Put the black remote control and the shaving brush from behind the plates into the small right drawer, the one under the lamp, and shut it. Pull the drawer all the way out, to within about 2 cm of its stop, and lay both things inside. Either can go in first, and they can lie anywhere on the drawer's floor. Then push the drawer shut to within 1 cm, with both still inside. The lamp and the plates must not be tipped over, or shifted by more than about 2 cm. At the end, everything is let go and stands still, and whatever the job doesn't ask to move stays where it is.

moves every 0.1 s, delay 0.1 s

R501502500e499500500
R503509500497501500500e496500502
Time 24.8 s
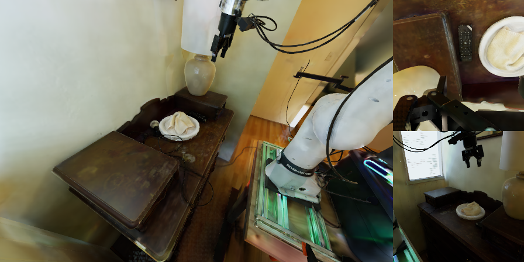C539 R530530425492598520442512419088e620460328

R506519500493501500500e492499504
R509531501488503500500e486499508
R513542501483503501500e480499513
R516552501478504502500e475499518
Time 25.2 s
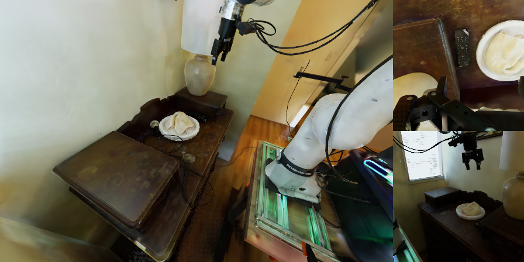C539 R531535425492599514440507420088e618460329

R518558500475505504500e472500522
R519562499472507507500e471501528
R519563498471508510500e471503533
R518563498470510514500e473505538
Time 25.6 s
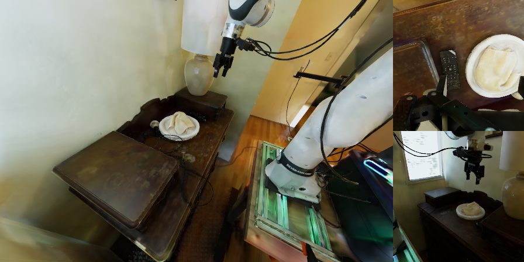C539 R537552424487599491435484425088e612460335

R517561499470513518500e475508543
R515558502471515522500e480511548
R514554506472518525500e485514552
R514549513475521528500e492517556
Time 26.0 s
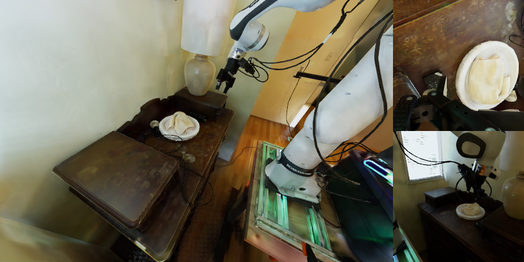C539 R542572424467588466432453444088e605462347

R515544520479525531500e499520557
R516539528483528533500e508522557
R520535534487530533500e515525556
R524532540491532532500e521527553
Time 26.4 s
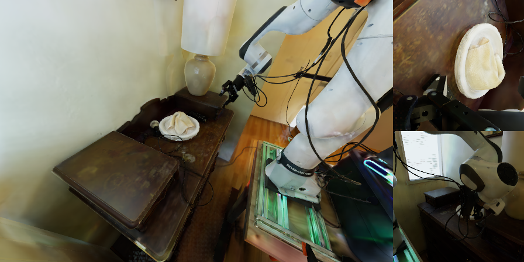C539 R549586430434565464439424475088e605467362

R529529545495534530500e527528550
R534527548498536528500e531529545
R540525548500536525500e534529539
R545524546502535522500e536528534
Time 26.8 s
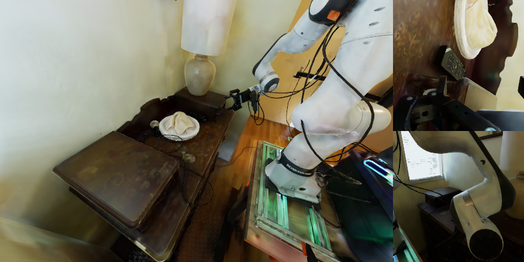C539 R559597443410541490459409498088e612475377

R548523543504534519500e537527528
R547521538505532515500e535525523
R544518532505528512500e532522518
R539514526504524510500e528519513
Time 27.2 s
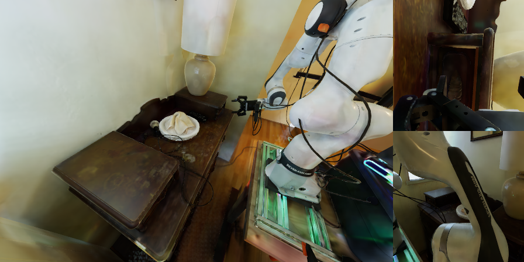C539 R574606454406526524475403507088e622483385

R530509520504519508500e522515509
R520504514503513506500e516510505
R510500509503507504500e510505502
R503496506502504503500
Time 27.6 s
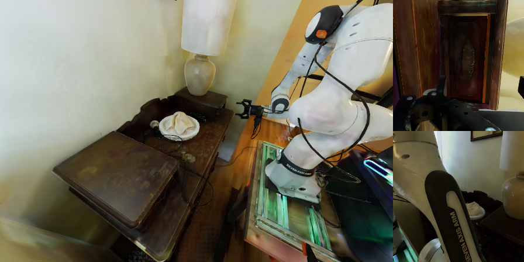C539 R584611459411520541482402509088e628487388

R500494505502502502500
R499493504502502502500
R500494504502502502500
R501494504502502502500
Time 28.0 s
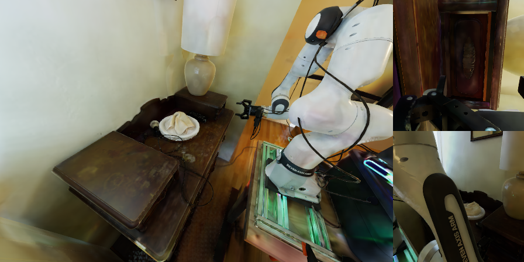C539 R584611460411520542483402509088e628488389

R501495503502502502500
R502496502
R501498500
hold
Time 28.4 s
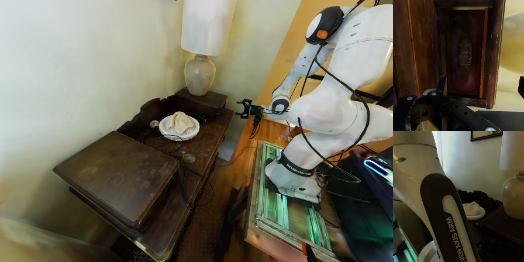C539 R584610461412518544484402508088e629488388

hold
hold
hold
hold
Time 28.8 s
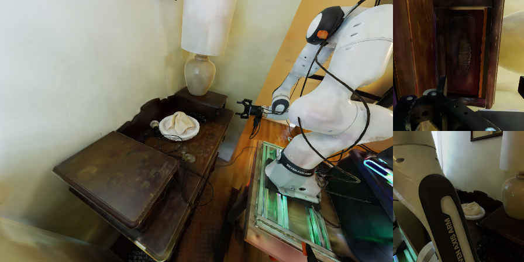C539 R584610461412517544485401507088e629488388

hold
hold
R491506506500500500485
R481512511500500500485
R472518516499499500472
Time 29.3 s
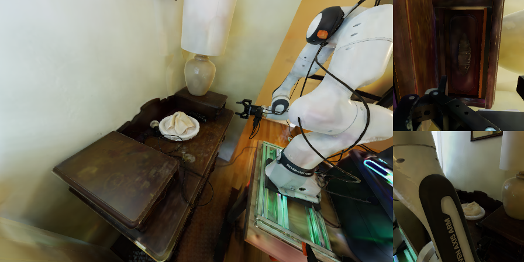C539 R583610461412517544485401507080e629488389

R467524519499499499483
R466527522499498498471
R465527524499498497480
R468523523499499497489
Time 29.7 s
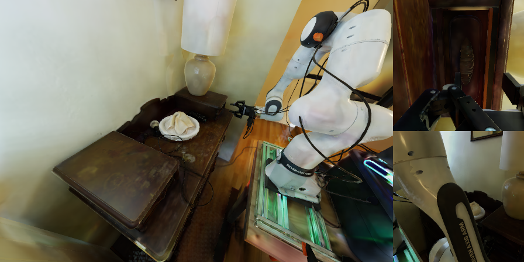C539 R574613465412514545487401507050e627492392

R470520522499499497500
R472516521499499496500
R472513520499499496500
R480511516499499496500
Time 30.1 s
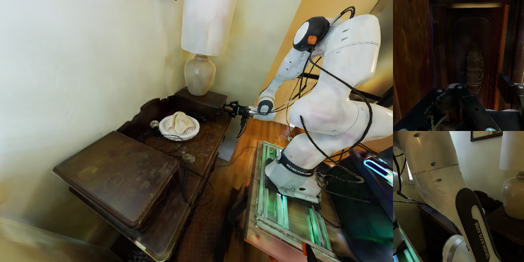C539 R565616469412515544487401507044e624495396

R488510511499499497500
R495510508499499497500
R497510507499500497500
R496509507499500497460
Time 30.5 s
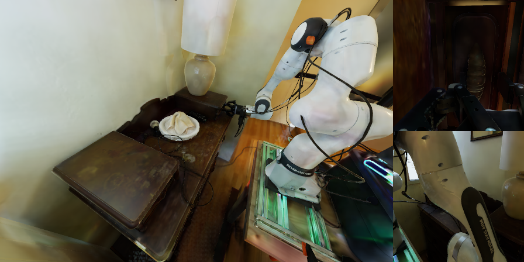C539 R562616471411515544487401507044e622496396

R496509507499499497460
R496508505499499498460
R497505503499499499470
R498500502499499500475
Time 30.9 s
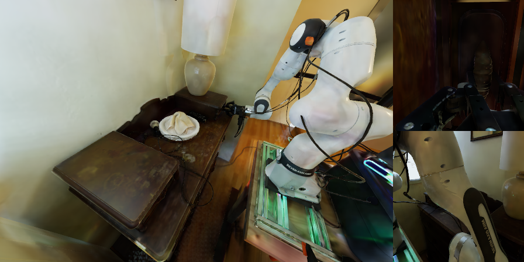C539 R562618472412517544485401507025e622497397

R498500502499499500475
R498500502499499500475
R498500502
R498500502
R498500502
R498500502
R509500497
R521500492
R532500486
R544500481
R552500476
R557500474
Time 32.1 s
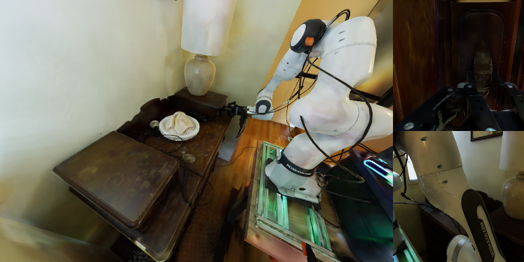C539 R566618470411516543485401507025e623497397

R558499474
R557499474
R556499475
R555499475
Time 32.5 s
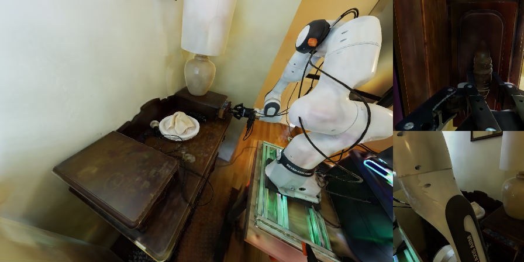C539 R578618464411516542486401507025e628496395

R554499475
R554499475
R554499475
R554499475
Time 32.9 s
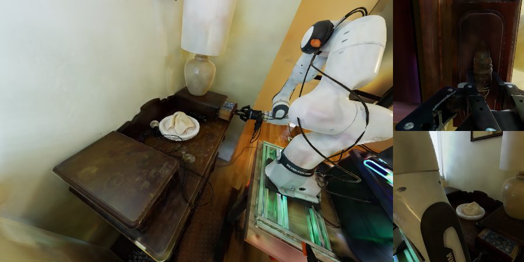C539 R589618459411516542486401507025e633495393

R554499476
R553498476
R552498476
R549498478
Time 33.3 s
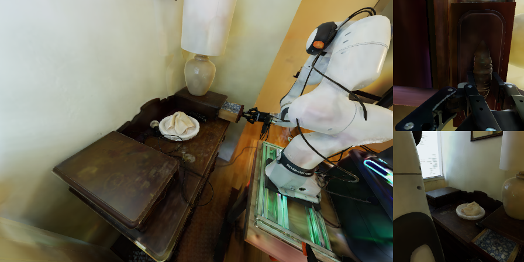C539 R601618453411516542486401507025e638495391

R541498482
R535498484
R530498487
R524498490
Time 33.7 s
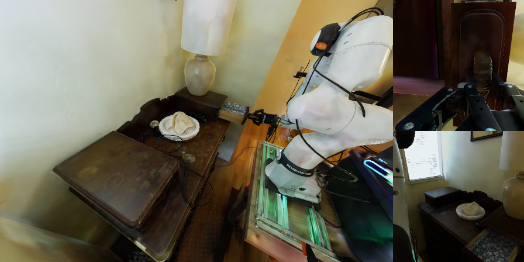C539 R610618449411517543485401508025e641495390

R523498490
R523498490
R523498490
R524498490
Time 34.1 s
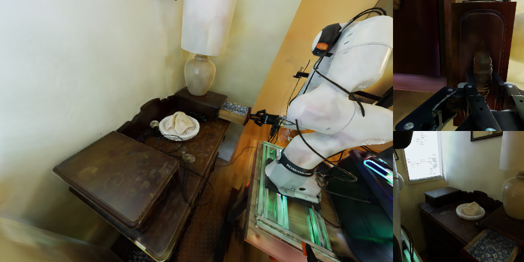C539 R613618447411517543485401508025e643495389

R523498490
R523498490
R521498491
R519498492
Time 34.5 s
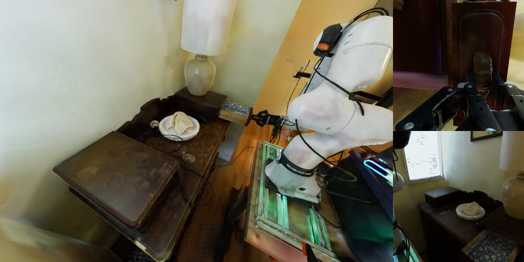C539 R616618446412517543485402508025e644495389

R517498493
R517498493
R517498493
R517498493
R517498493
R517498493
R517498493
R517498493500500500519
R517498493500500500519
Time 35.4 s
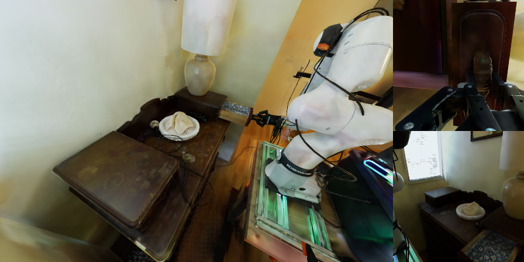C539 R616618446412517543485402508025e644495388

R517498493500500500519
R513497492500500500511
R506496492
R499496494
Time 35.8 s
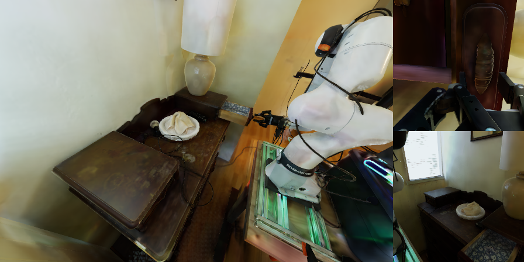C539 R621619445413519545483402508044e645495388

R495495496
R494496498
R495497499
R496498500
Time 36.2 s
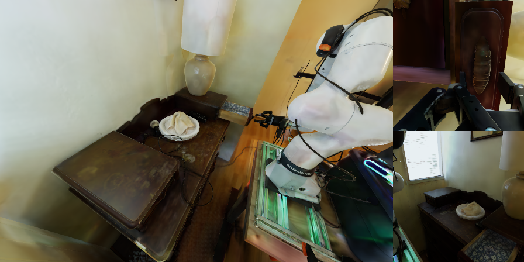C539 R621618444412518544484402508044e646495387

R497499500
R497499499
R501490491499499496500
R505480483498499491500
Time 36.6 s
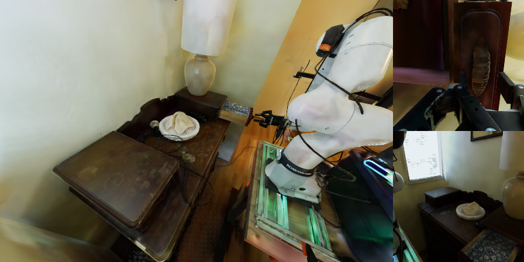C539 R620618444412517543484402508044e645494387

R501469478497498483500
R496460476496498476500
R486454476496497471500
R478451476495498470500
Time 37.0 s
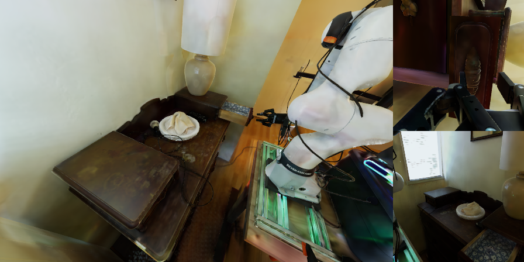C539 R621613439413530540471405509044e640485380

R472455477496497470505
R469460477497497471505
R467469479498495472507
R466476481499493473500
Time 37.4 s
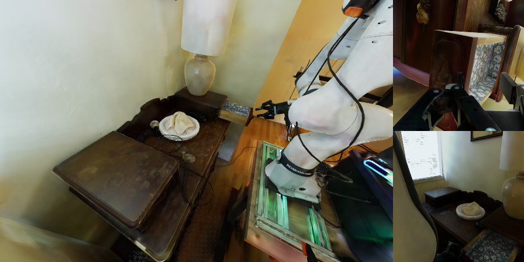C539 R613602435423554533445417509049e625467361

R464483485499491473505
R463488488500490474500
R462491491500490474505
R463493493500490475500
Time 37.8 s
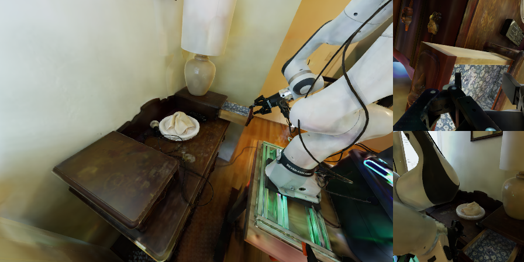C539 R600598431436573524425434502055e615461344

R463494494501491475505
R464495496501491475500
R464496496502491475505
R465497496502490475500
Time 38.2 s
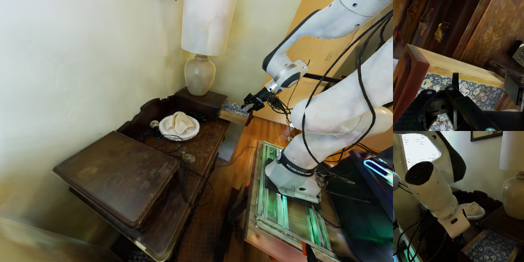C539 R587597429453587515412454491060e610460336

R465499496502490475505
R466500497502490476500
R465502497504491482505
R464504499506493488500
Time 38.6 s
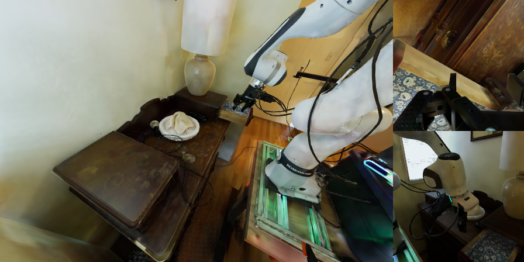C539 R575598427474596510405477478066e605460334

R464507500508494494506
R464511499509494497500
R463516496509494499506
R462519495509494500500
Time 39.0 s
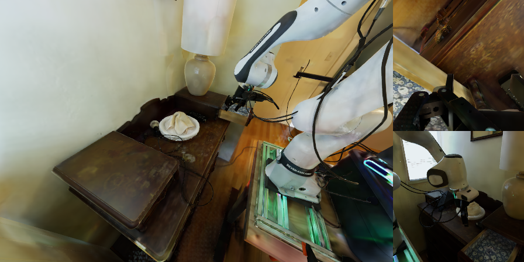C539 R564599425481597514406487467072e602460335

R461521494508494501506
R461523493508494501500
R461524494508494502506
R461525496509494502500
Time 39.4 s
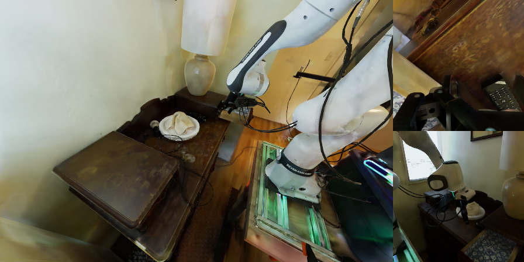C539 R553605422480596520410490458078e600462341

R463528501509493501505
R464530505510494501500
R469531513511496501500
R472529518511498502500
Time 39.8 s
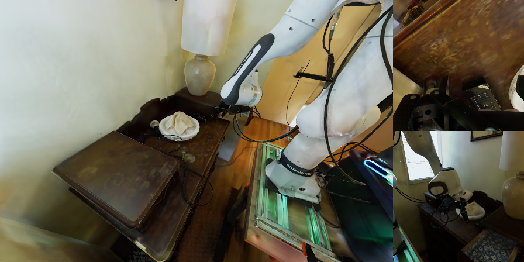C539 R542611420477594527414494450084e595465352

R478527522510500502500
R486520521507501501500
R489516521506501501500
R491512521506500501500
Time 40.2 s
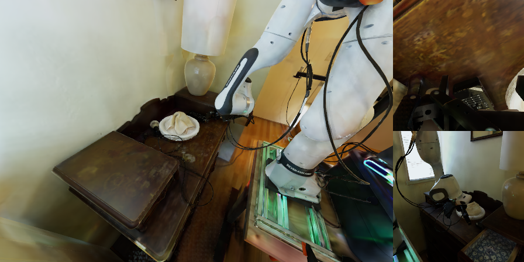C539 R537618422476591533415496448084e588471362

R492509520506500501500
R493508518506500501500
R494508517506500500500
R494508517506499500500
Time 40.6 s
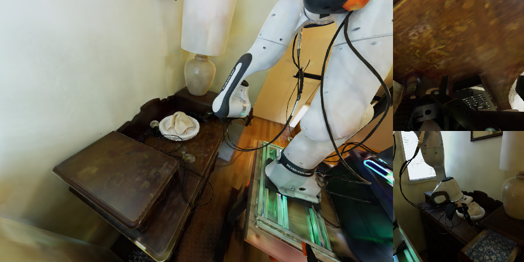C539 R535621425475590537414497449084e585474367

R494508516506499500500
R495507516505499500500
R497505514505499500500
R498503512504500500500e490507504
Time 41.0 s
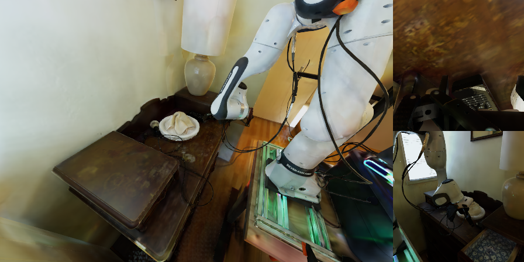C539 R533623427474588539415498448084e583477370

R499502511504500500500e492505502
R499500509
R498499508
R498499507
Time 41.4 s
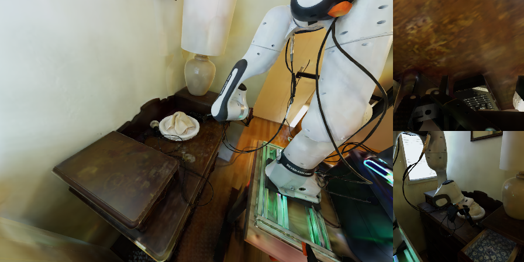C539 R533624428475588540415500447084e582478370

R498500506
R499501504
R499501503
hold
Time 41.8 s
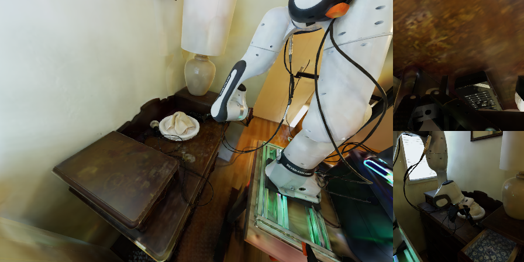C539 R533623430474587542415500448084e581478371

hold
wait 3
R496503506
R491508513
R488512518499500499500
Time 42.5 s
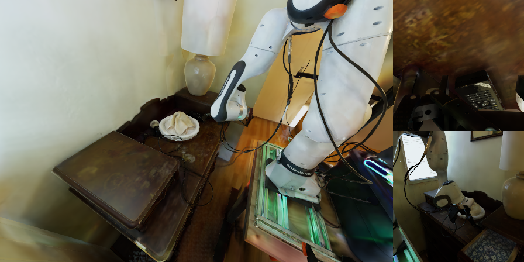C539 R532624431474587542414500448084e580479371

R486516520
R487518519
R488518517
R491516514
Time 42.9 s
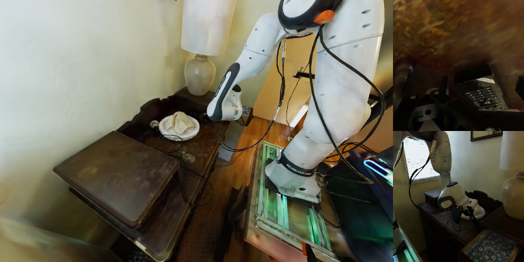C539 R529626436474586543414500449084e578483374

R493514512
R495512510
R496510508
R497508505
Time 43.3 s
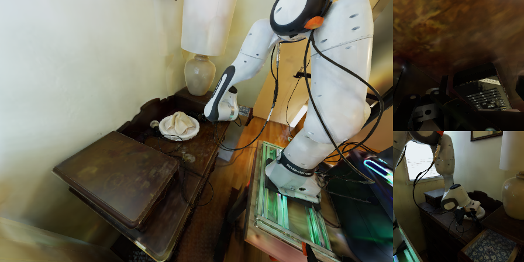C539 R527630440474586543414499450084e576486377

R498506503
R499504497498495498495
R500502493498492498495
R500501489498489498493
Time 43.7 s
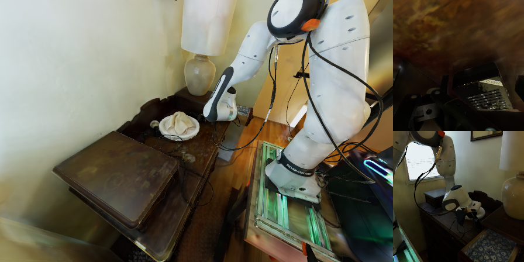C539 R526631441474586543414500449081e575487378

R503500487498487498500
R505500485498487499494
R505499485498487499500
R505498487499489499500
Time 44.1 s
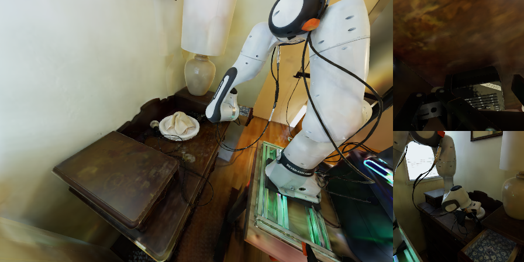C539 R525632439470587540420500440074e578487380

R505496487499489499500
R504495486499489499500
R504495487500490499500e513492499
R505494490500493499500
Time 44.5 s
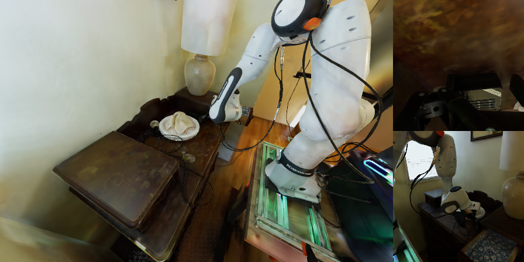C539 R525632436466587536426499433072e581487382

R505494492500496499500
R505493494
R505493495
R505493495
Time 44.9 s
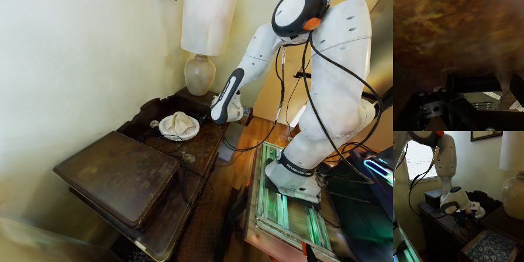C539 R525632435465587535428500430072e582487382

R505493496
R504494497
R503496498
hold
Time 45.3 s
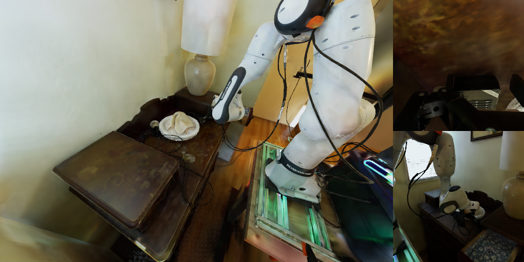C539 R526631434465587535429500430072e583486381

hold
R499502500
R499503501
R499503501
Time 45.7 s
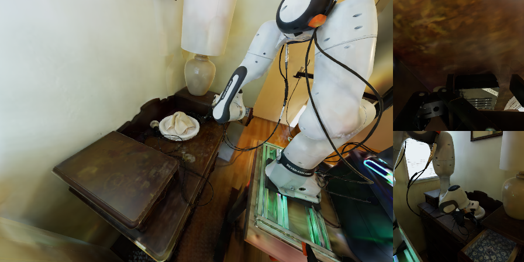C539 R526630434465587535429500430072e584485381

R499503501
R499502501
R498502501
R498501502
R498501502
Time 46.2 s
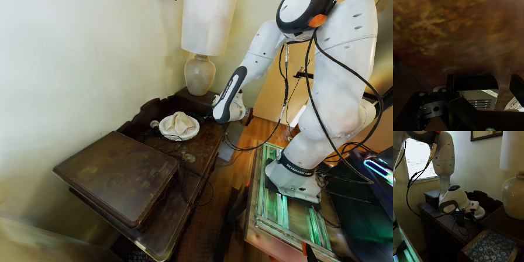C539 R526630433466587535429500430072e584485381

R498501502
R499501502
R499501501
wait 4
R498502504500498500500
R496502507500497500500
R494501510500497500500
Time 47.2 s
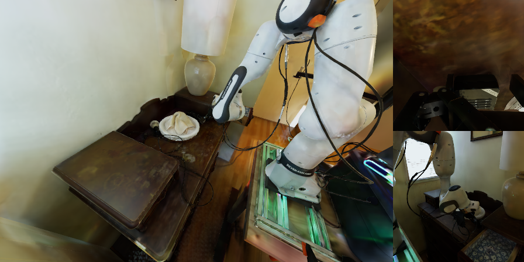C539 R526630434465587534429500429072e584485381

R492501511
R490501511500498500495
R489501510500497500495
R491501507
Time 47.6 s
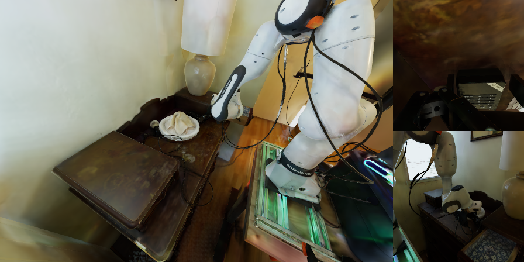C539 R524631437465587533431500427069e584486382

R495501504
R498501502
hold
R500501500500500500460
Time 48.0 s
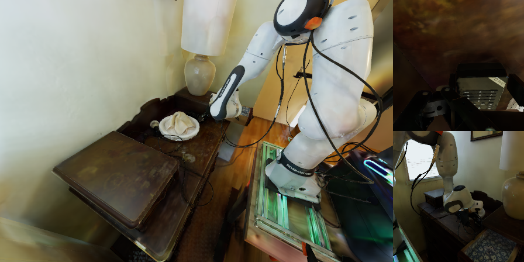C539 R522631438464587533432500426067e584487383

R500500500500500500460
R500500500500500500460
R500500500500500500460
R500500500500500500460
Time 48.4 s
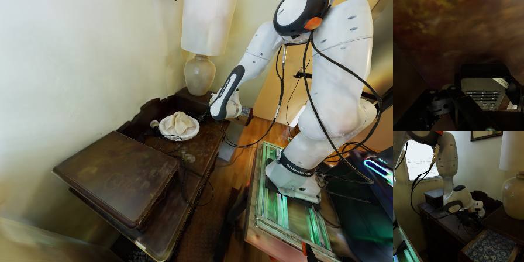C539 R522631439464587533432500426056e584487383

R500500500500500500460
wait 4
R503493496
R507486492
R514475486499499498490
R522463480499499496490
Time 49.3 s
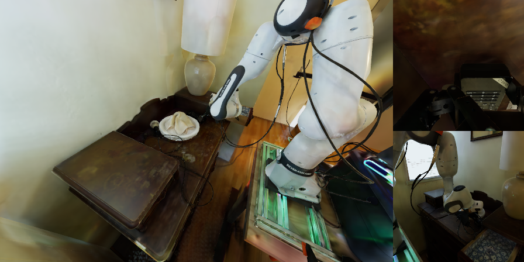C539 R522631438464587533433500426056e584486382

R530450476499498492490
R536440472499497490490
R541434470499497488490
R544432469499497487490
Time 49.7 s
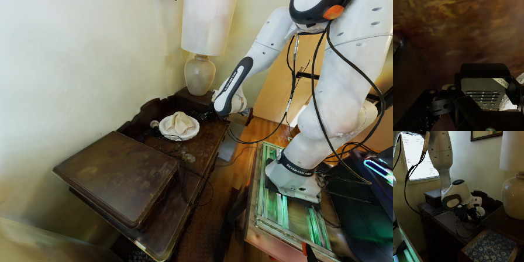C539 R527622434469591529435502424056e588477373

R534446475500499490490
R521461480501500495490
R510477484
R506489488
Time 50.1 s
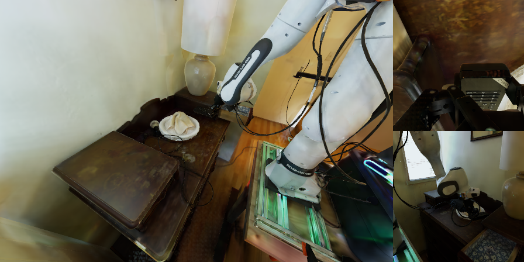C539 R536609429477594527439508421056e593467356

R505494492500503501490
R503494494500503501490
R501492496501503502490
R500492497
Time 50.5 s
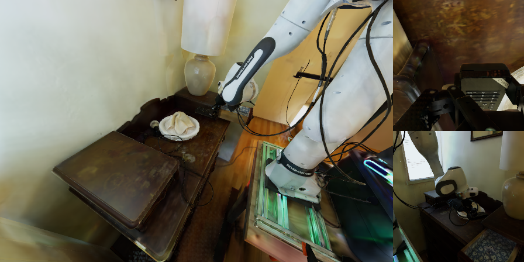C539 R537609427478594527438508422056e595465354

R499493498
R500496499
hold
hold
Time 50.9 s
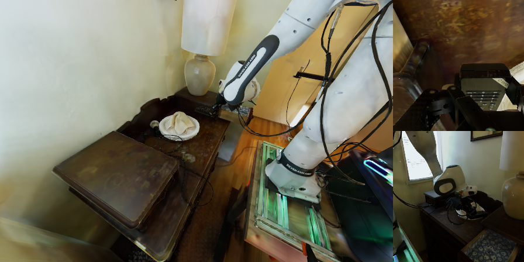C539 R537607426477593528437508423056e596465351

R499502501
R498502502
R498502502
R498502501
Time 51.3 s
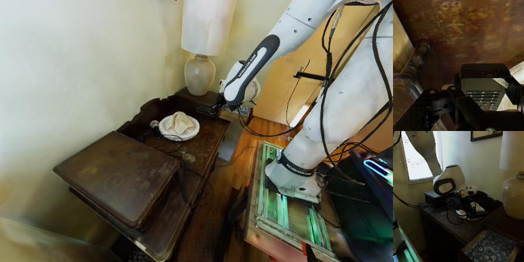C539 R538606426477593528437508423056e596464351

R498502501
R499503501
R500503502
R500502502
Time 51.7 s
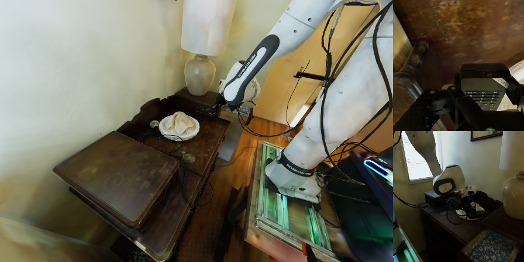C539 R537606426477593528436508423056e596464351

R500502502
R500501502
R500500503
R500499503
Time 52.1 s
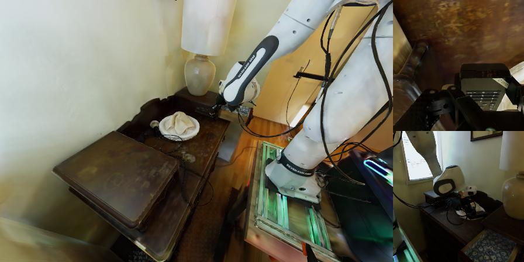C539 R537607426477593528437507423056e595465352

R500499503
R500499502
hold
hold
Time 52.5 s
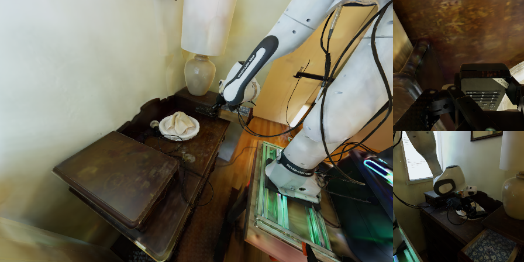C539 R537607427477593528437508423056e595465352

hold
hold
R512481495499494497490
R524462491498488495490
R536449490498483494490
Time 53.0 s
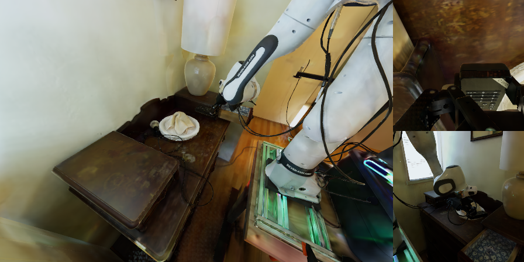C539 R538606427477593527439508421056e597464350

R543439490498481494490
R548444492498484495490
R552453492498487496490
R552467494498492498490
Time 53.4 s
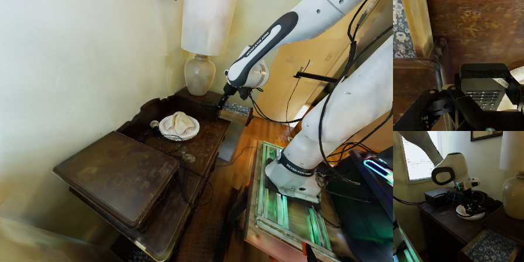C539 R548592428479595522454510412056e606460337

R551477497497495499490
R549485501497498500490
R547490504497499501490
R544495507497500502490
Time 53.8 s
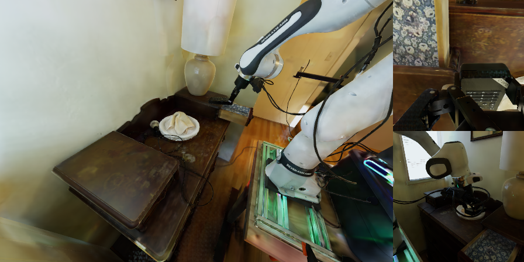C539 R562585431479596520458509410056e613460329

R542497509496500502490
R540499511496500502490
R538499513496500502490
R537500516496500502490
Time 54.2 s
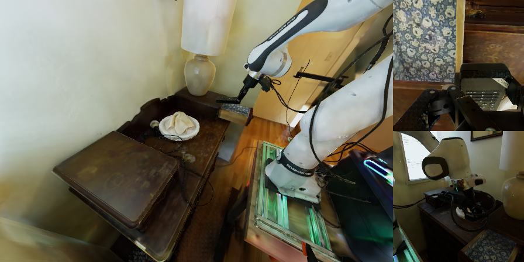C539 R575585435477596518458508409056e616460329

R536501518496500502490
R536503519496501502490
R537504520496501502490
R537505520495500502490
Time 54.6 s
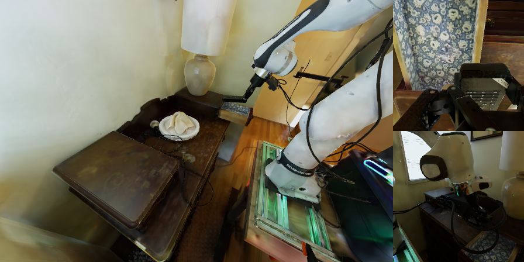C539 R587585440476595518458506410056e617460332

R537506520495500502490
R535511521495500502490
R532517521495500502490
R524528518495500502490
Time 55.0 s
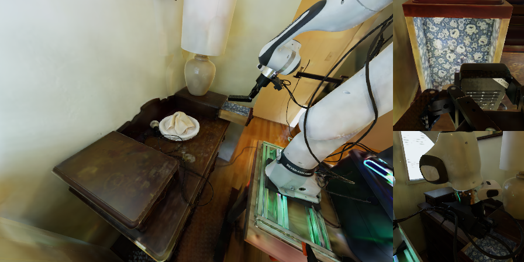C539 R598586447474595516457504410056e616460338

R517536516496500501490
R507543511496500500490
R500546509
R495547509
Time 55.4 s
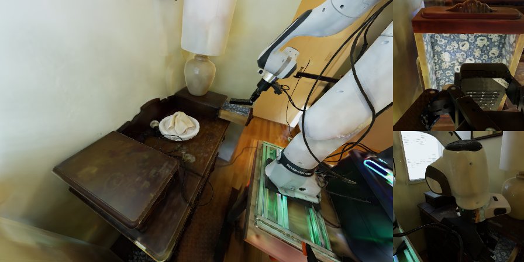C539 R603595450472595513457500410056e612462349

R491546509
R484543512501500501490
R480539514502500503490
R475533517504500506490
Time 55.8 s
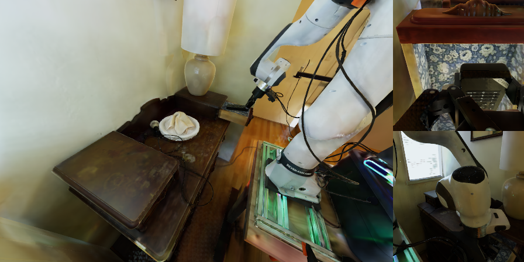C539 R599608452471595513457499410056e606466361

R472528520505501508490
R471523522505501509490
R472519522504501508490
R481513518503500506490
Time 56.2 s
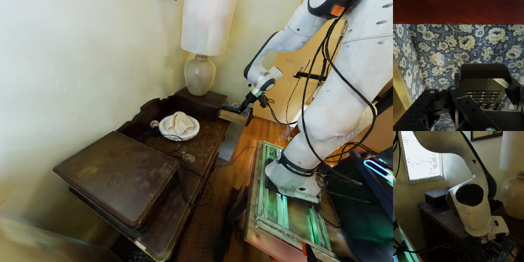C539 R590617456463591517457499410056e601471370

R482510515502500504490
R483507513502500504490
R483505512501501504490
R485504511501501503490
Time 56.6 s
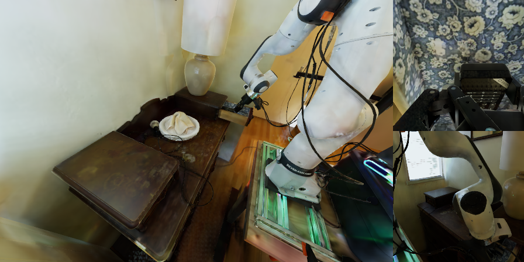C539 R583620460459589519457500410056e599475374

R490503508
R493502507
R495502506e503503505
R495502506
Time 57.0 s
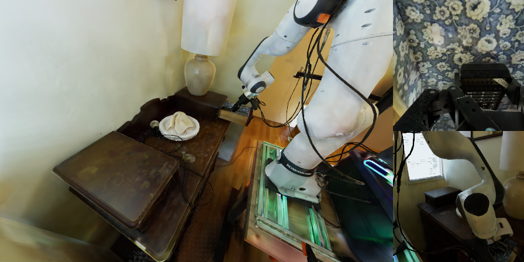C539 R579621462457588520457500410056e598476376

R495503506
R495503506500501500490
R497503505
R499502504
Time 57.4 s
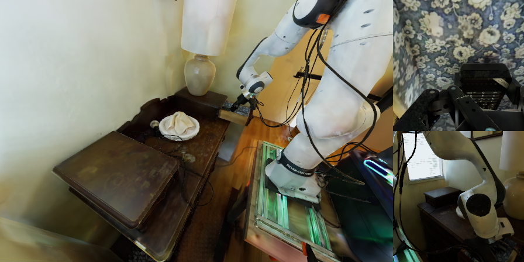C539 R576622463456587520458499409056e599477378

R501502503
R503502502
R503501502
R504501501
R503501501
R503501501
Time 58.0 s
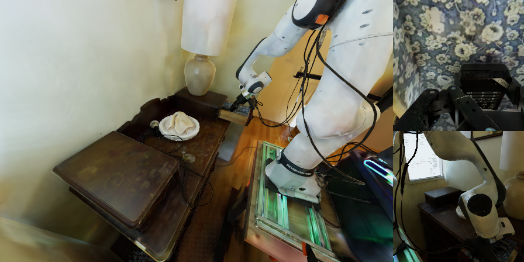C539 R576622464456587520458500409056e599477378

R502501500
hold
hold
hold
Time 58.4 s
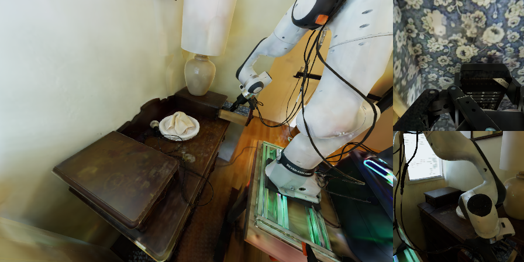C539 R576622464456588520457500410056e599477378

hold
R500501500500500500514
R500501500500500500511
R500500500500500500511
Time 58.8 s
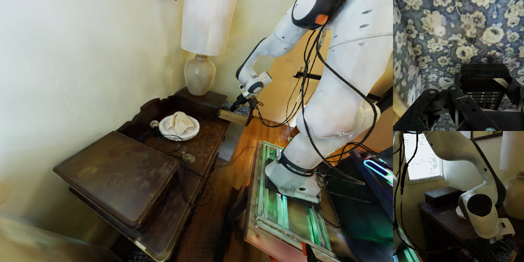C539 R576622464456588520457500410059e599477378

R499500500500500500505
hold
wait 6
R504477498499500498500
R507454496498500495500
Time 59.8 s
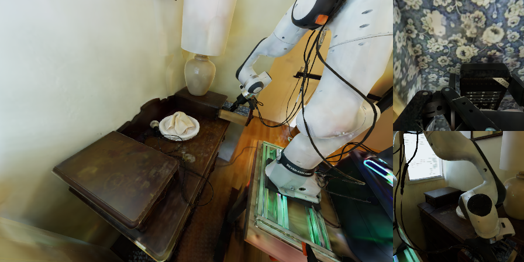C539 R576622464457588520456499410067e599477377

R502439486497499493500
R494430473497499493500
R483444457498499496500
R478461446498499497500
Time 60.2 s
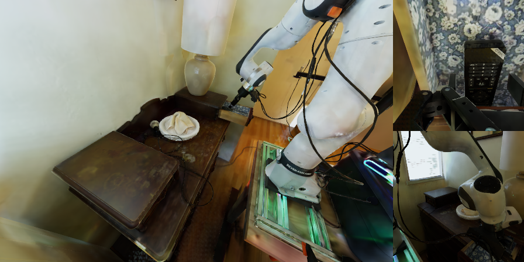C539 R576609466462591519456501410067e600472370

R478477442498500498500
R479486444498500497500
R479489446498499497500
R478488449499499497500
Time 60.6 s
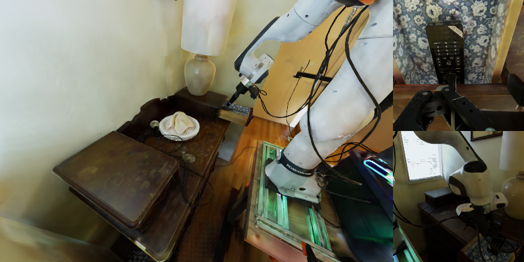C539 R568601454464591519455500411067e601466358

R477487451
R476487452
R475488453499499498500
R474489455
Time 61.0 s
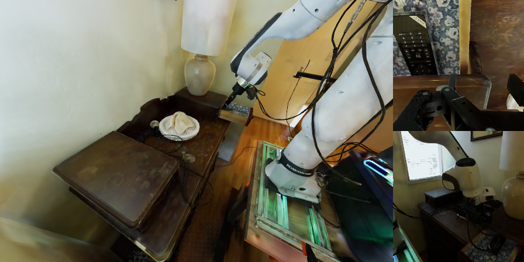C539 R559599444465592518455500411067e602463350

R472490458
R471491461499499498500
R470493464
R469495467
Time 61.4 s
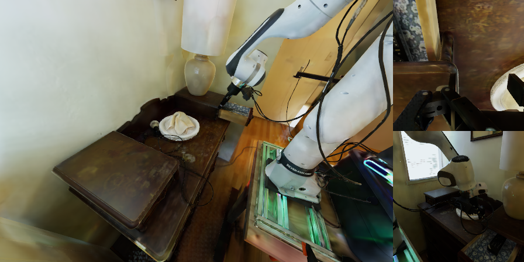C539 R548597434466592517455500411067e602462345

R468497470500500498500
R467498472
R466500475
R466501478
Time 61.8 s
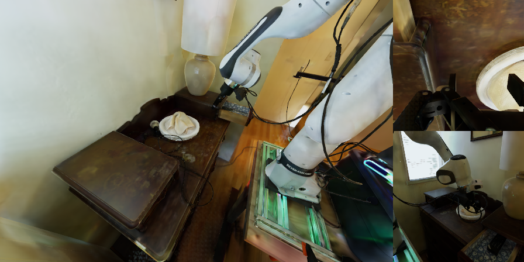C539 R536595428466592517454500411067e601462343

R465504482
R463506486
R460507489
R458508492499500498500
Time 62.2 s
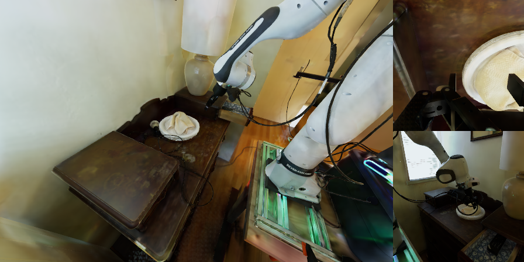C539 R525595422466593518454500411067e598462343

R457509493
R457510494
R457510494
R457510495
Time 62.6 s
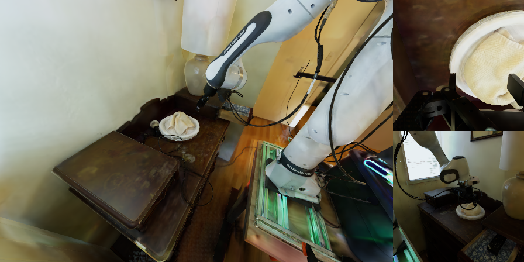C539 R512596420467593518453500412067e593464347

R457510495499500498505
R457509496499500498505
R458509496
R459510496
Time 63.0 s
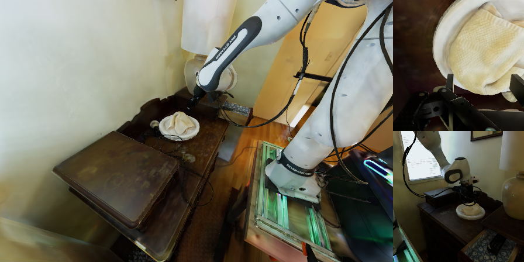C539 R498597418466593517452499412072e587467351

R459510496500499497500
R459510496500499496500
R459510496499499496500
R460510496499499496500
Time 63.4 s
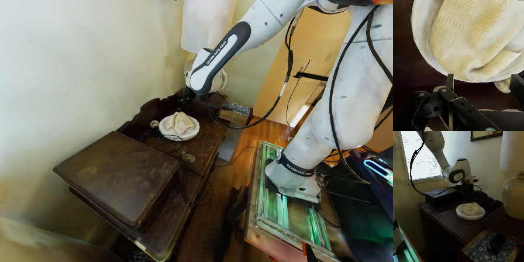C539 R485598416466592518452499412072e580470353

R460510497499499495500
R461510498500500495500
R460510498500500495500
R460510497500500495500e473520505
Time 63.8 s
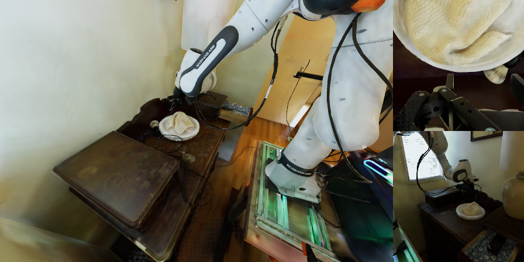C539 R472599414466592517452498412072e572475354

R460511497500499495500e472521505
R460512499500499495500
R460515499500499495500
R460518498500500495500
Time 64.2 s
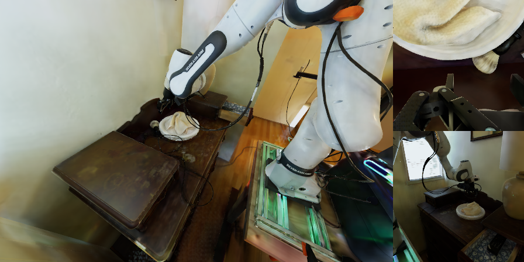C539 R459601413466593516451498413072e565480355

R473516500501500495500
R477518501501499495500
R482519502502499495500
R483518503502499495500
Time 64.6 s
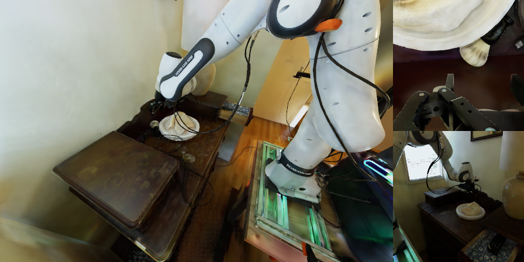C539 R449605411466593516451496413072e559486356

R489514503502499495500
R491514502502499495500
R494513502502499495500
R495512502502499495500
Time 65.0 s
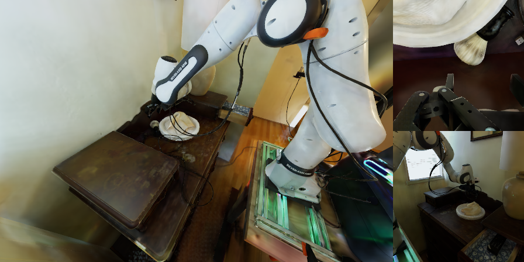C539 R444609411466593516451496413072e555491357

R496512502502499495500
R497511502502499495500
R498511502502499495500
R498510502502499495500
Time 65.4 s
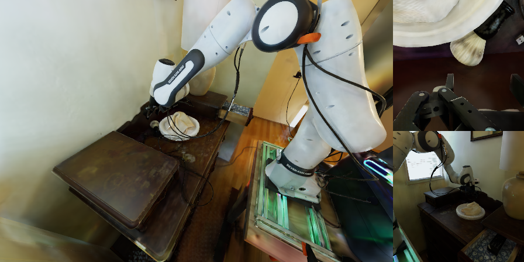C539 R442612411465593516451496413072e553494358

R499509502502499495500
R500507502502499495500
R502505502502499495500
R504503502502499494500
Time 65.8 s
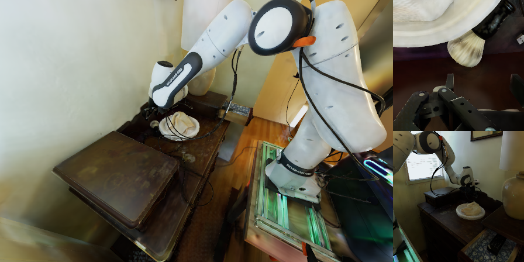C539 R440614411465593515451496413072e551495358

R505502502502499494500
R505502502502499495500
R505502502502499495500
R504502502502499496500
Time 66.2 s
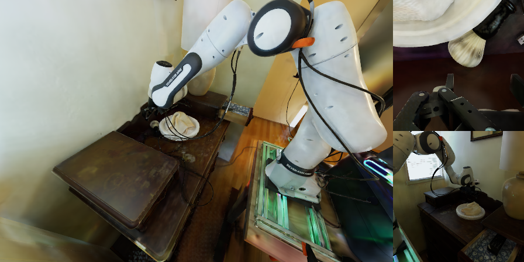C539 R440614411467593516451497413072e551496358

R503501501501499497500
hold
hold
hold
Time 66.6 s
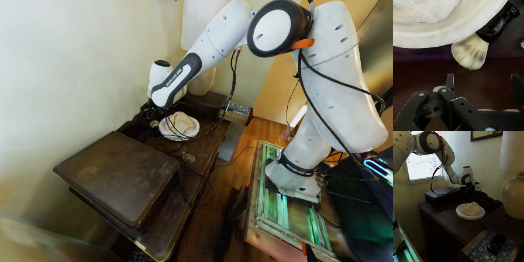C539 R441614411470594517451500413072e550496357

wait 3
R503508503500496500500
R505517507500492500500
R505528507500492501500
R503536506500494501500
R499536504500496503500
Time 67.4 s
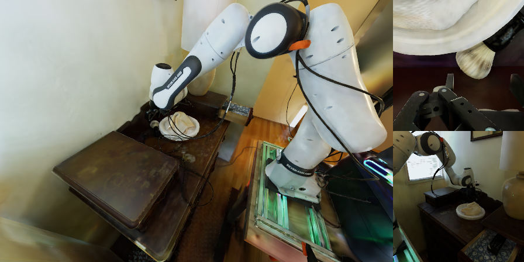C539 R443619412471595515455501411072e550498359

R495533501500497503500
R493524500500497503500
R493515501500497503500
R493506502501497504500
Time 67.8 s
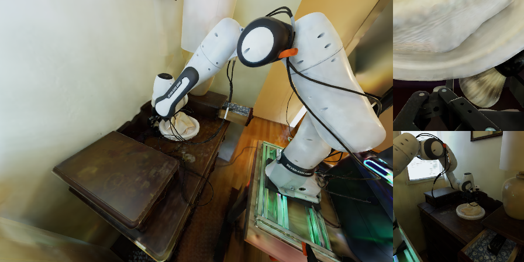C539 R444629412472595515455501410072e547503361

R493500502501498504500
R495498502500498503500
R495498501500498503500
R496498501500498503460
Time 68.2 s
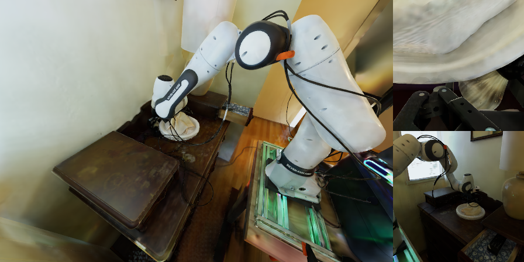C539 R444630413471595515456501410072e547505361

R497499501500498503460
R498499501500498502460
R499500501500498502460
R500500500500499501460
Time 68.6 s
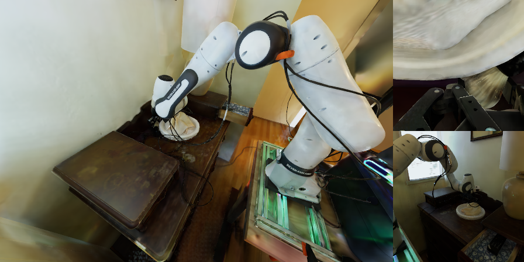C539 R443630413469594515457500410044e547505362

R500501499500500500461
R501501498500500500460
R501501498500500500460
hold
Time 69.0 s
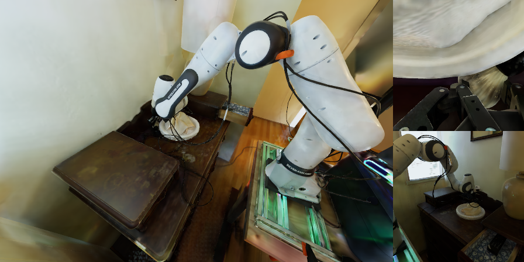C539 R442630413468594515458500409039e547505362

R501501498
R501501499
R501501498
R499493497
R497486496
R497472495
R498457494
R502441495
R508432494
R513426494
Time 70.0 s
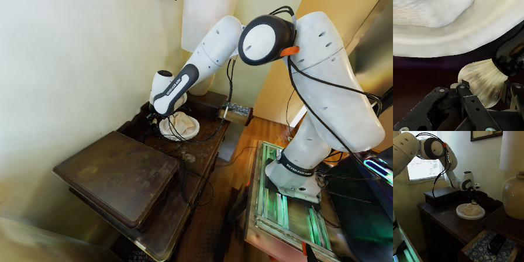C539 R440622413467593515459500409039e549501361

R515423493
R516443493499501498490
R516465492498501497490
R515484493498501497490e509484489
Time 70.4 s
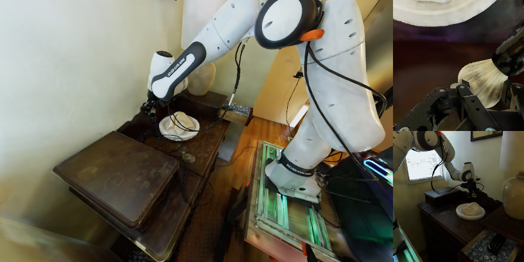C539 R440603412466593516459500409039e554492358

R512495494498501497490e504491491
R510496495499501497490
R508494496499501497490
R507492498
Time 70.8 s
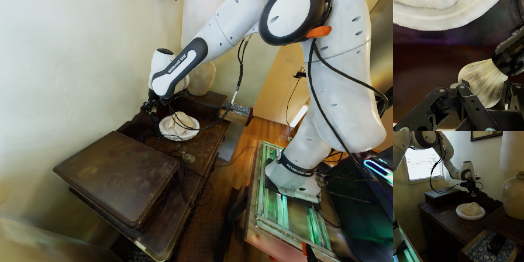C539 R442603411467593515458500409039e556489356

R505492499
R504494500
R502498500
hold
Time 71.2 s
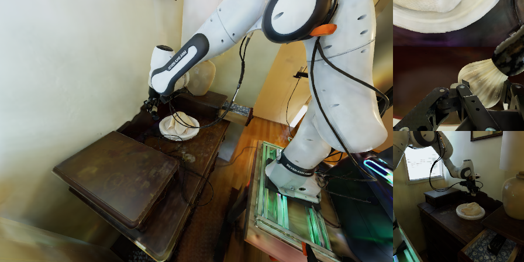C539 R443600411469594515457500410039e556488355

R500503500
R499502500
R498501500
R498501501
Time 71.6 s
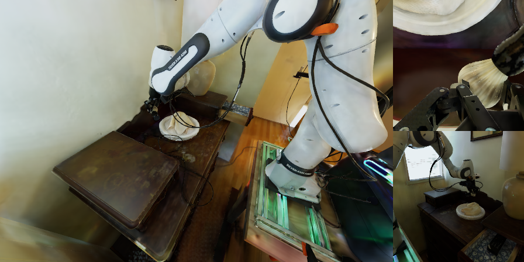C539 R444601410469594514457500410039e557487355

R498501501
R498501501
R498501501
R498501501
R498501501
R498501501
R498501501
R498501501
R498501501
R498501501
R511499503500502501490
R524498505500504501490
R537496506500506500490
R547493505500507500490
R552489502499508500490
R554487499499508500490
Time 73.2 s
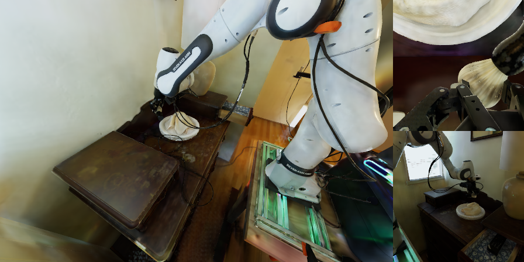C539 R451602414470594516454501411039e559485355

R555487498499509500490
R555487497499509500490
R555488497498509501490
R554488497499509501490
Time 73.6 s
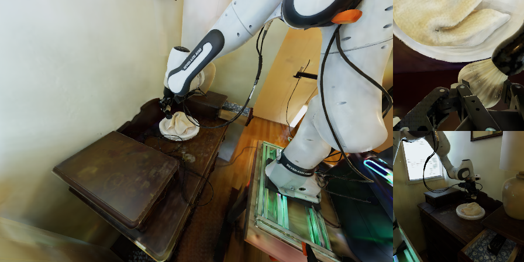C539 R464600416472594518448501415039e565479353

R554489497499509501490
R554489498499509501490
R554489497499509500490
R554489497499509500490
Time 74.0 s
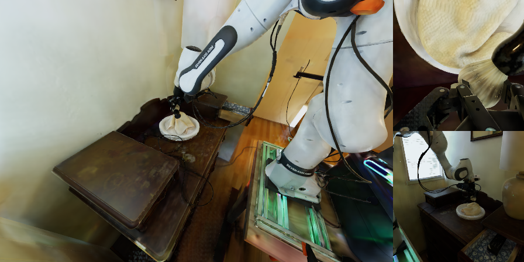C539 R477599418473594520442501419039e572474351

R553488497499509500490
R553488498499508501490
R552488498500508501490
R553489498500508500490
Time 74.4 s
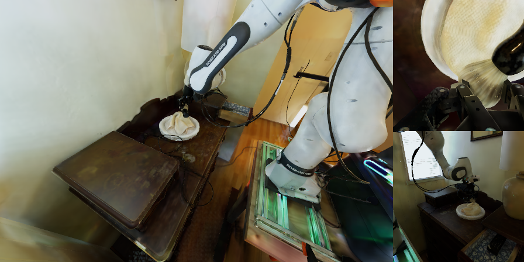C539 R491597420475595521436500423039e579469349

R553489498500508500490
R552489497500508500490
R551489497500508501490
R551489497500508501490
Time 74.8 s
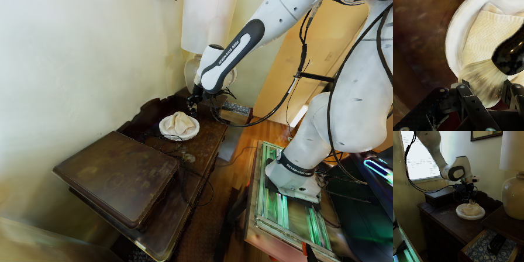C539 R504596421477595522430500428039e587466348

R551490497500508501490
R551490498500508500490
R551490498501507500490
R550490499501507501490
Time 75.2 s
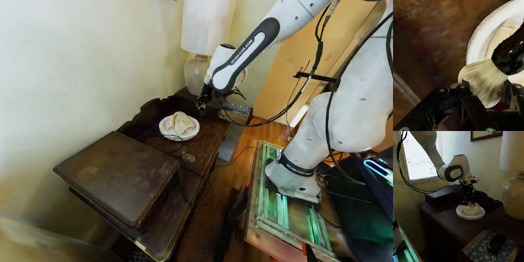C539 R518595423480595523425500434039e595463346

R549491499500508501490
R549491500500508501490
R548492501500508501490
R547493503500508500490
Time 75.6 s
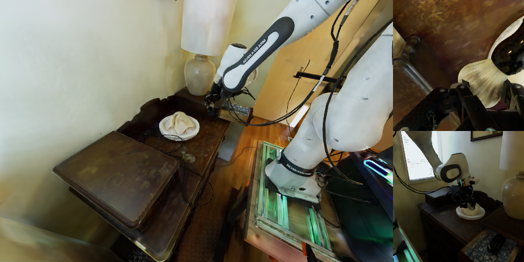C539 R531593426481595524421500439039e602462344

R546495504500508500490
R546496505501508500490
R545497507501508500490
R545498508501508500490
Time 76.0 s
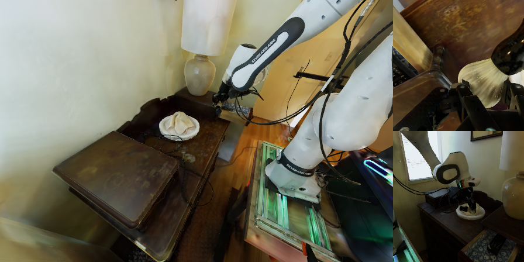C539 R544593430484595526416500445039e608461342

R543498510501508501490
R542499511501507501490
R540500513502506501490
R540501514502506501490
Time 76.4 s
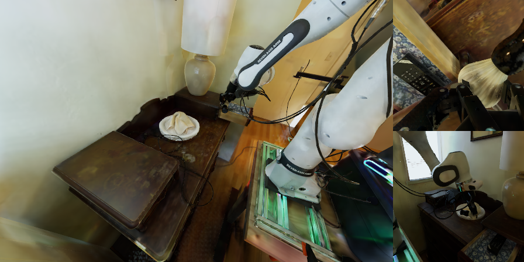C539 R556593435486595527412500453039e611461342

R538502516502505501490
R538504517502505500490
R536506519501506500490
R535509521501506500490
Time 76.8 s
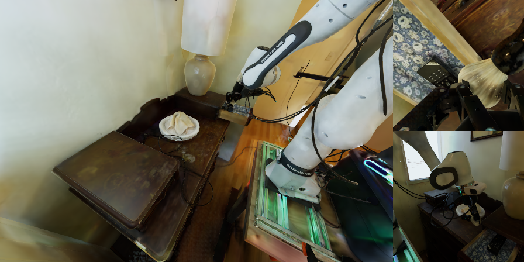C539 R568594441487595529409500459039e613461343

R534510524501506500490
R533510527501506500490
R531510529501506499490
R530510530501506499490
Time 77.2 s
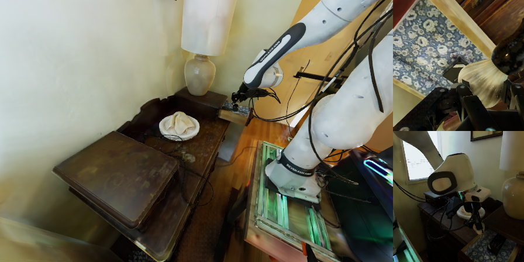C539 R579596447488595530406499466039e611462346

R529510530501505499490
R530510530501505498490
R530513530502506498490
R530516530501507498490
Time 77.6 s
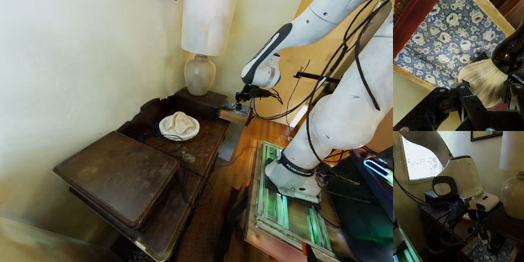C539 R588598454489594532404498473039e606463351

R526524525501505498490
R521530521500503498490
R513536515
R508538511
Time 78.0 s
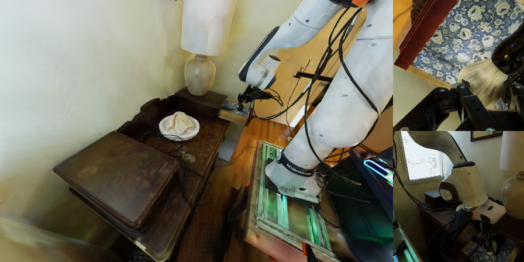C539 R595604460491594533402498478039e599466359

R504529508e493515529
R502525507e498514526
R502521506
R502518506
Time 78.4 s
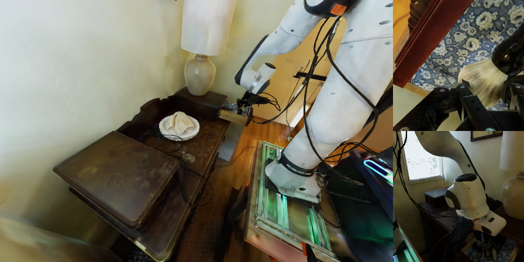C539 R596613461492594532402499478039e596471367

R502515506
R502513506
R501511505
R501510505
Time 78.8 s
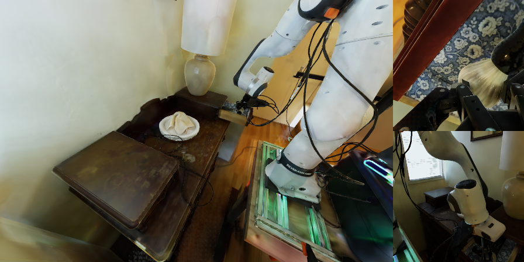C539 R597618461492594532402499478039e596473371

R502510505
R502510505
R502508505
R502505505
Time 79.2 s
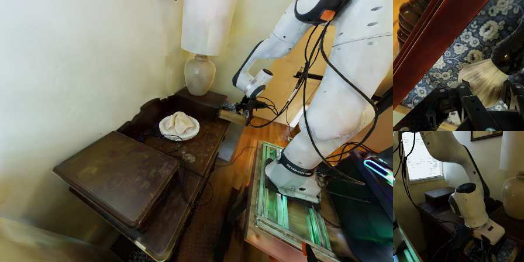C539 R596621461492594532402499478039e596475374

R502502505
R502501504
R502501504
R502501503
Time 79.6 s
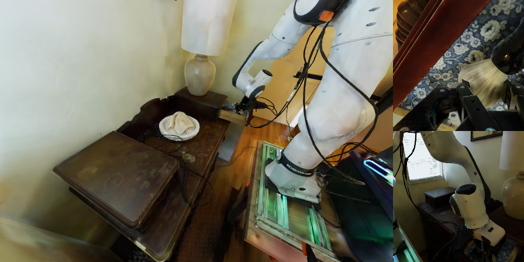C539 R596621462492594532402499478039e596476375

R502501502
R501501501
hold
hold
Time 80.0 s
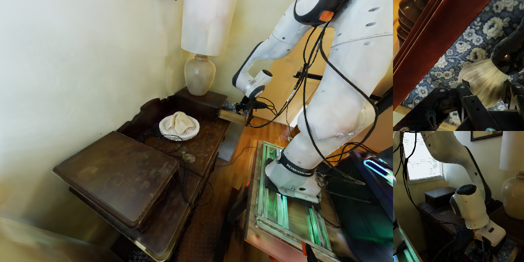C539 R597621463492594533402499478039e596476375

hold
R501501499500500500517
R500501499500500500517
R500501499500500500517
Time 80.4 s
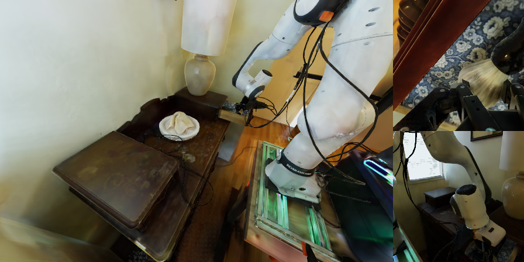C539 R597621463492594533402500478042e596476375

R500500500500500500510
R499498501
R499497501
R499496501
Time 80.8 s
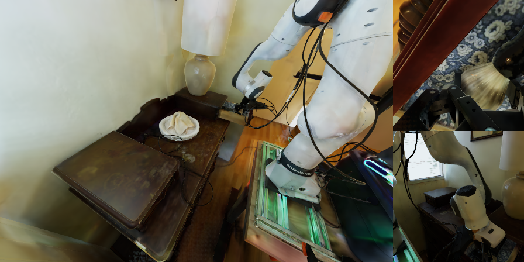C539 R597622462493594533402500478055e596476376

R499497500
R499497500
R500498499
R500498499
R500498499
R501475498
R502451498
R508440490499501503500
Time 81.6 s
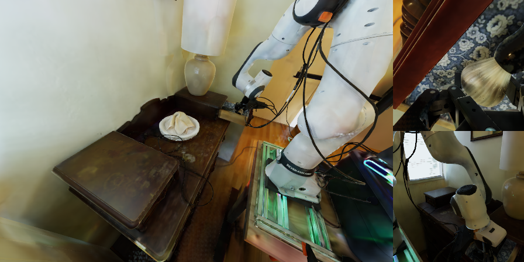C539 R598620464494594534402501478055e597475374

R509439477497503508500
R515457464495507516489
R521474459493510521489
R526489458492511523484
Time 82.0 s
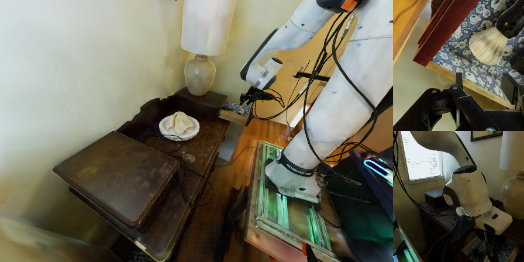C539 R603604464489593535402496482048e602467362

R528497461493510524492
R529500464494510524486
R528501466495510524492
R527501467495510524487
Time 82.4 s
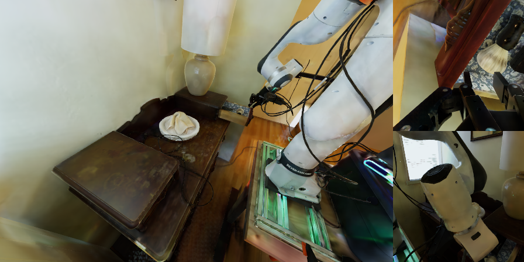C539 R613602454473591532404473495031e610464356

R527501468495510525492
R524502470495511526486
R523505472495512526491
R520513475494511525489
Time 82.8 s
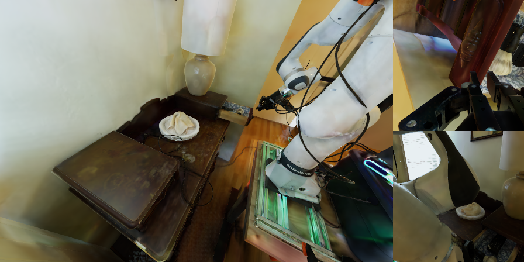C539 R623603447456583534413451507015e615464355

R518522477493510523495
R511535483492508521493
R507544490491507519500
R499548498490505518494
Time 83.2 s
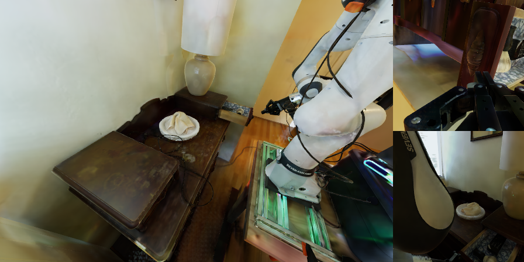C539 R628606440442572537428433518004e619466360

R494550502489504517500
R487541506491502512500
R483532508493501508500
R479519509495500504500
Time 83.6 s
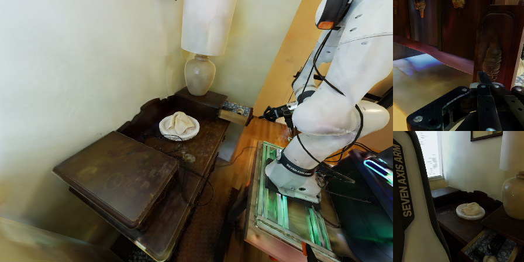C539 R627617441434566536440425526000e619474375

R477509510497499503500
R475503510497500503500
R473502510497500502500
R467504511496500501500
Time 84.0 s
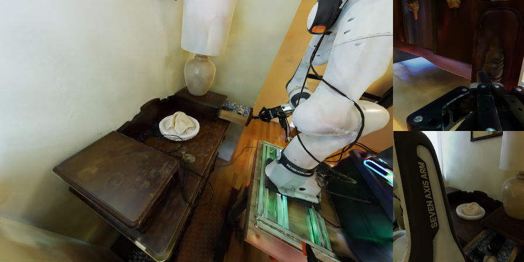C539 R621620445432564536441423525000e617477379

R461504514496500501500
R456504516495500501500
R454503517495501501500
R454503517495501500500
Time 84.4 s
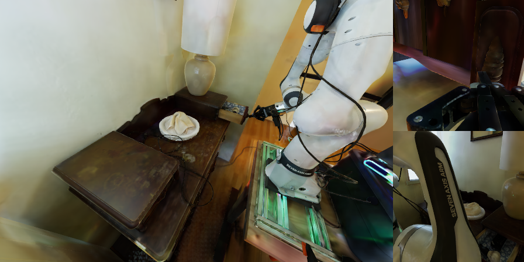C539 R611620450431563536442423524000e614477380

R455503516495501500500
R455503516495501500500
R456503516495501501500
R455503516495501501500
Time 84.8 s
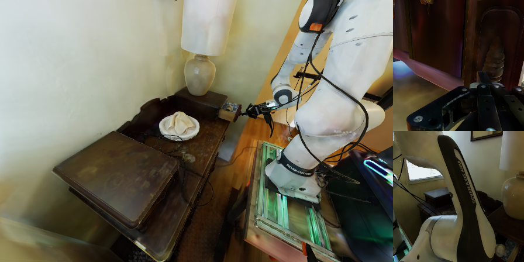C539 R599620455432563536441423524000e609478380

R455503516495501501500
R455505517494501501500
R455506517494501500500
R456507518495501500500
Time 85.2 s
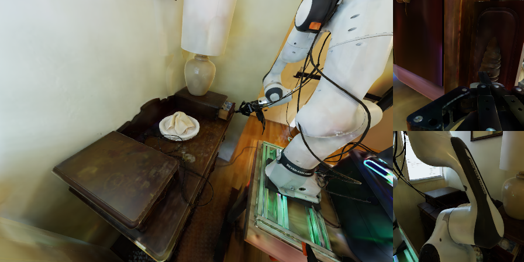C539 R587619461431563536442422524000e605478380

R457508517495501500500
R467508512495501500500
R473509510495501500500
R477509508495501500500
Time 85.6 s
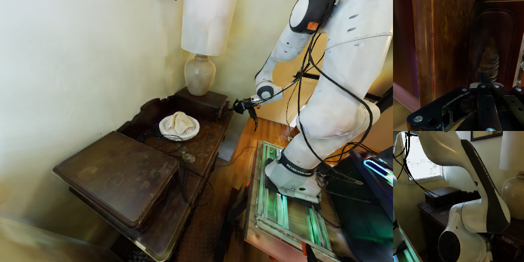C539 R577618466431563536442422524000e601479381

R479510508495501500500
R479510508495501500500
R483510506495501500500
R484510505495502499500
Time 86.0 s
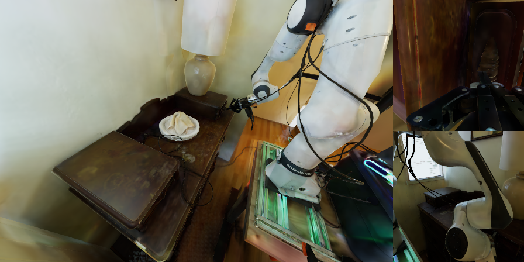C539 R572618468431563536442422524000e600480382

R486510504495502499500
R486510504495502499500
R486510504495501499500
R488510503495501499500
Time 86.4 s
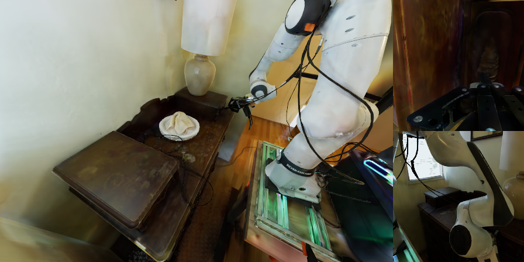C539 R569618469431563536442422524000e598481382

R488510503495501499500
R488510503495501499500
R489510502495501500500
R491510501495502500500
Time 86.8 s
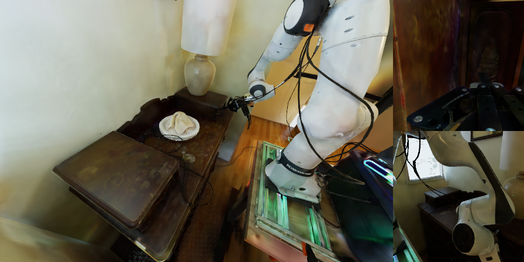C539 R567618470431563535442422524000e598481382

R493510501496502500500
R493510500496501499500
R492510500496501499500
R492510500496501499500
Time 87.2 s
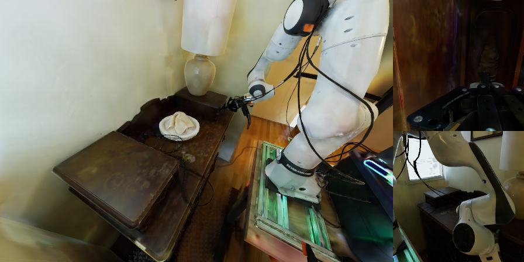C539 R567618471431563536442422525000e597481383

R492509500496501499500
R492507500497500500500
R492505500
R492502501
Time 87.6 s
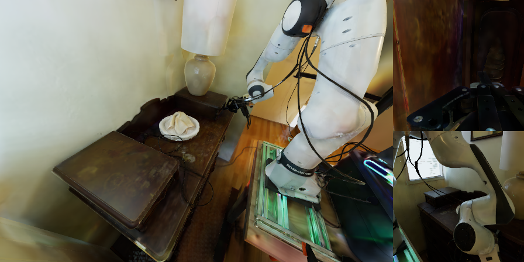C539 R567620470432565535441424527000e597482383

R493500501
R494497502
R494495502
R494494502
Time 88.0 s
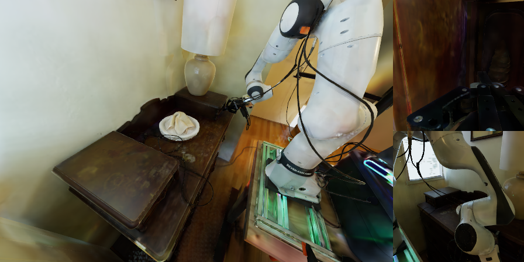C539 R566622470433566534441424529000e596483384

R494494502
R507493496500499501529
R519493490500500500529
R529485485500500500540
R534477482501499501540
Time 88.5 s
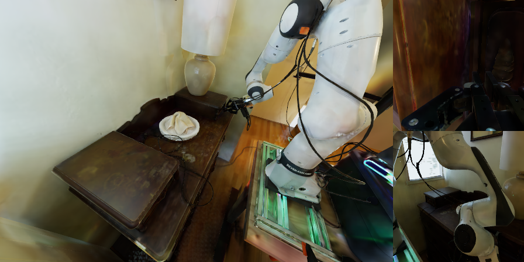C539 R568623470434566535441425529017e596483384

R533475478500498501536
R538461472500498501540
R542450468500498502540
R534455470500499503537
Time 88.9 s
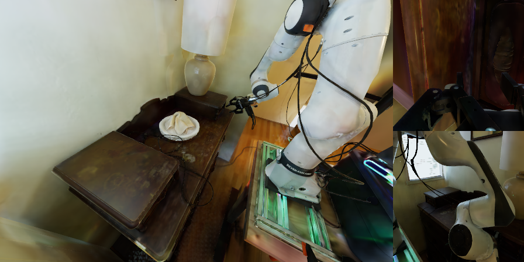C539 R576618469435567535439426529055e599480381

R523465473500499503528
R513478475499499503518
R507489477498498502508
R506494479498498502500
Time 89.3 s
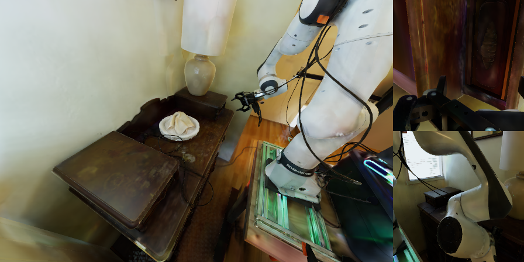C539 R582610467434566537440425528088e603474375

R506495481498498502500
R506494485
R506493491
R504493496
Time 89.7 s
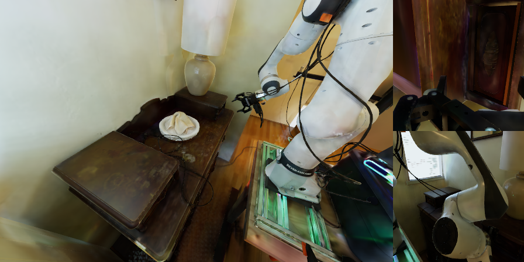C539 R582610463433566534440425529088e604473373

R501496499
hold
R499502501
R499503501
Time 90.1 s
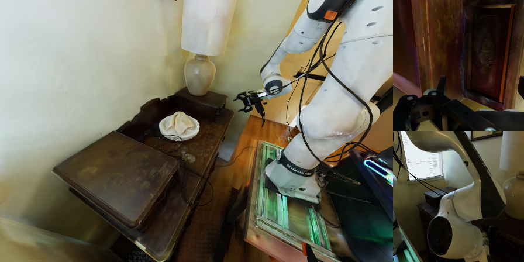C539 R583607462432565535441424528088e605472371

R499503501
R499503501
R499503501
R499503501
R499503501
R499503501
R499503502
R500503502
R500502502
R500501503
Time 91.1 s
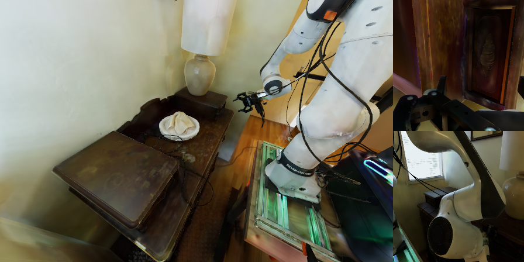C539 R583608461432565534441424529088e605472372

R500500503
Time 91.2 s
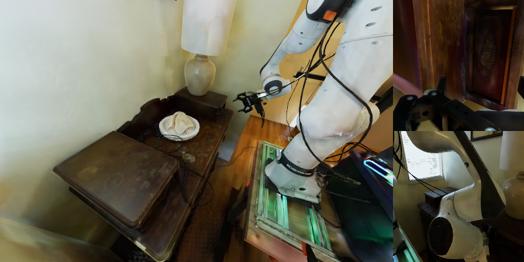C539 R583608461432565534441424529088e605472372

done
